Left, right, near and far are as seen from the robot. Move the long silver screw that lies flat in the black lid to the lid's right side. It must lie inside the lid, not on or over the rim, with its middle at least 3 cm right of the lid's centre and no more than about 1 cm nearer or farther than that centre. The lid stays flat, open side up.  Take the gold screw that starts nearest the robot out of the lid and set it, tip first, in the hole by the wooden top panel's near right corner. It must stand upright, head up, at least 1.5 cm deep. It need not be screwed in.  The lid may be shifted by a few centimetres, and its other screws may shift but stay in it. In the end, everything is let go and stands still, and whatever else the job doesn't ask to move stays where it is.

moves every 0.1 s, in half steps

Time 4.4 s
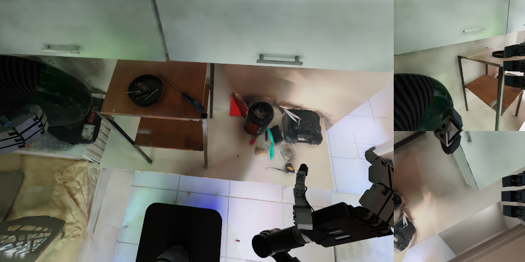C566 R573633281514536592404529503114e581650191 L348632328511536593595468501114e311638273

R489500505498498500495
R477502509498494500495 L499494504
R473502511498494502500 L499494504
R473502511496494502500 L498496502
R473502511496494502500 L498496502
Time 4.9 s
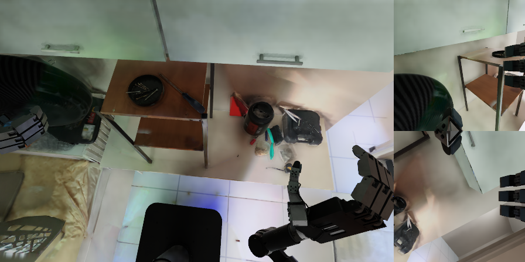C566 R569633284509538592404528498110e579651192 L348632328511536593595469501114e311638273

R473502511498494502500 L500494502
R477502509
R477504509498494500495
R475502509496492500495
R473502509496494500500
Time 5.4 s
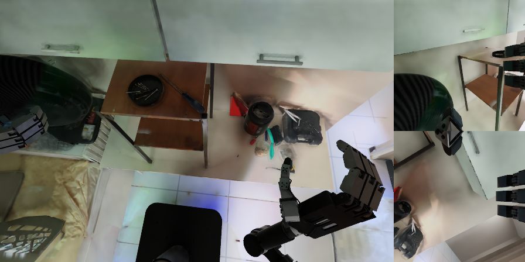C566 R563633287504540592404527493104e577652193 L348632328511536593595469501114e311638273

R473502509498494502500
R473502511496494502500
R473502511496494500500
R477502509
R477502509498496502495
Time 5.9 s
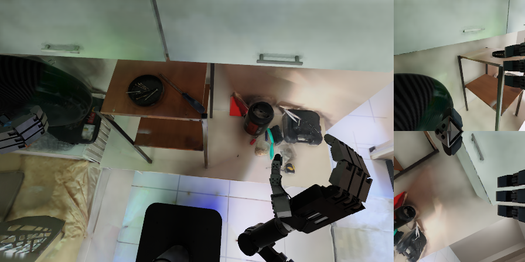C566 R556633290499542591404525488101e575653194 L348632328511536593595469501114e311638273

R473502509496494502495
R473502509496494500500
R473502509498494500500
R473502509498494502500
R473500511496494502500
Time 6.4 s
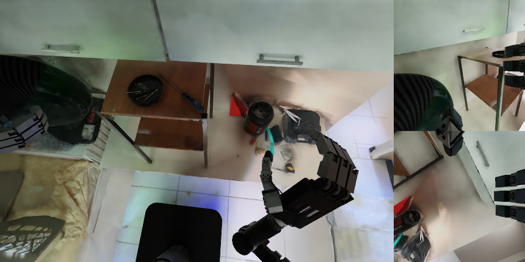C566 R550633293494544590404523482098e572654196 L348632328511536593595469501114e311638273

R477502509496494500500
R477502507498494500495
R473502509498494502495
R471502510496494502500
R473500509496494500500
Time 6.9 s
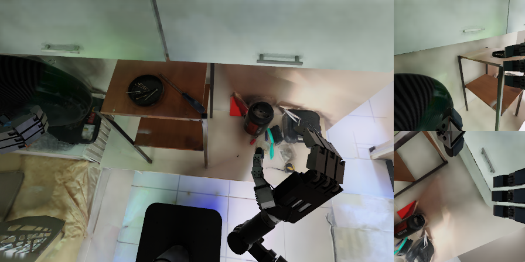C566 R544632296489546588405522477092e570654197 L348632328511536593595469501114e311638273

R473500509498494500500
R471502512498494500500
R477502509
R477502507496496502496
R473502507496494502500
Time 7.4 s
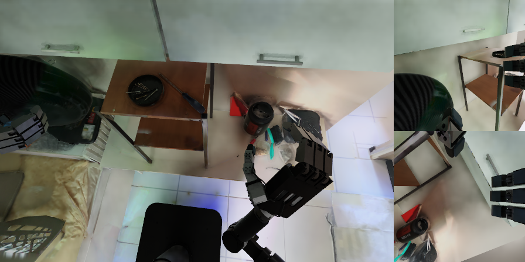C566 R537632299485548587406520472087e567655199 L348632328511536593595469501114e311638273

R473502509496494500500
R473500509496494500500
R471500510498492502500
R471500510498494502500
R477502507496496500500
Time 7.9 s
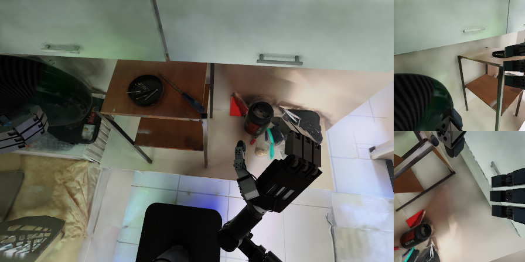C566 R531631302479549585408519467087e565656201 L348632328511536593595469501114e311638273

R477502507496494500495
R475502509496494500495
R473502509498494500500
R471502510498494502500
R471502510496494502500
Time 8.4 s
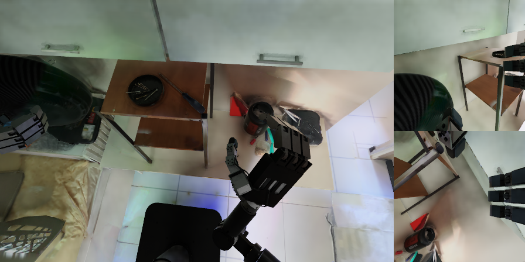C566 R525631305475551582409517462082e562656202 L348632328511536593595469501114e311638273

R471500508496494500500
R476500505
R477502507498494500495
R473502509496492502495
R473502509496494502500
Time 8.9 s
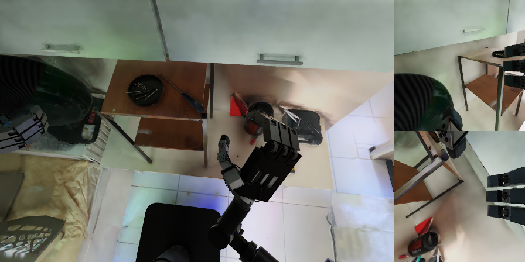C566 R518631308470553579411515457076e560656204 L348632328511536593595469501114e311638273

R471500508496494500500
R471500508496494500500
R471502510496494500500
R479502507
R478502505498496502496
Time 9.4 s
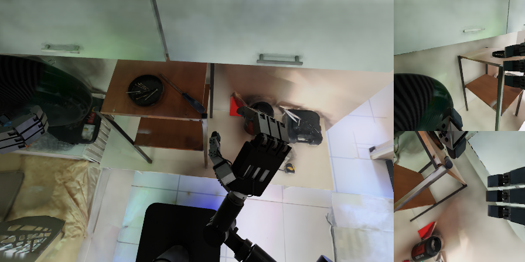C566 R512630311466555577413513452073e557657206 L348632328511536593595469501114e311638273

R473502507496494502500
R471500508496492500500
R471500508496492500500
R471502508496494500500
R471500508496494500500
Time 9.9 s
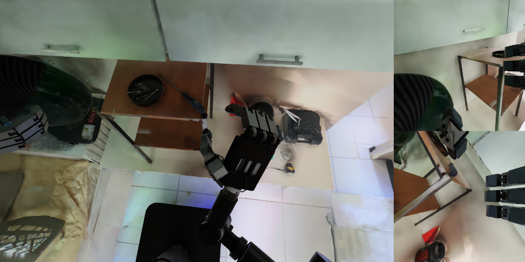C566 R505630313461557573416510447071e554657208 L348632328511536593595469501114e311638273

R478500505
R478502505498496500500
R473502507498494500500
R471500510496494502500
R471500508496494502500
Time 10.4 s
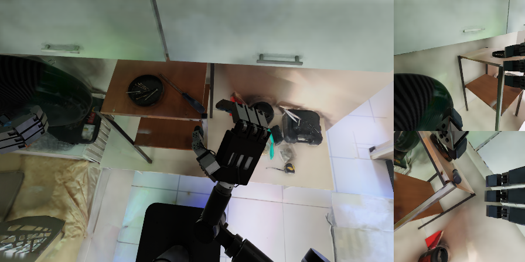C566 R499629316457558569418508443071e551656210 L348632328511536593595469501114e311638273

R471500508496492500500
R471500508496492500500
R478502505
R478502505498496500500
R475502507496494500500
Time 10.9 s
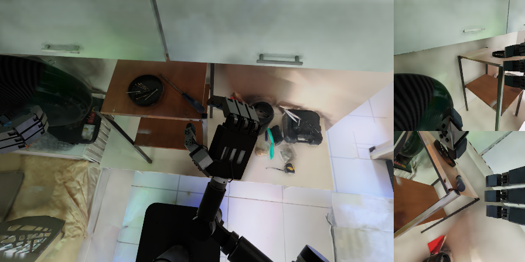C566 R493629318453559566421506438071e548656212 L348632328511536593595469501114e311638273

R471500508496494500500
R471500508496494500500
R471500508496494500500
R471500508496492500500
R478502503
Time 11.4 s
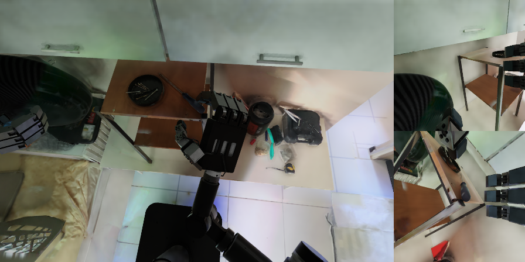C566 R487628321449561561425503434071e545656214 L348632328511536593595469501114e311638273

R480502502498496500500
R472500505498494500500
R471500508496494500500
R471500508496494500500
R470500506496492502500
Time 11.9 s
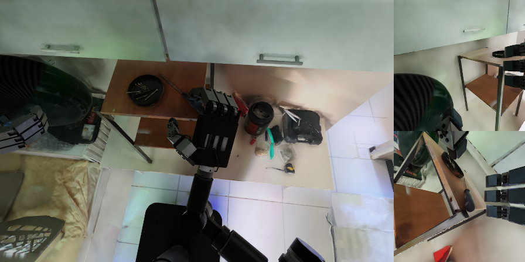C566 R480628323446562557428501430071e543655216 L348632328511536593595469501114e311638273

R470500506496492500500
R480502504
R480500504498496500500
R472500505496494500500
R468500506496494500500
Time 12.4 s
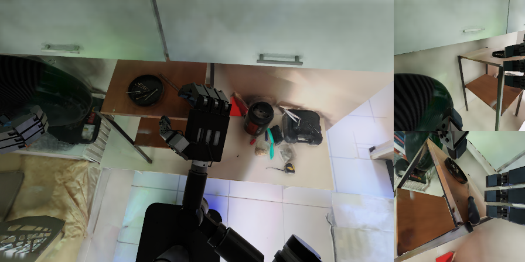C566 R474627325442563552432499427071e540654218 L348632328511536593595469501114e311638273

R470500506496494500500
R470500506496492500500
R470500506496492502500
R482500502
R480500502498496500500
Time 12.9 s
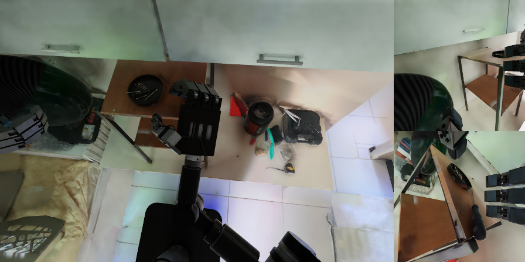C566 R468627327439564547436496423071e537653220 L348632328511536593595469501114e311638273

R472502505496494500500
R470500506496492500500
R470500506496492500500
R471500508496494500500
R470498506498494500500
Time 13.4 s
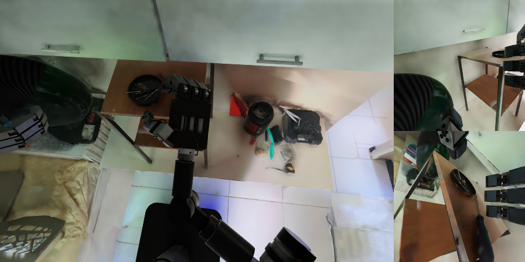C566 R462626329436565541441493420071e534652222 L348632328511536593595469501114e311638273

R470498506498494500500
R470500506496492499500
R470500506496492500500
R470500506496494500500
R470500506496492500500
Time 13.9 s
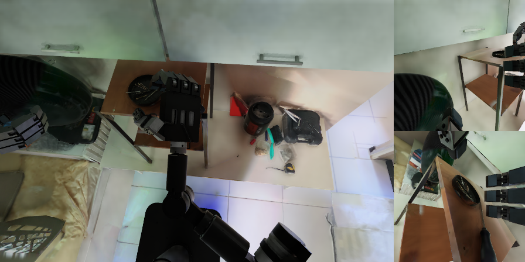C566 R454625332433566535446490416071e531651226 L348632328511536593595469501114e311638273

R472498503496492500500
R472500505496494500500
R470498506496492500500
R470498504496492500500
R472500503496494500500
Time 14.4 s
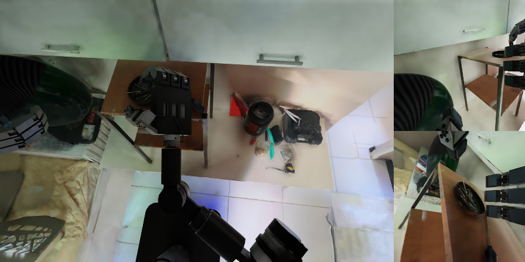C566 R448624334431566529451487414071e528649228 L348632328511536593595469501114e311638273

R474500503496494500500
R478500505498494500500
R480500502
R482500500498496498500
R482500502496494500500
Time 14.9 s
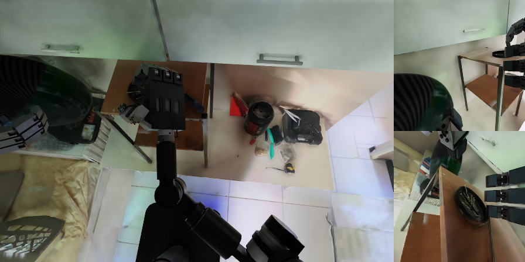C566 R443624335429567524456484412071e526647230 L348632328511536593595469501114e311638273

R484502502
R486500502498498498500
R486502500498496498500
R486502500
R488502500
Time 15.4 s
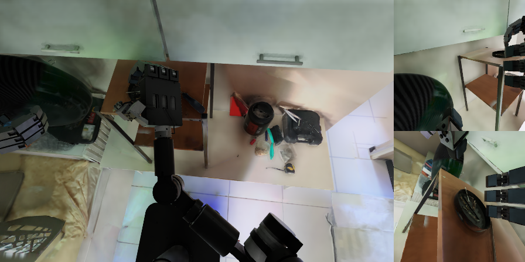C566 R441623336429567521458483411071e524646232 L348632328511536593595469501114e311638273

R490502499498498500500
R490502499
R490502497500496500500
R490502499
R492504499
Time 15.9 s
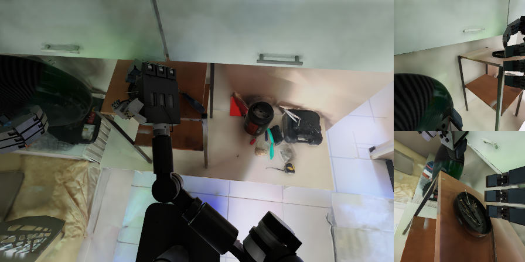C566 R439623337428566519460482410071e524646233 L348632328511536593595469501114e311638273

R492502499498498498500
R492502499
R492502497
R492502499
R492502499500498500500
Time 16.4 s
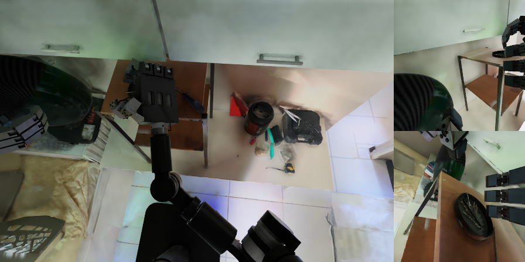C566 R437623337428567518461482410071e523645233 L348632328511536593595469501114e311638273

R494502497
R494502499
R492502499498498500500
R492504499
R492504497
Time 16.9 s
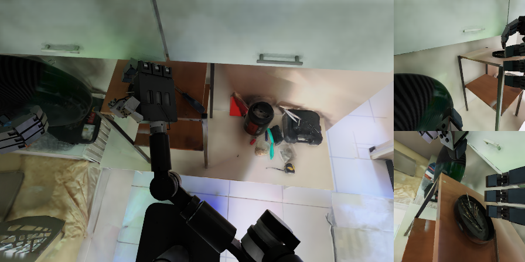C566 R436623338427567516462481410071e522645233 L348632328511536593595469501114e311638273

R496502499
R498502498
R498504496
R496504497
R496504497
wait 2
R499510494
R500520488
R500524484500498498500
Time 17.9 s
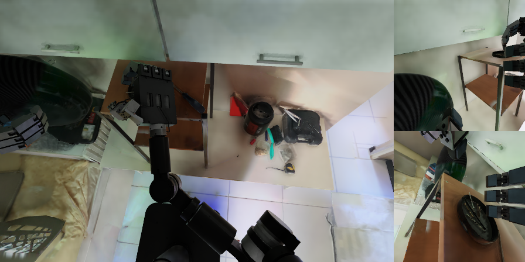C566 R436625336427567516462480410071e523645233 L348632328511536593595469501114e311638273

R500522488
R501520494
R500522498
R500518500
R500510500
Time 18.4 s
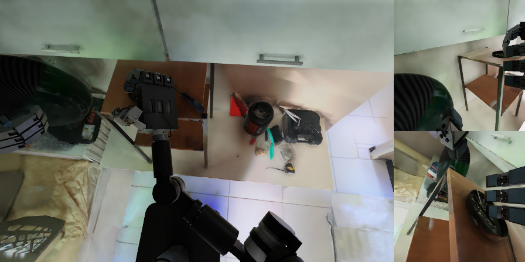C566 R436630335427567515463480409071e524646232 L348632328511536593595469501114e311638273

R495504509
R488502518
R486500520
R486498520
R486500516
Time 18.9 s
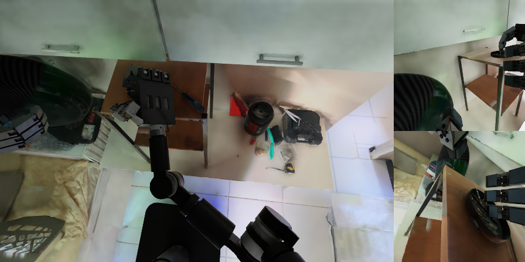C566 R434631339428567516462480409071e522644235 L348632328511536593595469501114e311638273

R483500512
R489500505
R491498505
R487500508
R489500507
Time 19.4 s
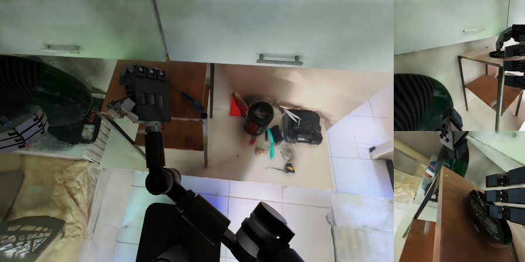C566 R430631342428567515462480409071e519641237 L348632328511536593595469501114e311638273

R498490500500508500500
R507482493500516500500
R507476493500520502500
R507476495500522500500
R505474495500522500500
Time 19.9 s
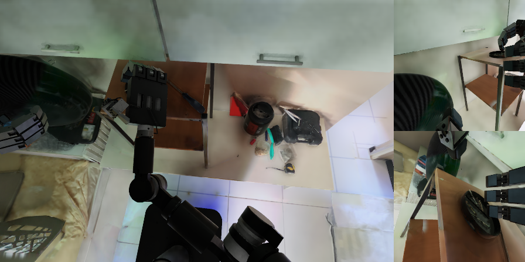C566 R432626341431568527448480417071e511639235 L348632328511536593595469501114e311638273

R503482496500514502500
R500492496e497494506
Re503498510
hold
hold
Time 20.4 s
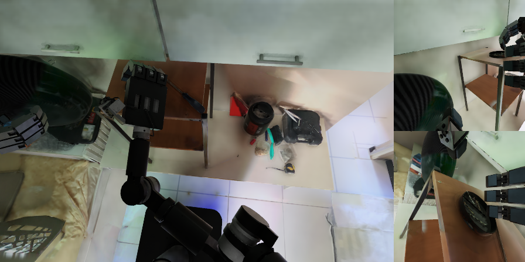C566 R432624340432567530444480419071e509637234 L348632328511536593595469501114e311638273

hold
R499504490500492500500
R499508478500484500500
R499512480498486500500
R499510480498486500500
R499510476500484500500
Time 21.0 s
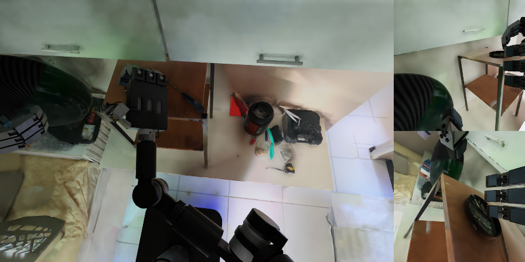C566 R432625336429567522455480413071e516642233 L348632328511536593595469501114e311638273

R499510480500486500500
R500510486500492500500
R500510488500494500500
R499512488
R499512490500496500500
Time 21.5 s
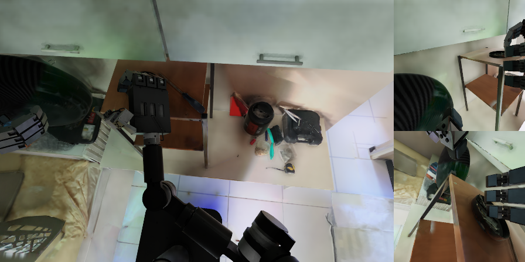C566 R432628332428567517461480410071e521645232 L348632328511536593595469501114e311638273

R499508490e513504504
R499504490
R500502486
R502500482
R501502480
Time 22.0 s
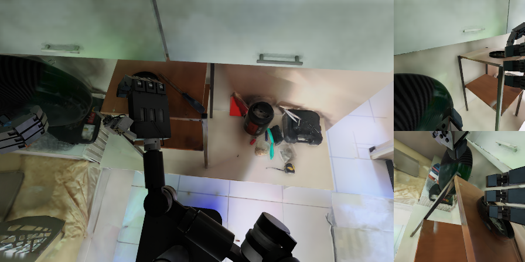C566 R431629328427567515462480409071e523646231 L348632328511536593595469501114e311638273

R501500478
R501502480
R501500480
R501500480
R501502480
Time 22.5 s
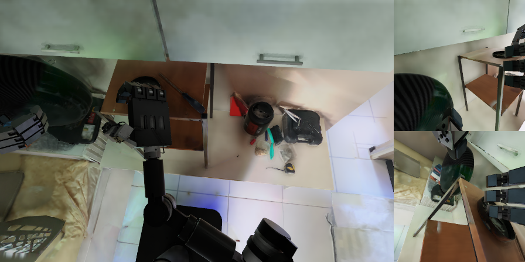C566 R432629323427567516462480410071e524648227 L348632328511536593595469501114e311638273

R503502479
R503502479
R500500488
R500496502500496500500
R501490510500492500500
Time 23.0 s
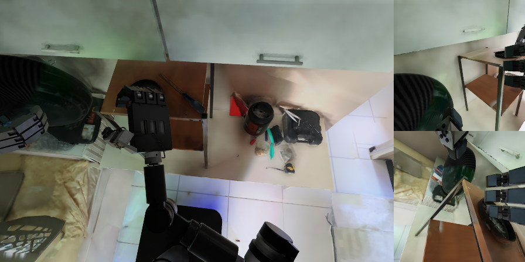C566 R432629319427567514464480409071e525649225 L348632328511536593595469501114e311638273

R503492510498494498500
R503494512500496500500
R499496510e510498519
R501496510500496500500
R501496508
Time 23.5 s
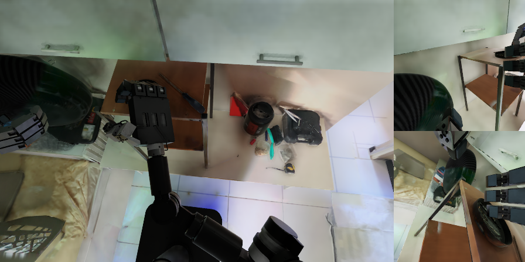C566 R433627322427567511468480407071e528649229 L348632328511536593595469501114e311638273

R501498508
R500496504
R500496504500498500500
R499498504
R500498504500498500500
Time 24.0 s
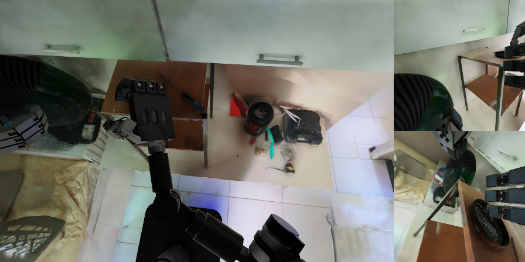C566 R433626324427567510469480407071e528648230 L348632328511536593595469501114e311638273

R500498504
R500498504500498500500
R499498504
R500498504
R500498502500498500500
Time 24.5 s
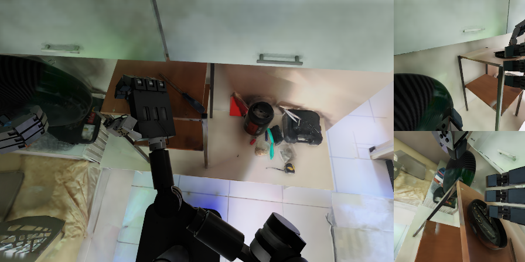C566 R433625325426567509470480407071e529648231 L348632328511536593595469501114e311638273

R500498504
R500498504
R499498504500498500500
R499498504
R500498504
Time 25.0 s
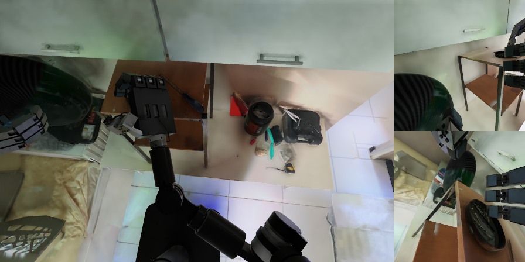C566 R433625326426567508472480406071e530648232 L348632328511536593595469501114e311638273

hold
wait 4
R504512501500490498500
R510522501500482498500
R510518503500490500500
R506512503500496500500
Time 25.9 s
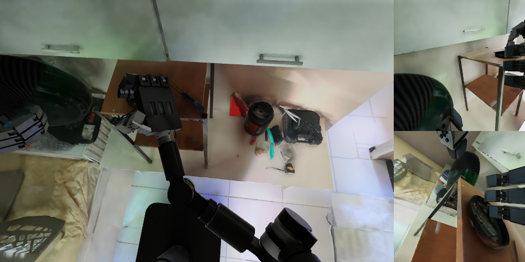C566 R435628327426567502479480404071e536649235 L348632328511536593595469501114e311638273

R502510500500496500500
R504510500500496500500
R502510500500494500500
R502510502
R500508502
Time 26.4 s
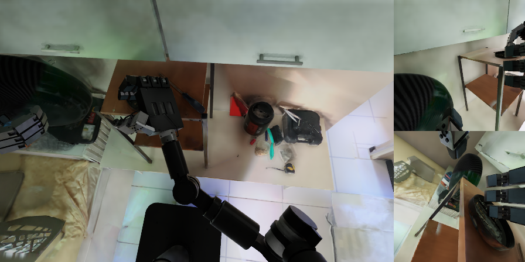C566 R435630327425567499483480404071e539649236 L348632328511536593595469501114e311638273

R499504510
R498500518
R499500520
R499500520
R499500510
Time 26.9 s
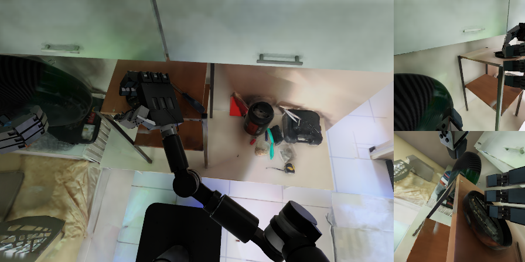C566 R435630331425567499483480404071e538647239 L348632328511536593595469501114e311638273

R499498510
R498500514
R500500512
R500494500500504498500
R501488492500508498500
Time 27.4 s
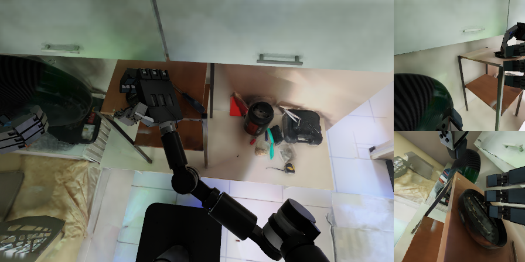C566 R435630333427568501480481404071e537646240 L348632328511536593595469501114e311638273

R500480488500512502500
R503476490500514502500
R502474488498514502500
R502476488498512502500
R499488492500506500500
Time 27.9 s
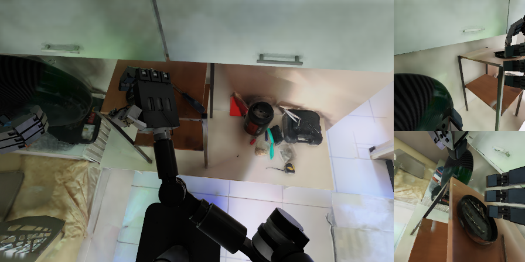C566 R436624330427567510470480407071e529647234 L348632328511536593595469501114e311638273

hold
hold
hold
R496506500500514502500
R490514499500526502500
R483516494500530500500
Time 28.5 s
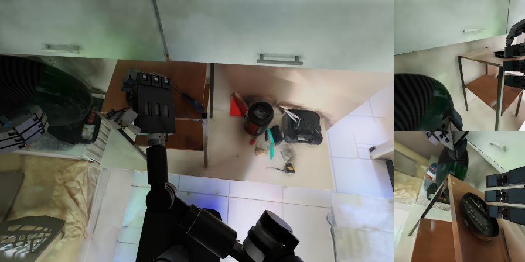C566 R435626331428567519457480412071e523646232 L348632328511536593595469501114e311638273

R483514494500530500500
R488510498500522500500
R490508501500512500500
R493508505502510500500
R495508505502512500500
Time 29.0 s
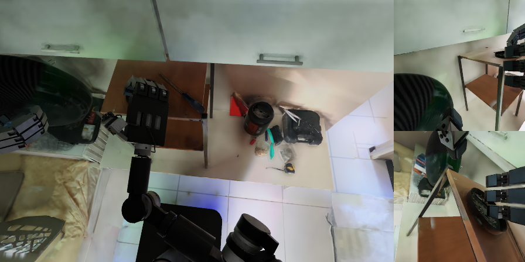C566 R433630331432567531443479420071e511641229 L348632328511536593595469501114e311638273

R496504500500506500500
R498504498
R498506500
hold
R506502497500494500500
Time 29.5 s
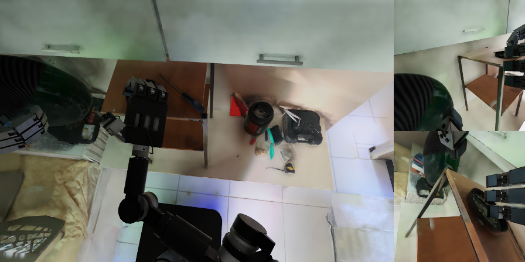C566 R432630331432566532443480420071e510640229 L348632328511536593595469501114e311638273

R511502495500488500500
R516504496500486500500
R516502496500486500500e550522512
R516502498500486500500
R516502498500484500500
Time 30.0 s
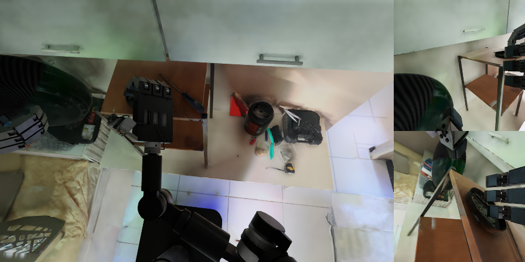C566 R435630330429566523454480413071e522646231 L348632328511536593595469501114e311638273

R516502496500484498500
R514502496500486498500
R514502496500486500500
R516502496500486500500
R516502496500486500500
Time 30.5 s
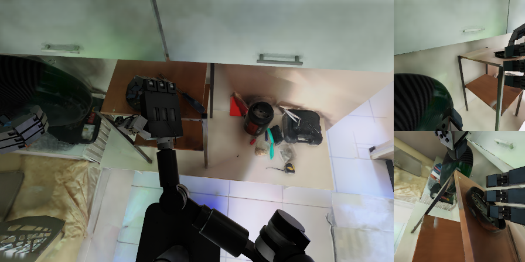C566 R439630328427567513467481408071e533649233 L348632328511536593595469501114e311638273

R514502496500484500500
R514502498500484500500
R516502498500486500500
R514502496500490498500
R512502499500492498500
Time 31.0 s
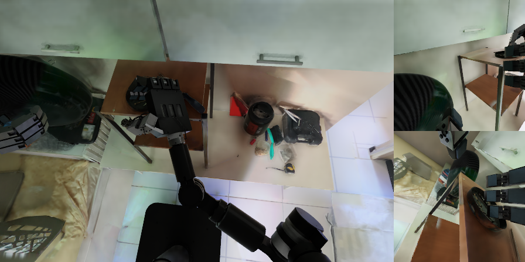C566 R442630327425567503479480404071e544650235 L348632328511536593595469501114e311638273

R510502499500492500500
R512502499500494500500
R512500499500494500500
R510500499500494500500
R510502499500494500500
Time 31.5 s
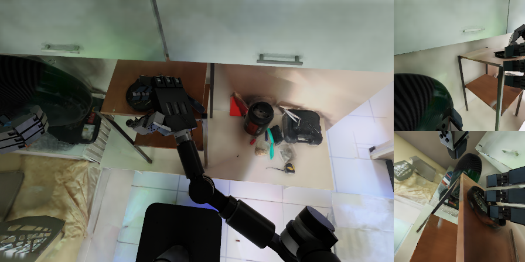C566 R445630326425566498485480403071e549650236 L348632328511536593595469501114e311638273

R512502499500494500500
R504498501
R496492502
R494490501500502500500
R494490501
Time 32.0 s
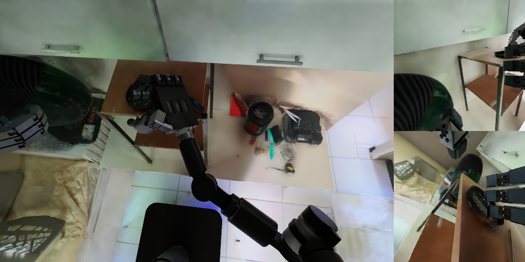C566 R445629327426567497486480403071e550649237 L348632328511536593595469501114e311638273

R487496506500502500500
R477500509
R485500506
R485500506500502500500
R477502509500504500500
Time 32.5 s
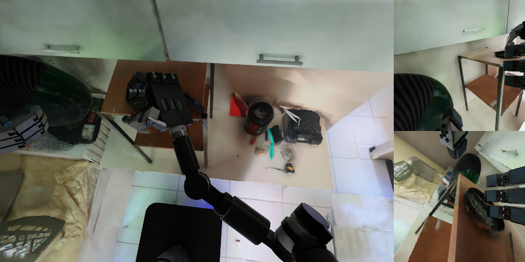C566 R441629329425566498484479403071e545648238 L348632328511536593595469501114e311638273

R484500504
R484500504502502500500
R477500509
R484498504
R491504505e486498498
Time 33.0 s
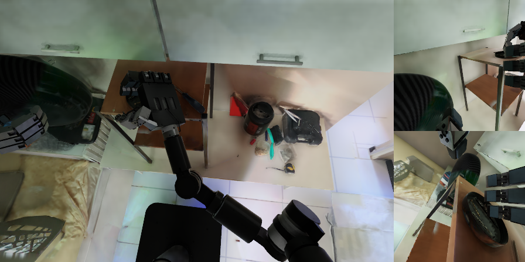C566 R437629330425566500483480403071e540647240 L348632328511536593595469501114e311638273

R489510509e484498500
R487506512
R490502513
R492498513
R492498513
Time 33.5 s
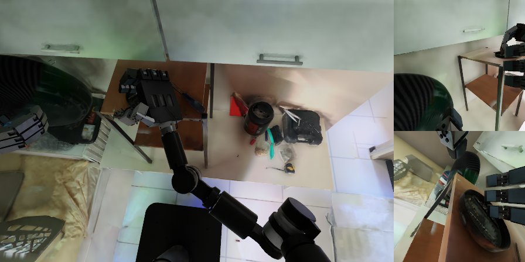C566 R434630334425566500482480404071e537646241 L348632328511536593595469501114e311638273

R495498509
R501494496500506500500
R505488489500510500500
R502482486498514500500
R502478486498518500500
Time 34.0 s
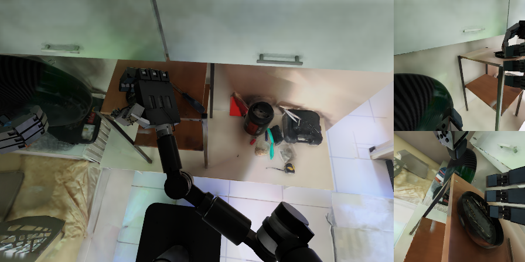C566 R435627333427567507474481405071e533646238 L348632328511536593595469501114e311638273

R498474484498518502500
R498478486500516502500
R497490492500508502500
hold
hold
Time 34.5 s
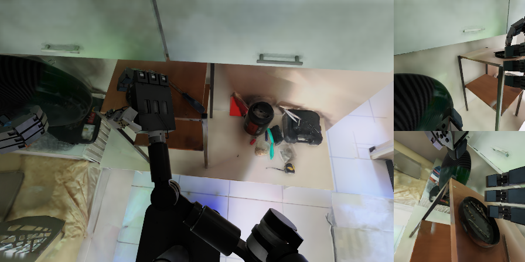C566 R434624330426566513466480408071e526646233 L348632328511536593595469501114e311638273

hold
R500504500500508500500
R500508500500516500500
R496506497500516498500
R496506497500512498500
R498506498502510500500
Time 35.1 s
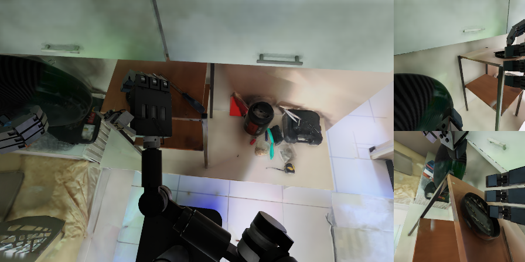C566 R435626331429567522455480413071e520645231 L348632328511536593595469501114e311638273

R498506500502510500500
R498504498500510500500
R498504498500510500500
R498502498500510500500
R498502498500508500500
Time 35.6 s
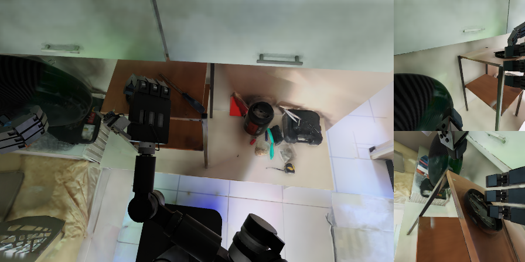C566 R434628330431567528447480418071e515643230 L348632328511536593595469501114e311638273

hold
R498502500500504500500
R498504502
R498504502500504500500e493492509
R498504502500506500500
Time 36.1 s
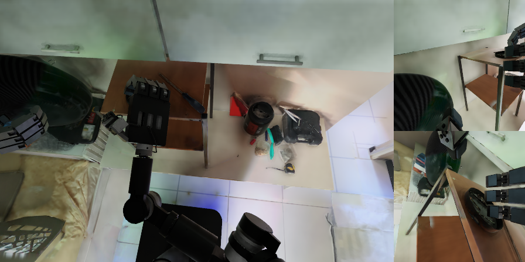C566 R434629331433567531443480420071e513642230 L348632328511536593595469501114e311638273

R498502500500506500500
R498502500
hold
R500502500
hold
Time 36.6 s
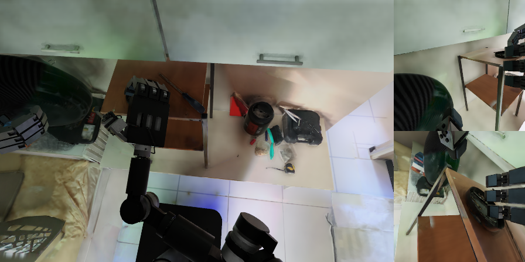C566 R434629331433567532442480421071e511641230 L348632328511536593595469501114e311638273

hold
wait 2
R498502500
R498504500
R498506500
R498506500500502500500
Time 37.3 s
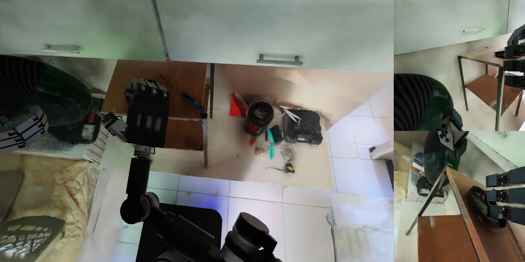C566 R433631331433567532441480421071e511641230 L348632328511536593595469501114e311638273

R498506500
R498508500
R504506500500496500500
R508502497500490500500
R510502497500488500500
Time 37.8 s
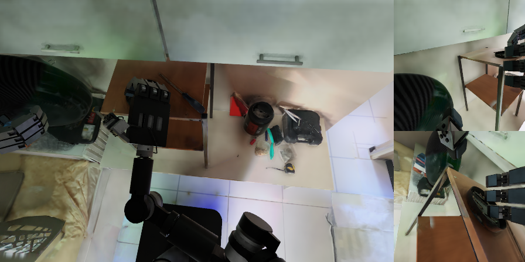C566 R434631330432567530445481419071e514642230 L348632328511536593595469501114e311638273

R510502497500488500500
R509504495500490500500
R509504495500490500500
R510502497500488500500
R510502497500488500500
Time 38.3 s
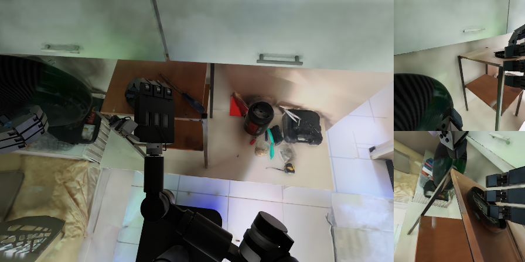C566 R436630329429567523454481413071e523646231 L348632328511536593595469501114e311638273

R510504497500490498500
R510502497498490500500
R510502497498488500500
R510504497500488500500
R510502497500490500500
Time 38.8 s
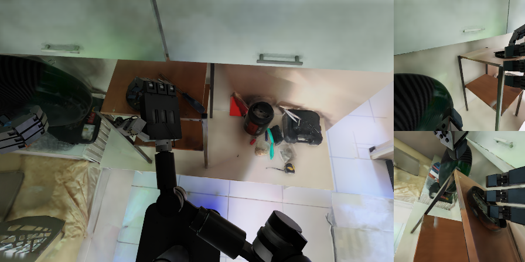C566 R439631328427567515464481409071e532649232 L348632328511536593595469501114e311638273

R512502497500490498500
R509502495500488500500
R510504497500488500500
R510504497500490500500
R510502497500490500500
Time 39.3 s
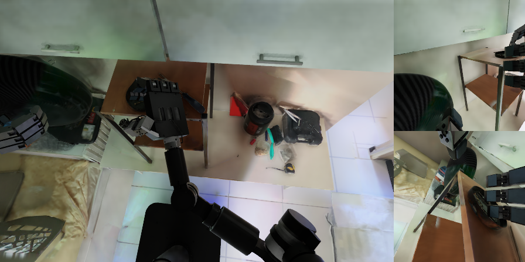C566 R441631327426567508472481406071e539650233 L348632328511536593595469501114e311638273

R508500499500492498500
R508502499500492500500
R508502499500492500500
R510502501500494498500
R508500499500494500500
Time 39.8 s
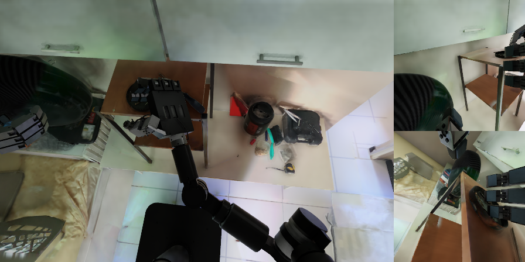C566 R443631326426567502480481404071e546650235 L348632328511536593595469501114e311638273

R508502499500494500500
R510502499500494500500
R510502499500494500500
R508502501500494500500
R508500501500494500500
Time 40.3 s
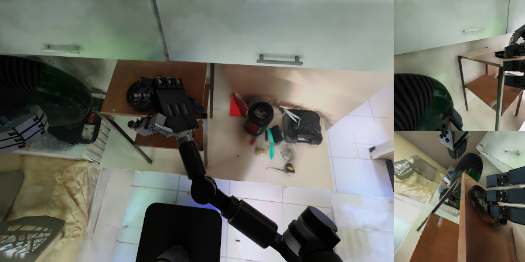C566 R446631326426567498485481403071e551650236 L348632328511536593595469501114e311638273

R504496500
R500490500
R498488500
R498488500
R490494497
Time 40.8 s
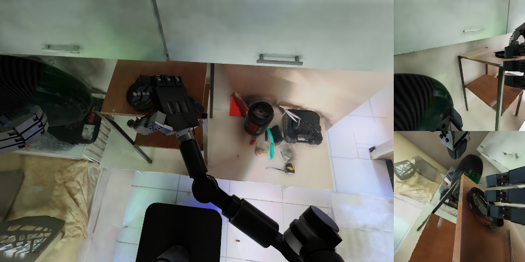C566 R446629325426567497486481403071e551650237 L348632328511536593595469501114e311638273

R481498494
R481498494
R483500496
R483500496
R487500496
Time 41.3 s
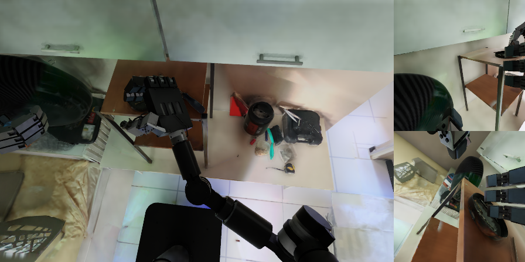C566 R441628324425566497487480403071e547649237 L348632328511536593595469501114e311638273

R489500495
R490500497
R490500497
R490500497
R490500499
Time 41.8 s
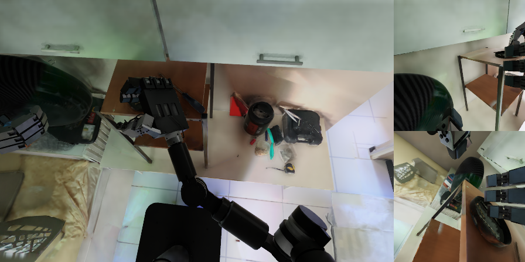C566 R438628323425566497487480403071e545649236 L348632328511536593595469501114e311638273

R492500499
R494500499
R494500499
R494502499
R494502499
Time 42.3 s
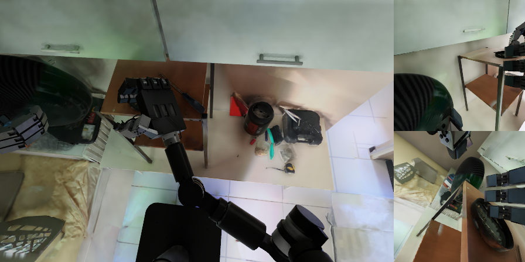C566 R437628323426567497487480403071e543649236 L348632328511536593595469501114e311638273

R496500499
R496500499
R496500500
R496500500
R496500499e491502491
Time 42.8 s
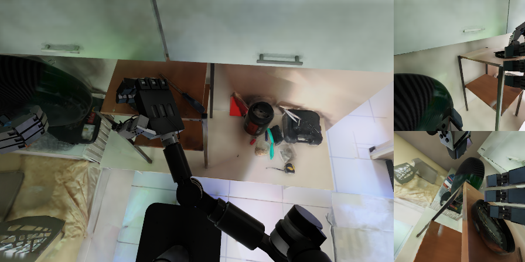C566 R436628322426567497487481403071e542649236 L348632328511536593595469501114e311638273

R496502499e493502491
R496504499
R498506500
R498504500
R496504500
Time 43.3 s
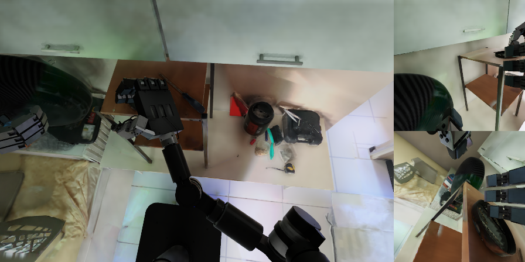C566 R435628323426567497487481403071e541649236 L348632328511536593595469501114e311638273

R498504500
hold
hold
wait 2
R500500498498516500500
R498502498498530500500
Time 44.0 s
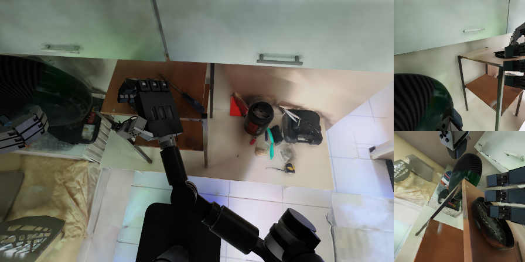C566 R435629323426567503478480404071e537649234 L348632328511536593595469501114e311638273

R490502497498526502500
R488504501500518500500
R489506505500516500500
R489504505500516500500
R494502501500508500500
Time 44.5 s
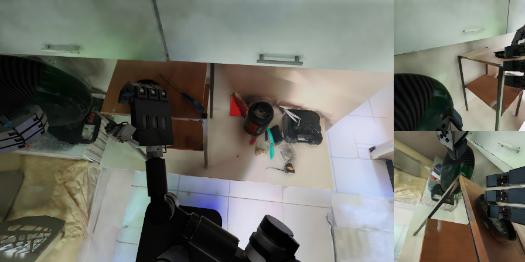C566 R433630323427567515463480410071e526648229 L348632328511536593595469501114e311638273

R500504498
R506504501
R512502502
R514500502
R514502502
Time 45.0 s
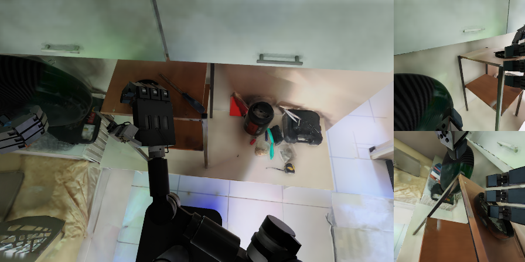C566 R435630324427567516462480409071e527649229 L348632328511536593595469501114e311638273

R514502502
R514502502
R513500504
R511502507
R511502507
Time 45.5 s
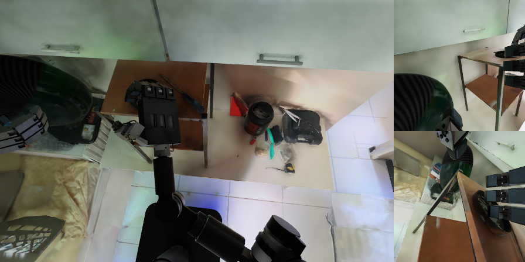C566 R438630325427567516462480409071e530649229 L348632328511536593595469501114e311638273

R511502507
R511502507
R511500507
R511500507
R511502507
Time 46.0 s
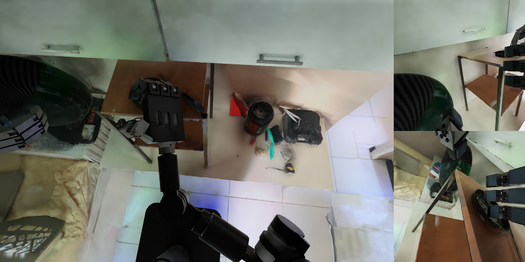C566 R441630326427567516462480409071e532650230 L348632328511536593595469501114e311638273

R506496501500496500500
R501490496500492500500
R499490494500490500500
R501490494500490500500
R498494496500492500500
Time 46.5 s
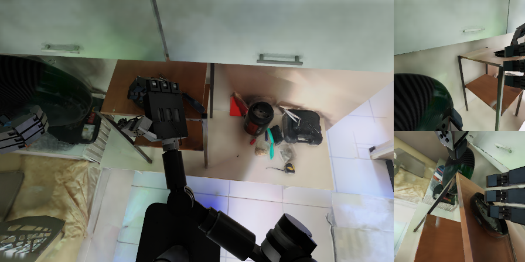C566 R441628326426567510469480407071e536650231 L348632328511536593595469501114e311638273

R494496497
R494496497500496500500
R494498497500494500500
R494498497500494500500
R494498497
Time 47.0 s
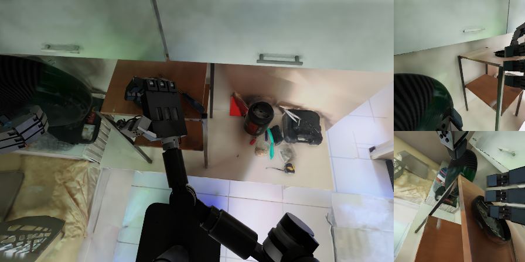C566 R440628325426567507473480406071e537650231 L348632328511536593595469501114e311638273

R496498499500496500500
R496498499
R496498499500496500500
R496498499
R496498499
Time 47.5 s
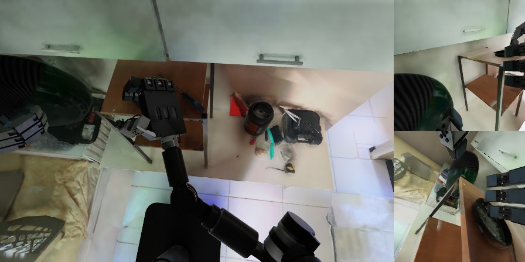C566 R439627324426567505476480405071e538650232 L348632328511536593595469501114e311638273

R496498499500496500500
R496498499
R498500498
R496498497500498500500
R496498497500496500500
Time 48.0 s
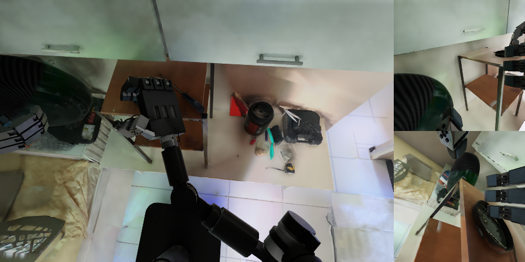C566 R438627324426567503478480405071e538650233 L348632328511536593595469501114e311638273

R496498499
R498498500500498500500
hold
hold
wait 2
R500502500500496500500
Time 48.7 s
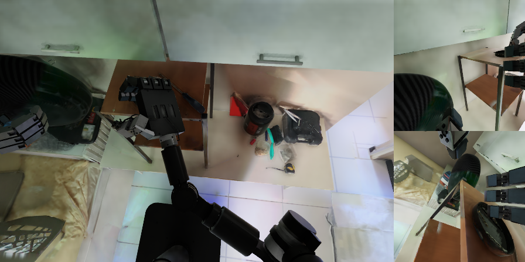C566 R437626323426567502480480404071e538650233 L348632328511536593595469501114e311638273

R502506500
R504506501500496500500
R502506500
R502504502500496498500
R502502500
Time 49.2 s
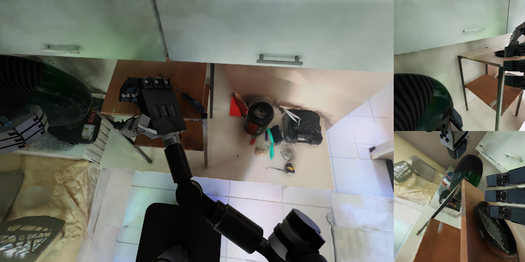C566 R438628323426567499483480403071e541650234 L348632328511536593595469501114e311638273

R502504500500496500500
R502504500500494500500
R504504501
R504506501500496500500
R502504500
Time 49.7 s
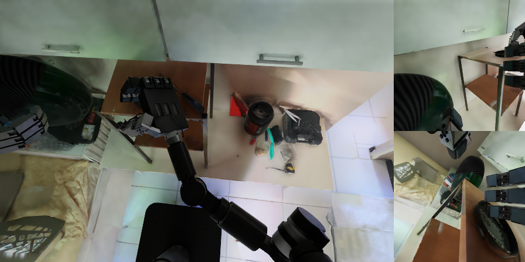C566 R439628324426567496486480403071e544650235 L348632328511536593595469501114e311638273

R502504500
R500504500
R500506500
R500504500
hold
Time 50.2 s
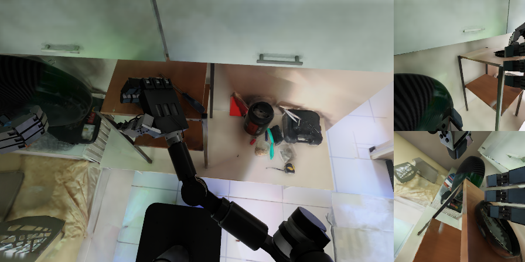C566 R438629323426567496487480403071e544650236 L348632328511536593595469501114e311638273

hold
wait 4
R500502498
R500506500
R500506500
R500506500
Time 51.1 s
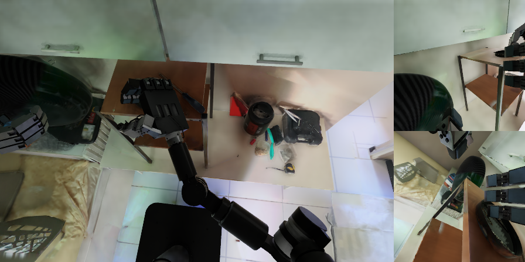C566 R438630323426567496487480403071e545650236 L348632328511536593595469501114e311638273

R500506500
R500508500
R500506504500504502500
R501502506500510502500
R499500506500512500500
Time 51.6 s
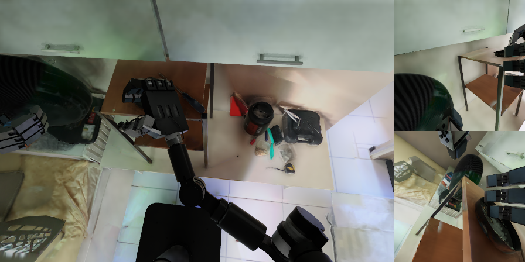C566 R439631325425566500483480403071e543650235 L348632328511536593595469501114e311638273

R499500506500510500500
R497500506500512500500
R495500509500514500500
R495500507500514500500
R495500507500516500500
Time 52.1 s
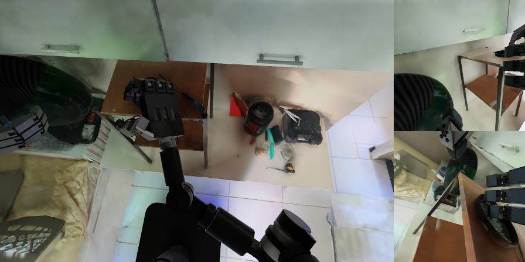C566 R438631327426567509471480406071e535649233 L348632328511536593595469501114e311638273

R495500507500516500500
R495498509500514500500
R495498509500514500500
R495498507500514500500
R496490502500508500500
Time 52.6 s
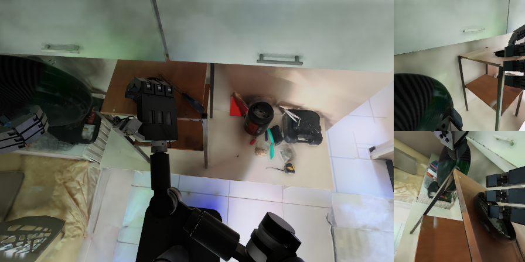C566 R436631329428567518459481411071e527648231 L348632328511536593595469501114e311638273

R498482500
R501478496500496502500
R503476490500494502500
R503482492500496500500
R501494496
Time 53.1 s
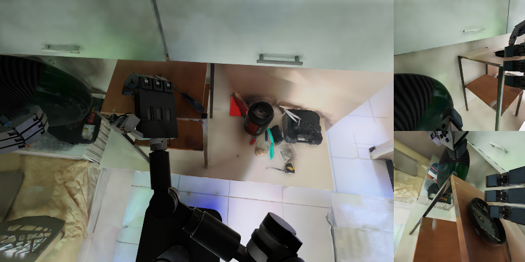C566 R437625328428567517461481410071e527648231 L348632328511536593595469501114e311638273

hold
hold
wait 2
R497504494
R495510489500498500500
R492512487
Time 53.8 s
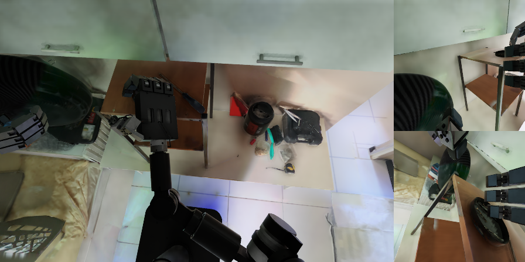C566 R437627326427567516461480410071e527648230 L348632328511536593595469501114e311638273

R492514485500496498500
R493516489
R491518489
R492510487
R494502485
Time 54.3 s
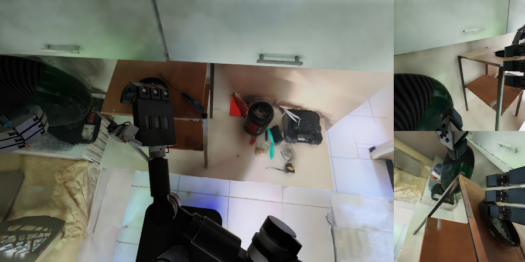C566 R434630323427567515463480409071e527649228 L348632328511536593595469501114e311638273

R496500482
R496500482
R497500490
R499500492
R499500488
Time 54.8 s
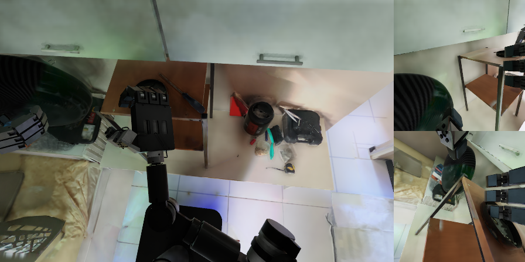C566 R434630320427567515463480409071e527649226 L348632328511536593595469501114e311638273

R497500488
R500496496
R502492502
R502490504
R500488504
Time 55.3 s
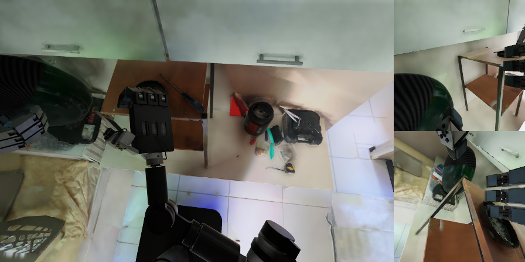C566 R434629319428568515463481409071e527650226 L348632328511536593595469501114e311638273

R504482501
R508476499
R506480499
R502494500
hold
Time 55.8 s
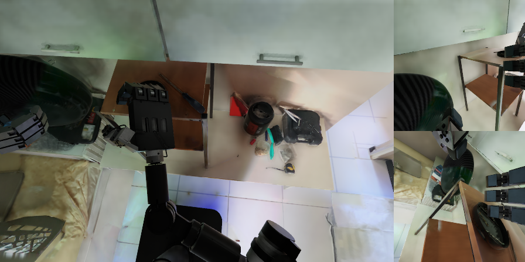C566 R435624319428567515463481409071e527649226 L348632328511536593595469501114e311638272

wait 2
R509492493 L508500503498498500500
R517486488 L515502504494496501500
R518486486 L517500506494496499500e476498485
R518486486 L519500506494496499500e465498478
R516486486 L518504502492498501500
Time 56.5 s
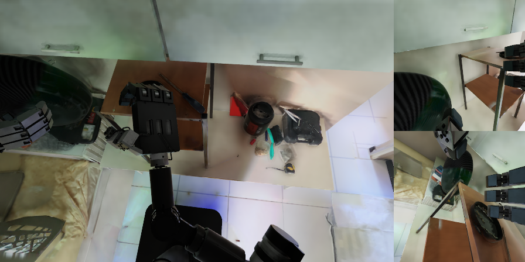C566 R439621315428567516463481409071e529651223 L352632330507541591595468506114e308638271

R516486486 L519502504494498501500
R518484486 L519500506494496499500
R511492493 L511498505e483496492
R509494489 L515500504496496500492e483496492
R514492484 L523502503492494501492
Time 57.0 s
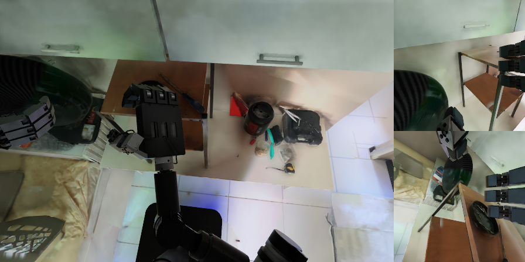C566 R443618312428567515463481409071e530652220 L356632331504546589594469511106e306638270

R518492482 L527500505492494499500
R518494480 L527500505492496497500
R510496487 L521500505494496499500
R512494486 L521498503492496499500
R516492482 L525500503490494499500
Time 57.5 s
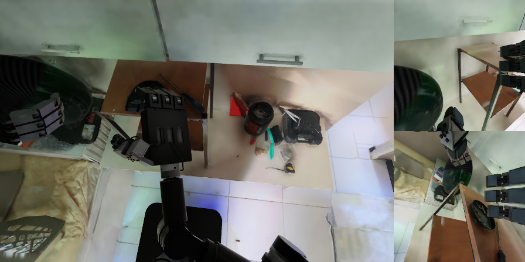C566 R446616308428567515463481409071e533653217 L362632332501552585593469518107e309638271

R516492480 L527500505492494499500
R518494480 L527500505492494499500
R512496486 L519498504494496499500
R515498490 L512498502496498499494
R521500487 L512500500496498499494
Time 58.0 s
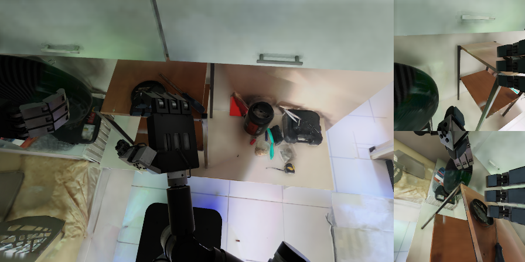C566 R451614303428567515463481409071e536655213 L368632332498558581592469524100e311639272

R522500485 L514500502496496499500
R522500485 L514500502496496499500
R524500485 L514500500494498501500
R524502485 L514500500494498501500
R523500487 L514498502496496499500
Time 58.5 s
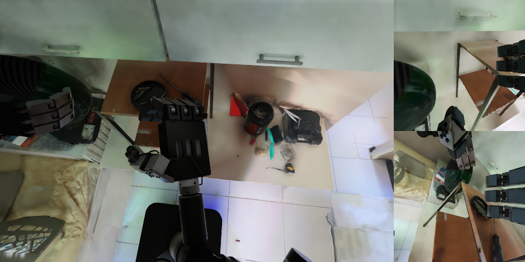C566 R457614299428567515463481409071e541656209 L372632333496562578591470529100e313639273

R521500487 L512500502
R521500487 L512500502496496499500
R523500487 L514500500494496499500
R522500485 L516498500494498501500
R522500485 L514500500494498501500
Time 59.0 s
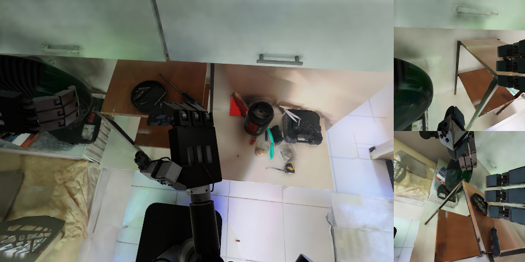C566 R462614296428567515463481409071e546656206 L375632333494566575590471532100e315639273

R524502485 L514500502496496499500
R524502485 L514500502496496499500
R523500487 L514498502496496499500
R521500489 L512498500496496499500
R521500487 L512500500496498500492
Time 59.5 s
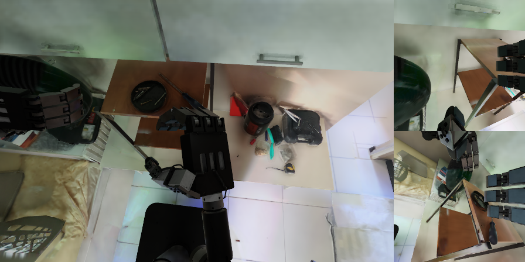C566 R469613292428567515463481409071e552657202 L379632333492569572589472537096e317640274

R522500485 L514500500496498500492
R522500485 L514500500496496499500
R524500485 L514500500494496499500
R524500485 L514500500494496499500
R523502487 L514498502496496499500
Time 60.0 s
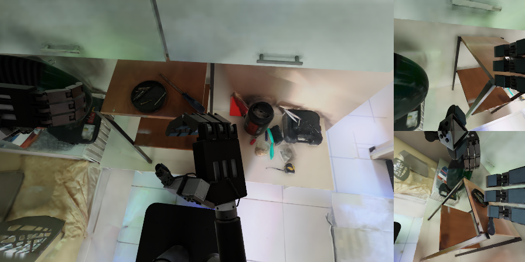C566 R475613288428567515463481409071e559656198 L383632333490573568587473542092e320640274

R523502487 L514498500496498499500
R521500487 L512500500496498500500
R521500487 L512500500496496500500
R522500485 L514500500496496499500
R524500485 L514500500496496499500
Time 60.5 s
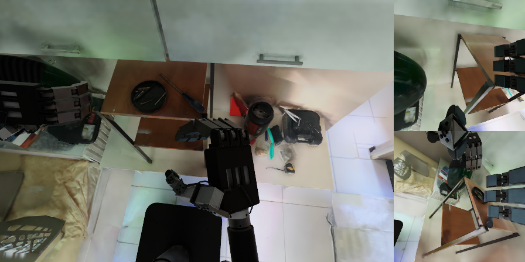C566 R481613284428567515463481409071e565655195 L387632333488576564585475545092e322640275

R524500485 L514498500494496499500
R523500487e523492475 L514498500494498499500
R525500487e523492473 L514500500496498500500
R524502485 L514500500496496500500
R521502487 L512498500496496499500
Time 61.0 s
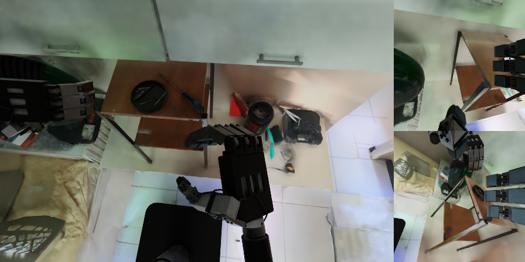C566 R487613280427567515463481409071e572653190 L390632333487579560584477549092e324640275

R519500488 L512498500496498499496
R522500485 L514500500496498499500
R524500485 L514500500496496499500
R524500485e527486472 L514500500496496499500
R524500485e525484471 L514500500496496499500
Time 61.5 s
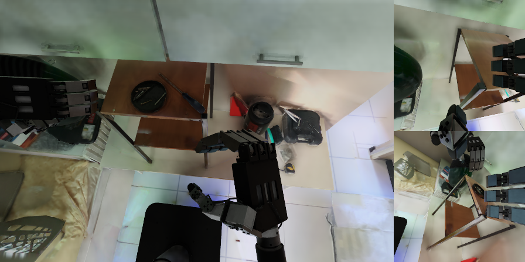C566 R494613276427567515463480409071e580650185 L394632333486582556582478553087e327640276

R522502485 L514500498494496499500
R522500485 L514498500494496501500
R521500487 L512498500
R521502489 L512500500498498498500
R523500487e529478476 L514500500496496499500
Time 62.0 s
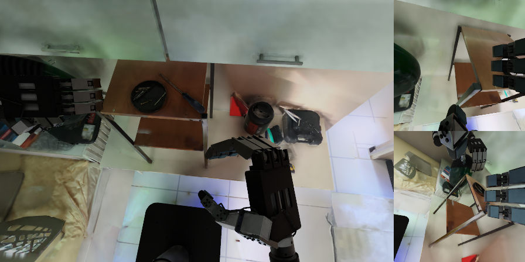C566 R499613273427567515463480409071e589645182 L397632333485584552580480556087e329641276

R524500485e529474474 L514498498494496499500
R524502485 L512498499496496499500
R522502485 L514500500496496499500
R524500485 L514500500496496499500
R524500485 L514500500496498499500
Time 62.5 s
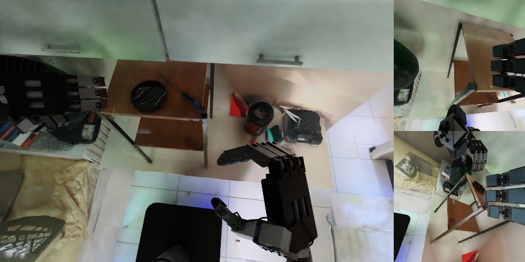C566 R506612269427567515463480409071e598637177 L401632333484586548578481560087e332641276

R521502487 L512500500496498499500
R509502493 L518498498494494499500
L526498497492492499500
L528500498492494497500
L524500499492494497500
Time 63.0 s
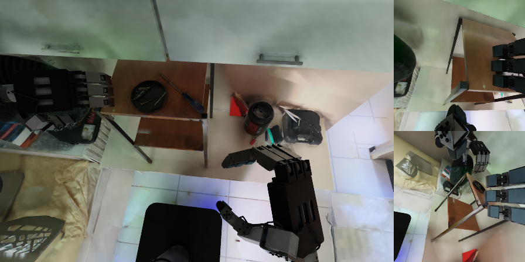C566 R508612267428567515463480409071e600634172 L407632332483590540574485566087e336641276

Re492498483 L524498499492494497500
Re490498481 L526498501492492497500
L528500498490492497500
L526500497492494499500
L524500499492494499500
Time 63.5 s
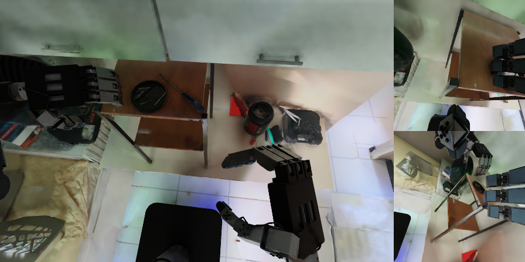C566 R508612267427567515463481409071e599633171 L413632332482593532570489571087e341642275

L526500499492492497500
Re490498483 L528500498492492497500
Re490498481 L524500499492494497500
L524500499492494497500
L526502499492492497500
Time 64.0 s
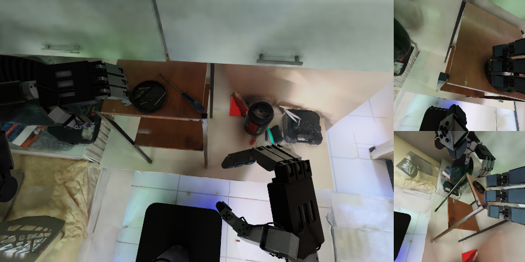C566 R508612267428567515463481409071e598633168 L421632331483596522564494577087e347642274

L526502499492492497500
L524500499494494497500
L522502499494494499500
Re490498483 L520504499492494499500
Re490498483 L518502500494496499500
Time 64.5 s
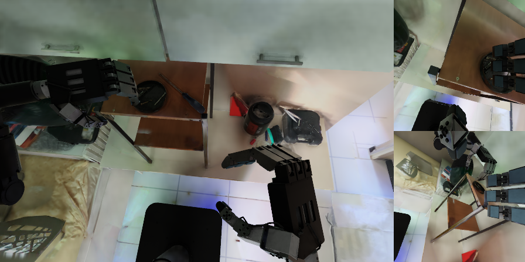C566 R508612267427567515463481409071e597632167 L426632331484598514559498581087e352642273

L516502500496496499500
L514502500496496499500
L512502500496496499500
L508502499
L508502501498498498500
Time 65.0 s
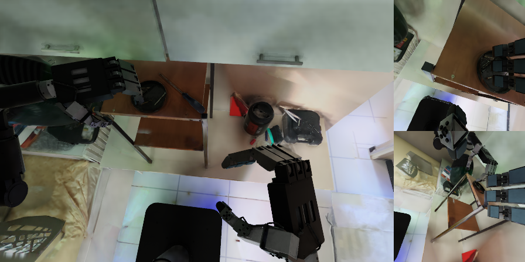C566 R508612267428567515463481409071e597632166 L430633331485598510556500583087e356642272

Re490498485 L508504501496496499500
Re490498483 L508504501
L508502501498498500500
L508502501496498500500
L506502501
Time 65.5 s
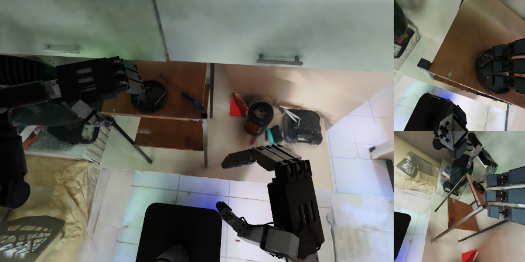C566 R508612267428567515463481409071e596632164 L432634331485599507554503584087e357642271

L506502501498498498500
L506502501
L504502501498498500500
Re490498487 L504502501
Re490498485 L504502500
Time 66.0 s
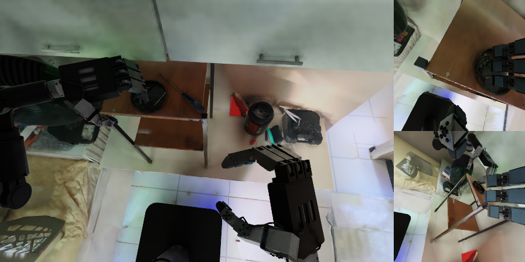C566 R508612267427567515463481409071e595631163 L433634332485599505553504585087e359642270

L504502500498498500500
L504502501
L504502501
L504502500498498498500
L504502500
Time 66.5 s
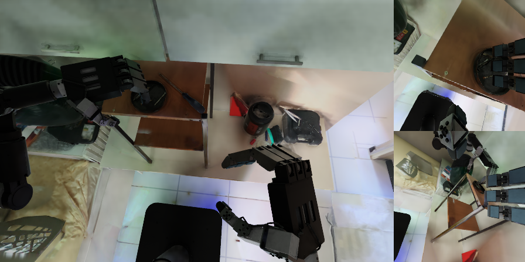C566 R508612267428567515463481409071e595631162 L434634332486599503552504586087e360642270

L504502501
L504502501498498500500
Re490498487
Re491498489
hold
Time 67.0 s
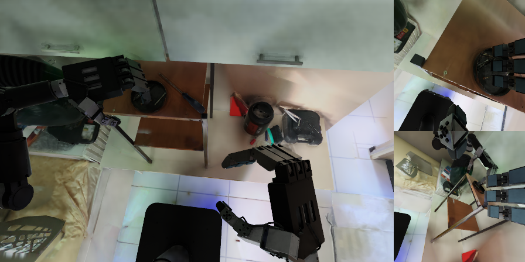C566 R508612267428567515463481409071e594631161 L435635332486599502551505586087e360642270

hold
hold
hold
L500506500504498501500
L500512500508496503500
L500512498504496503500
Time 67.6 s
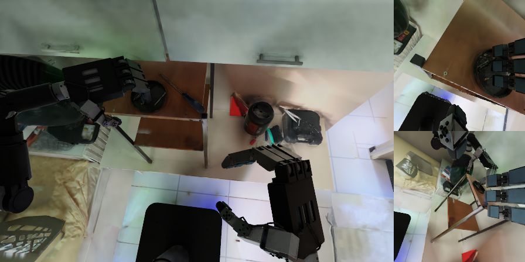C566 R508612267428567515463481409071e594631161 L435636332484599505549503587087e360643268

L497512494
L498510498
L500508500
L500504500
L500504500
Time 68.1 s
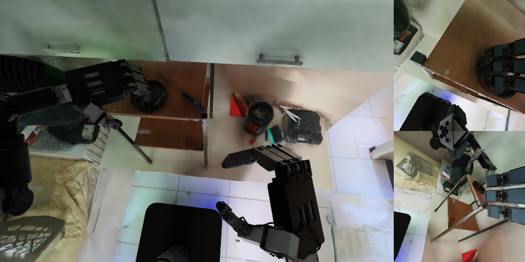C566 R508612267428567515463481409071e594631161 L435638332484598505548503587087e360644267

L502502502502502500500
L504500503
L507500507500506500500
L509500507500510500500
L509498507500510500500
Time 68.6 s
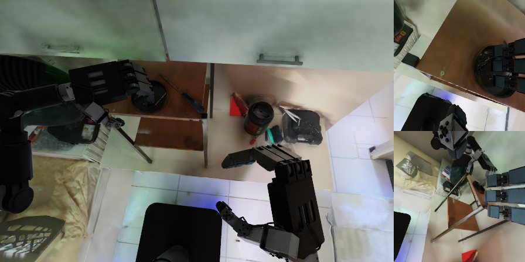C566 R508612267428567515463481409071e594631161 L437638333484599507553503585087e360643268

L507500509500508500500
L509500507500508500500
L509498507500508500500
L507498507500506500500
L505500505500506500500
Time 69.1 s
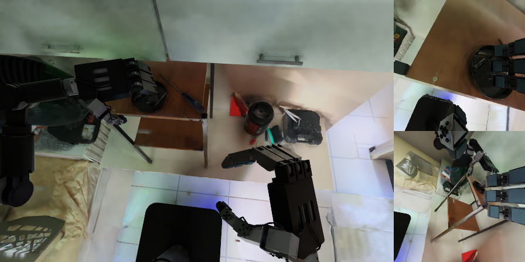C566 R508612267428567515463481409071e594631161 L439639335485599508559503581087e361640272

L502496502
L500490500
L500488498496496499500
L499486494494490499500
L497492492496490499500
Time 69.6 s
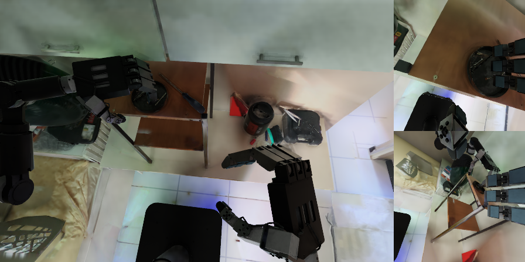C566 R508612267428567515463481409071e594631161 L439635334485599505557504582087e362640273

L497498490496492499500
L497500490494492499500
L497498490496492499500
L499500492498492498500
L499500494498494498500
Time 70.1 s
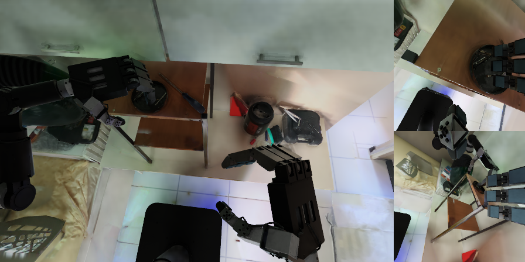C566 R508612267428567515463481409071e594631161 L438635332487599500551507586087e363642269

L497500492496494500500
L500500496
L500500498500498500500
L497500494498496498500
L497500494
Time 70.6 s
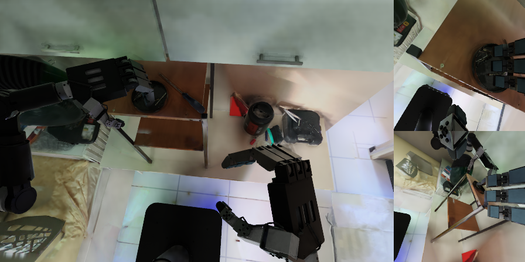C566 R508612267428567515463481409071e594631161 L438635330487599497548509587087e363642268

L500500496498498498500
L500502496498496498500
L500502496
L500500496498498500500
L498500496498496500500
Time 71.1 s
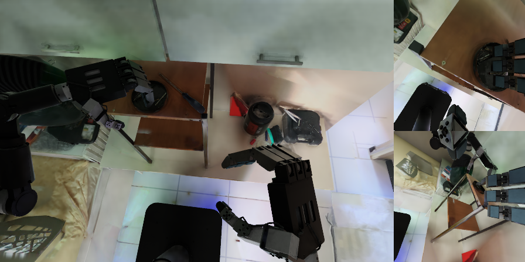C566 R508612267428567515463481409071e594631161 L438635329488599495545510589087e364643266

L498500496
L499500494498496498500
L500500496
hold
L498502500
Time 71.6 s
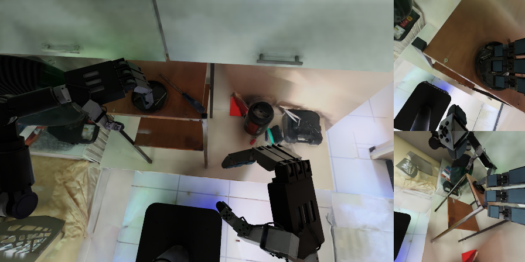C566 R508612267428567515463481409071e594631161 L437635328489599494543511589087e364644264

L498504500
hold
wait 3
L502502500
L502502502
L502504502
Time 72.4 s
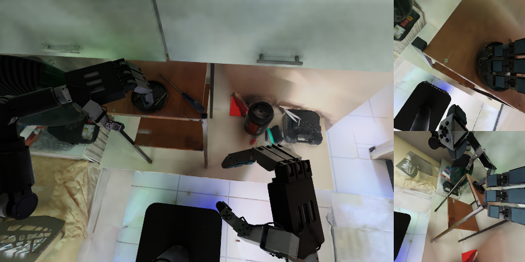C566 R508612267428567515463481409071e594631161 L437636328489599493543511590087e364644264

L504504501
L504502500
L502504500
L500506500
L500504500
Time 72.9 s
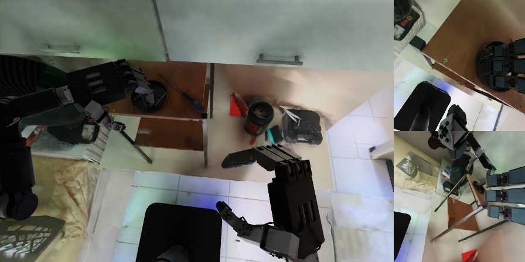C566 R508612267428567515463481409071e594631161 L438637329489599493543511590087e364644263

hold
L502504500
L502504500
L500504500
hold
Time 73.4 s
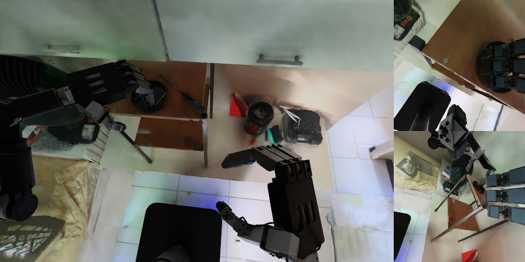C566 R508612267428567515463481409071e594631161 L438638329489599494543511590087e364645263

hold
hold
hold
hold
L502500498
L501500496
L500502496
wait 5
L500496500502500502500
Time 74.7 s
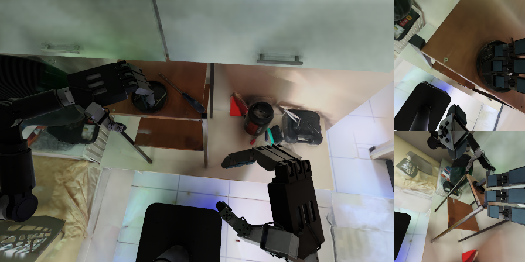C566 R508612267428567515463481409071e594631161 L438638328489599494543510590087e364645262

L498492500504502501500
L500496498
hold
L502500498
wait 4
L502500498
L501498496
hold
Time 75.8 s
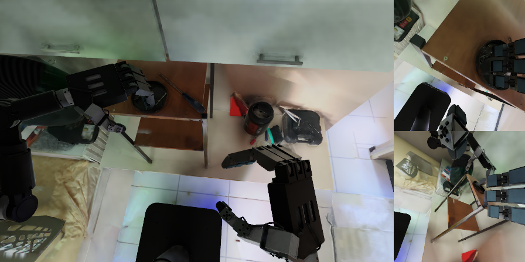C566 R508612267428567515463481409071e594631161 L438637327489599495544509590087e364645262

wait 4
L502502500
L502504498
L500504498
L500506500
L500506500
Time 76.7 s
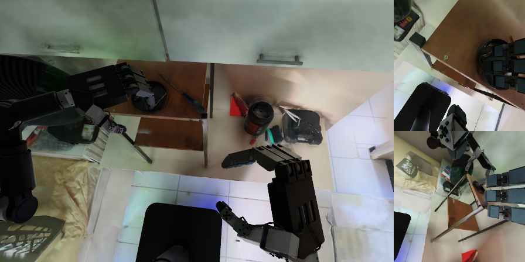C566 R508612267428567515463481409071e594631161 L438638327488599495544509590087e364645262

hold
hold
L502502500
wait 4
L504502501500500502496
L508502503
L508502503
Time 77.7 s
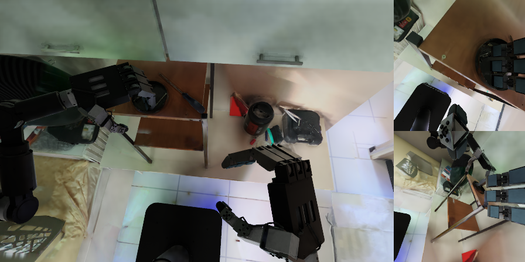C566 R508612267428567515463481409071e594631161 L440638327488599496544509590082e364645262

L508502503
L509502505500500500492
L509502505500500500492
L509500505
L509502505
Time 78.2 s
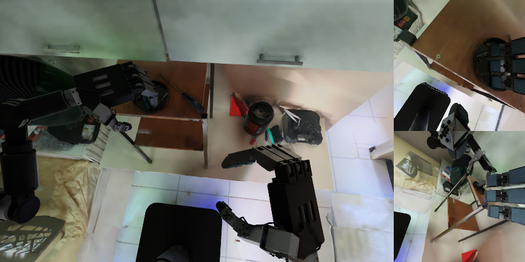C566 R508612267428567515463481409071e594631161 L442639329488599496544509590074e366644262

L509502505500500500492
L509502505500500498492
L509502505
L509502505
L509504505500500500492
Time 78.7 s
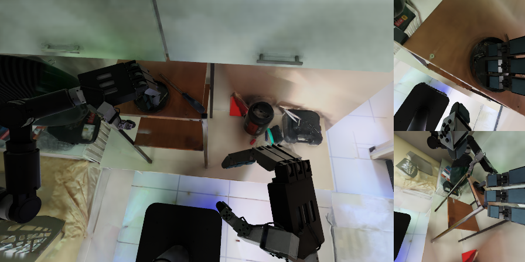C566 R508612267428567515463481409071e594631161 L444639330489599496544509590060e367644262

L508504503500500500493
L508502503500500502496
L509502505500500502495
L509504505
L506502503
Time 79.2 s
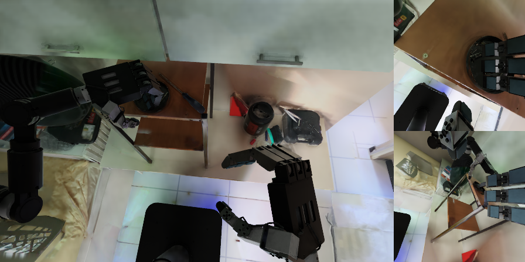C566 R508612267428567515463481409071e594631161 L446640331488599496544509590052e369643262

L504502503500500500493
L504504503500500500493
hold
hold
L500496500
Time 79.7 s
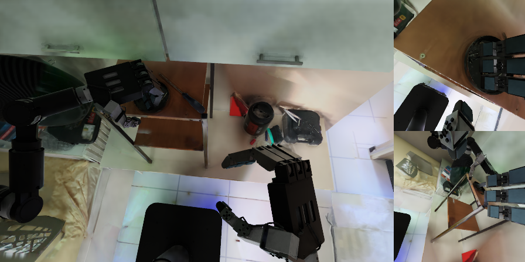C566 R508612267428567515463481409071e594631161 L447640331488599496544509590045e369643262

L498492498
L498486498
L498480498
L496476499
L496472499
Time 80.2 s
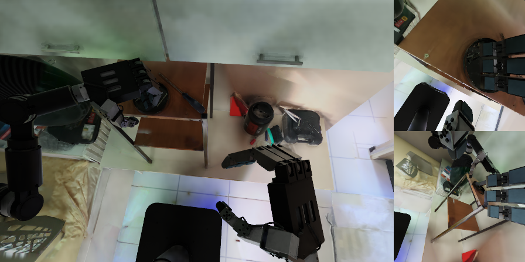C566 R508612267428567515463481409071e594631161 L446637330487599495544510589045e370642264

L498474500
L500486500
hold
hold
hold
L504496501509508505500
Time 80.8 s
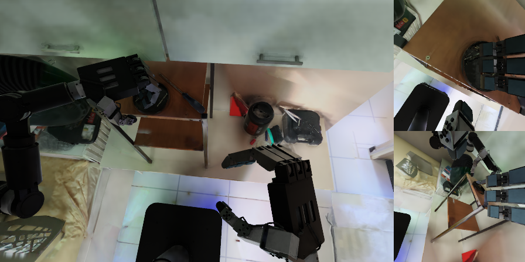C566 R508612267428567515463481409071e594631161 L446634330486599497545509589045e371640266

L510490501518516512500
L512488499518520516500
L512490500518520516500
L510490503520520514500
L510492501520520514500
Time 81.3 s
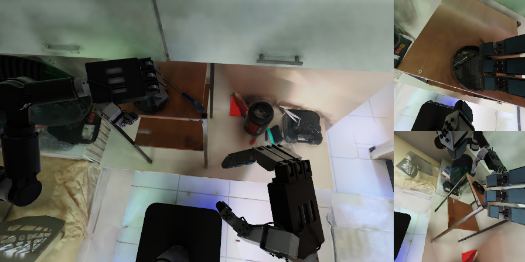C566 R508612267428567515463481409071e594631161 L449632331474595518560501580045e371635273

L510492501520520516500
L510492501520520516500
L510494501518520514500
L508494503518520514500
L508494503520520516500
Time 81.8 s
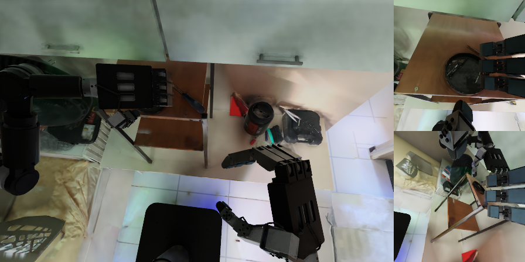C566 R508612267428567515463481409071e594631161 L452630331467585541574497567045e371629280

L510492501520520516500
L510492501518522514500
L508494503518522514500
L508494501518520514500
L508492501520520514500
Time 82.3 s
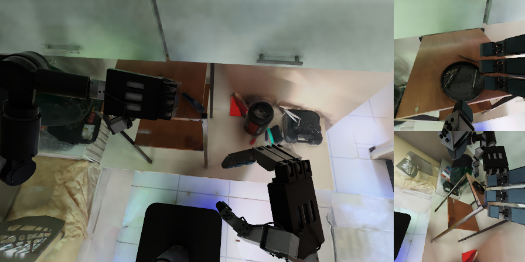C566 R508612267428567515463481409071e594631161 L454629332467571562587497550045e373623285

L508492503520522514500
L508494503518522516500
L508494503518522516500
L508492503518522514500
L506492503518522514500
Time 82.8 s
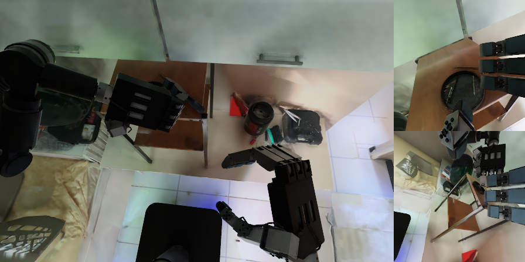C566 R508612267428567515463481409071e594631161 L456627333473553580595503530045e374616289

L506494503518522514500
L508492501518522514500
L508492501518522514500
L508492503518522514500
L506492503518522514500
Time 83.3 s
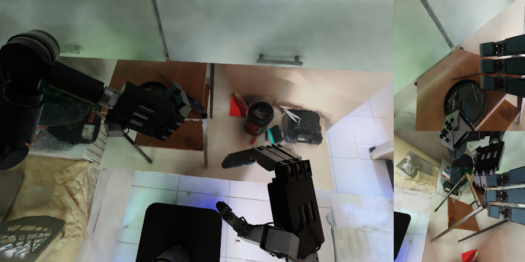C566 R508612267428567515463481409071e594631161 L458625334487536593599512510045e376609292

L506492503518522514500
L506492503518522516500
L506492503518522516500
L506492503518522514500
L506492503518522514500
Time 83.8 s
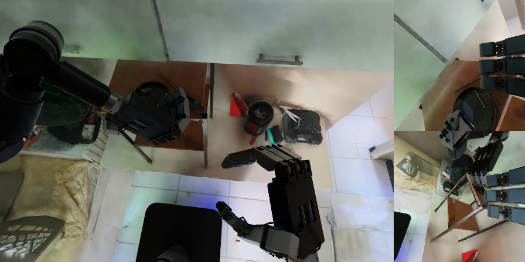C566 R508612267428567515463481409071e594631161 L460623335504518598596526491045e379603294

L506490503516522514500e520484496
L506490503516522514500e521484493
L508492501516522516500
L508492503518522516500
L506490503518524514500
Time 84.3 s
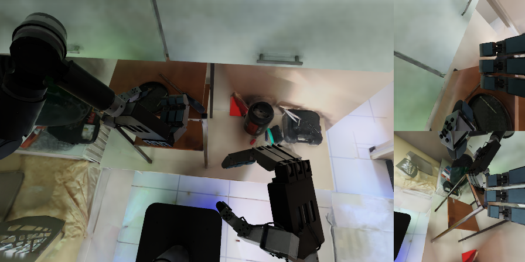C566 R508612267428567515463481409071e594631161 L462621335524504597588542476045e382598293

L508492501516524514500
L510492501516522516500e523488489
L512492499516522516500e526492485
L511494495516522514500
L517494494514522518500
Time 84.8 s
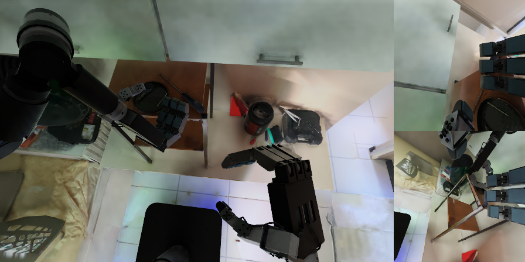C566 R508612267428567515463481409071e594631161 L466619335546495589573559466045e387593291

L519494494513520521500
L513496494509510511500e526490483
L511500493506506513500e533490476
L515504490506506519500
L509502493503504512500
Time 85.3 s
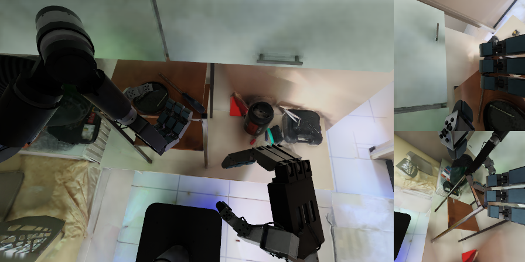C566 R508612267428567515463481409071e594631161 L470619333555496584560571464045e395586287

L511498495503504510500
L511500495506504515500
L511498495506504513500e532478470
L510502497503502506500e523496477
L506508501
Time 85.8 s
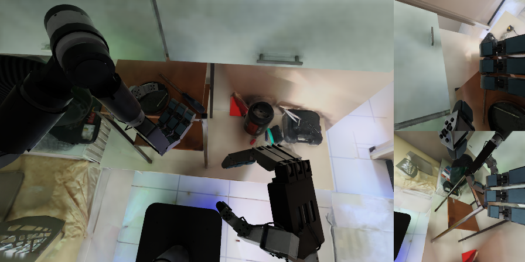C566 R508612267428567515463481409071e594631161 L472618333557498582553578465045e400582282

L506510501
L504508501
L504508501
L504506501
L504504501e510508487
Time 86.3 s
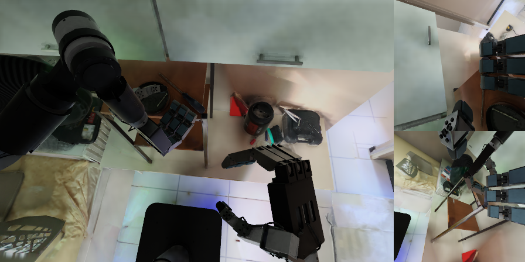C566 R508612267428567515463481409071e594631161 L473620333557498582553578465045e401582281

L504504500e512510486
L502506500
L502506502
L502504500
L502504500
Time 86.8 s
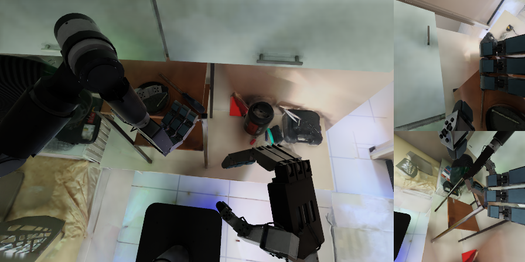C566 R508612267428567515463481409071e594631161 L474622333557498582553578465045e402583280

L504504501
L504504501
L502504500e509506489
L502504500e509508489
L502506500
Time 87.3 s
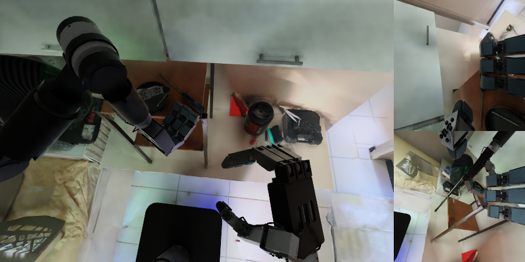C566 R508612267428567515463481409071e594631161 L475623333557498582553578465045e403584278

L502504502
L502504502
L502502500
hold
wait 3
L498500500
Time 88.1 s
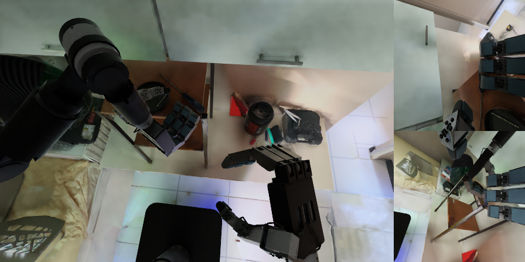C566 R508612267428567515463481409071e594631161 L475623333557498582553578465045e403584278

L496502500
L496502500
L494502501
L494502501
L496504500
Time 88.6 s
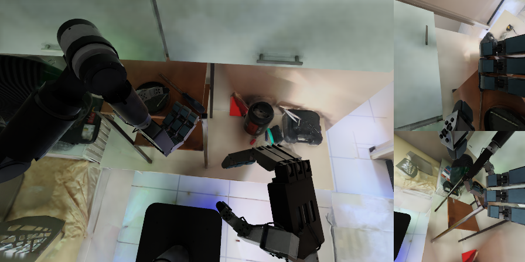C566 R508612267428567515463481409071e594631161 L474624333557498582553578465045e403586278

L498504500
L498504500
L498504500
L498504500
L498504498
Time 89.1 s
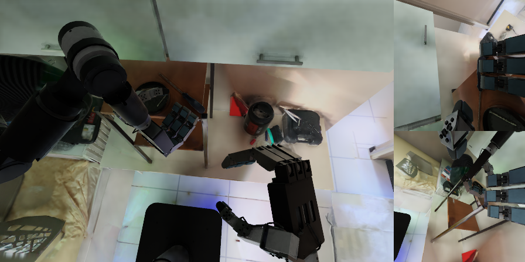C566 R508612267428567515463481409071e594631161 L474625334557498582553578465045e403587278

L498504498e505506491
L500504500e507506491
L498506502
hold
hold
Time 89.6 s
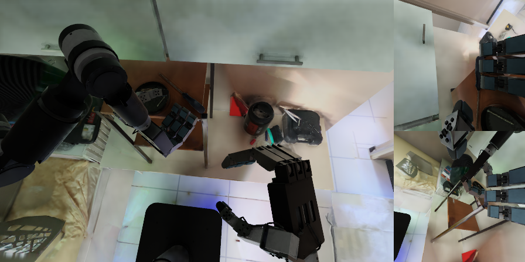C566 R508612267428567515463481409071e594631161 L473626334557498582552578465045e403588278

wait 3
L502502500
L502502498500502502500
L502502498
L504502498
hold
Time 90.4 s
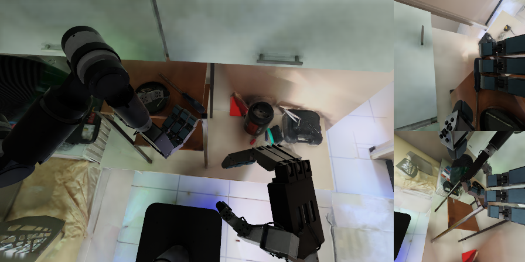C566 R508612267428567515463481409071e594631161 L474627333558499581552578464045e403588277

hold
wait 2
L502500502
L500498504
L500498504
hold
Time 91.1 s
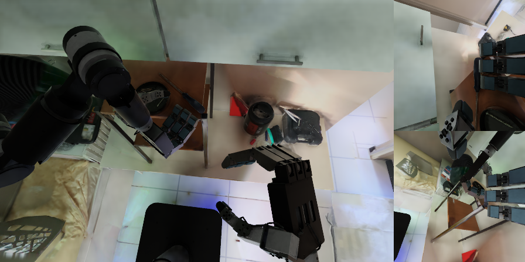C566 R508612267428567515463481409071e594631161 L474627333558499581551578464044e403588277

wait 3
L500502500
L500504500
hold
L500504500
L502504500
hold
L500504500
L500506500
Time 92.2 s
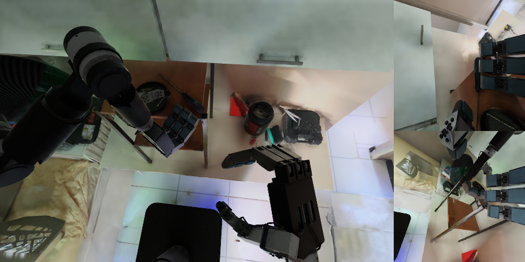C566 R508612267428567515463481409071e594631161 L474627334558498581552578465044e403588277

hold
L498504500
L498506500
L500506498
L500502500
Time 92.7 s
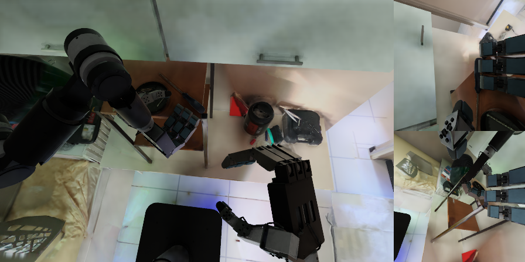C566 R508612267428567515463481409071e594631161 L475628334558498581552578465044e403588277

hold
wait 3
L500500500
L498496500
L496496499
L496498500
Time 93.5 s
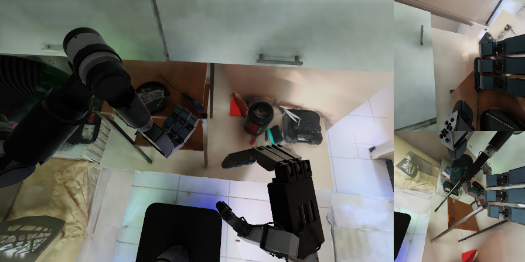C566 R508612267428567515463481409071e594631161 L474627334558498581552578465045e403588277

L496500502
hold
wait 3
L500500500
L500504500
hold
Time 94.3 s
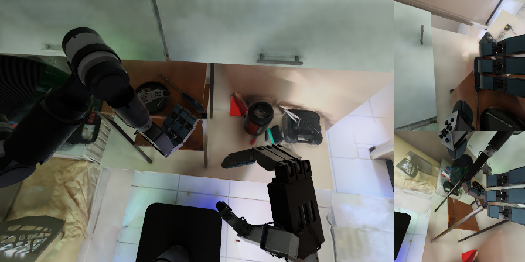C566 R508612267428567515463481409071e594631161 L474627334558498581552578465045e403589277

L500502500
L500504500
hold
L500504498
L500506498
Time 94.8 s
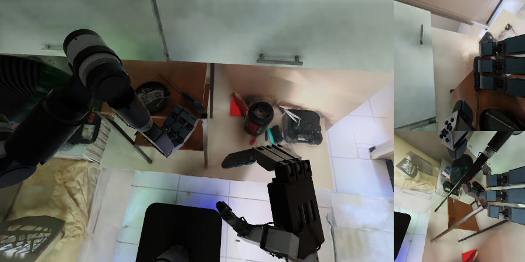C566 R508612267428567515463481409071e594631161 L474628334558497582552578466044e403590277

L500504500
L500504500
L498506500
L498504500
L500502500
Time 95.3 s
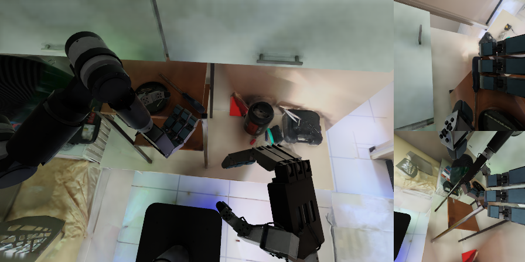C566 R508612267428567515463481409071e594631161 L474629334558498581552578465044e403590277

hold
hold
hold
L498502500
L500504500
L500500498500500500506
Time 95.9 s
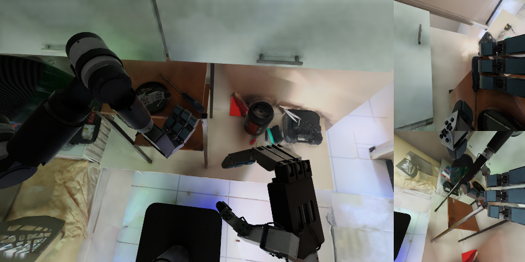C566 R508612267428567515463481409071e594631161 L474629334558497581552578465046e403590277

L500496498500500500506
L500494498500500500508
L498490498500500500507
L498486498500500500508
L498484498500500500506
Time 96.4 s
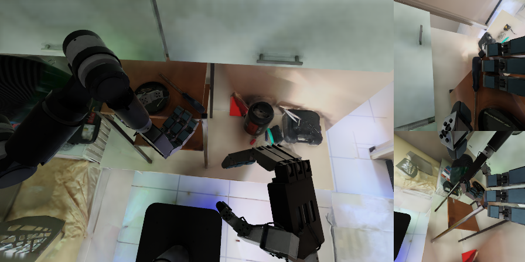C566 R508612267428567515463481409071e594631161 L473628333558498581551578465063e403590277

L498482498500500500509
L498482498500500500508
L500478498500500500511
L498476498500500500509
L498476498502500500507
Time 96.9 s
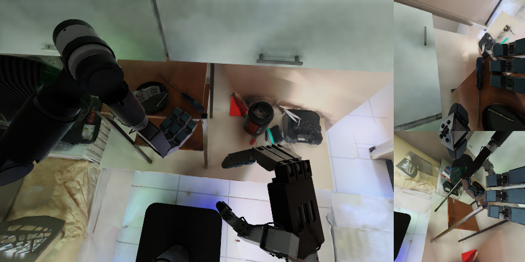C566 R508612267428567515463481409071e594631161 L472623332558499581551578465083e403587278

L496480497500500500505
L498488496
L500498500
hold
hold
L493502507
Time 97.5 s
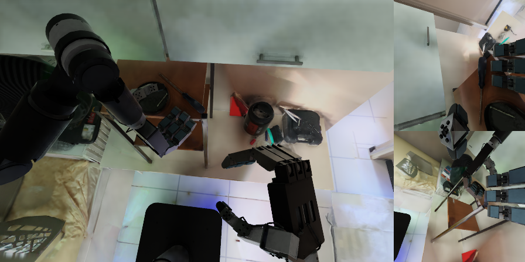C566 R508612267428567515463481409071e594631161 L472621332558499581551578465086e403587278

L483504512
L483504512
L485506512
L485506512
L485506510
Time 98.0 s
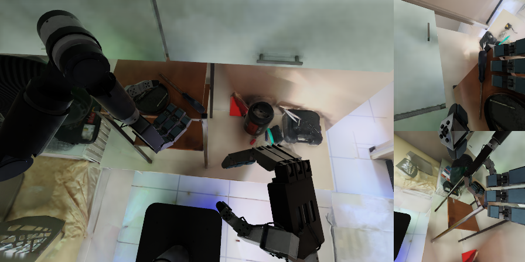C566 R508612267428567515463481409071e594631161 L468621335558498582552578465086e400589281

L487506510
L493504507
L493502507
L491502507
L491502507
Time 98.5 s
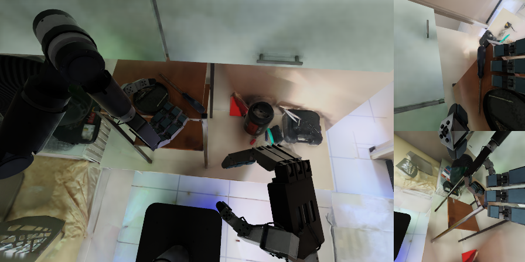C566 R508612267428567515463481409071e594631161 L465622337558498582552578465086e399591282

L493502507
L495502505
L497502504
L497500504
L495500505
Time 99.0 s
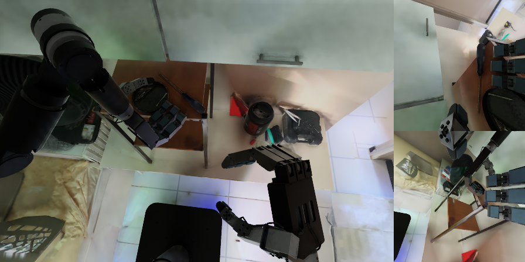C566 R508612267428567515463481409071e594631161 L464622339558498582552578465086e398591283

L495500505
L497500504
hold
L498500502e505506493
L497500504e505506493
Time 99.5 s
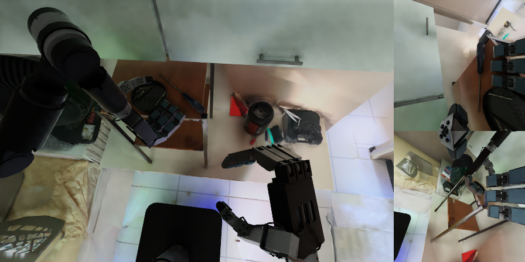C566 R508612267428567515463481409071e594631161 L463622340558498581551578465086e397592283

L495502505
L496500502
L496500502
hold
L496500502
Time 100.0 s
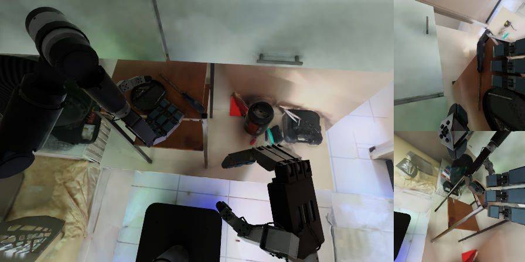C566 R508612267428567515463481409071e594631161 L462622340558498581551578465086e397593283

L497500504
L497500504
L496500502
hold
hold
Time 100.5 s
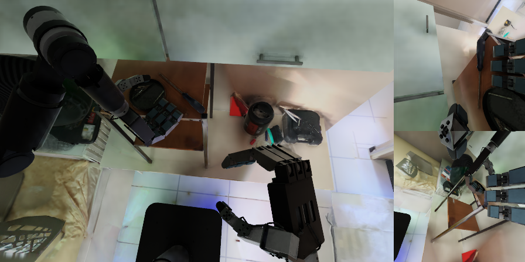C566 R508612267428567515463481409071e594631161 L461622341558498582551578465086e397593283

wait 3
L505496495
L511492491
L506484487500500500506
L500478484500500500506
L498478484
L499486490
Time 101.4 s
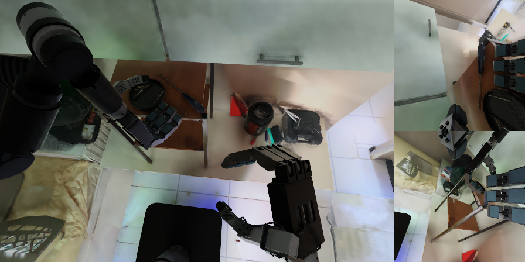C566 R508612267428567515463481409071e594631161 L462619337558499581551578465092e398592282

L497486488500500500507
L492484483500500500507
L492482481
L490482481
L490482481
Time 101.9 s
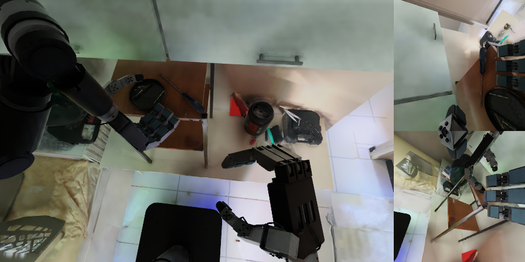C566 R508612267428567515463481409071e594631161 L459613333558498582552578465098e398592282

L492486483
L492488481500500500506
L489488479500500500506
L487488479
L490488481
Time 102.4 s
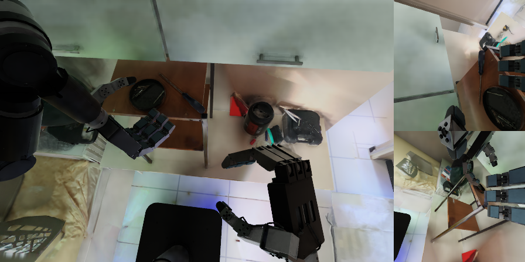C566 R508612267428567515463481409071e594631161 L457610328558498582552578465104e399593282

L492490483
L492492485e489498511
L492494487e488496514
L493492491
L495494493
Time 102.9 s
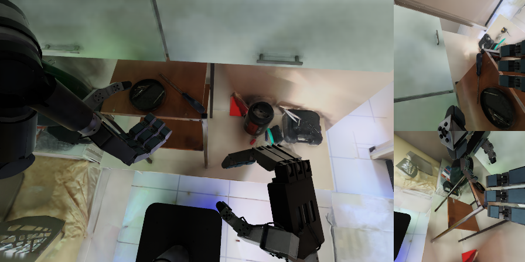C566 R508612267428567515463481409071e594631161 L455608324558499581551578464104e397593283

L495496491
L493496491
L495496493
L495498493
L495498493e489496511
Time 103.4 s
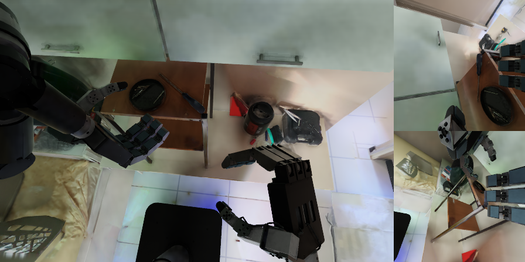C566 R508612267428567515463481409071e594631161 L453607321558499582552578465104e397593283

L495498493e488492514
L497498494
L498498496
L498498496
L498498496
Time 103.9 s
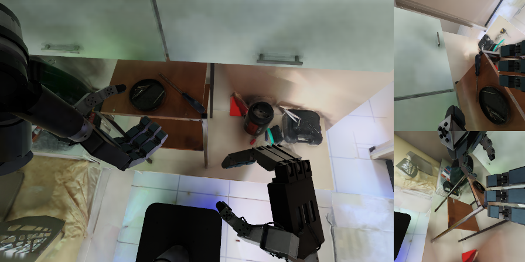C566 R508612267428567515463481409071e594631161 L453607320558499581551578465104e396593284

L498498496
L498498496e491492511
L498498496e490492513
L498498496
L498498496
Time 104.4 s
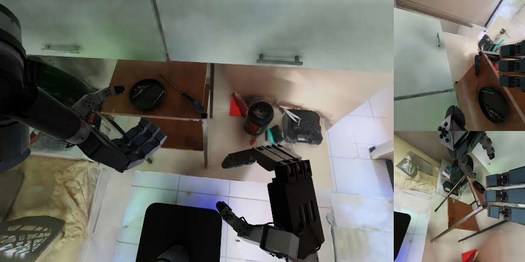C566 R508612267428567515463481409071e594631161 L452606319558499581552578465104e395592286

L500498496
L498498496
L498498496
L498500496e491492511
Le490490513
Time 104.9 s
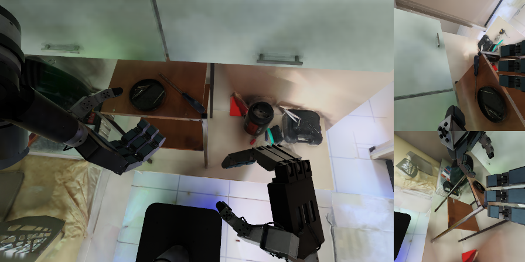C566 R508612267428567515463481409071e594631161 L451606318558499581551578464104e394592286

hold
hold
hold
hold
hold
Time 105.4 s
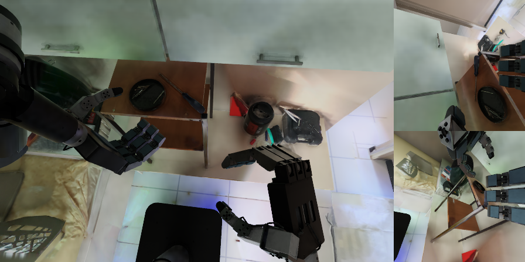C566 R508612267428567515463481409071e594631161 L451606318558499581551578464104e393591287

hold
hold
hold
hold
hold
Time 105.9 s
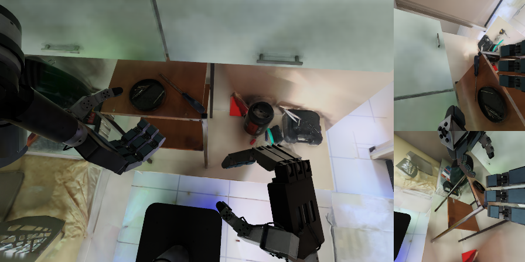C566 R508612267428567515463481409071e594631161 L451606318558499581551578464104e393591287

hold
hold
hold
hold
hold
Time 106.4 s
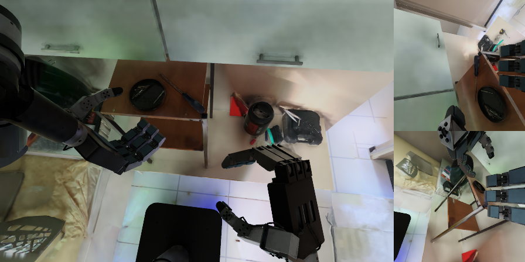C566 R508612267428567515463481409071e594631161 L451606318558499581551578464104e393591287

done
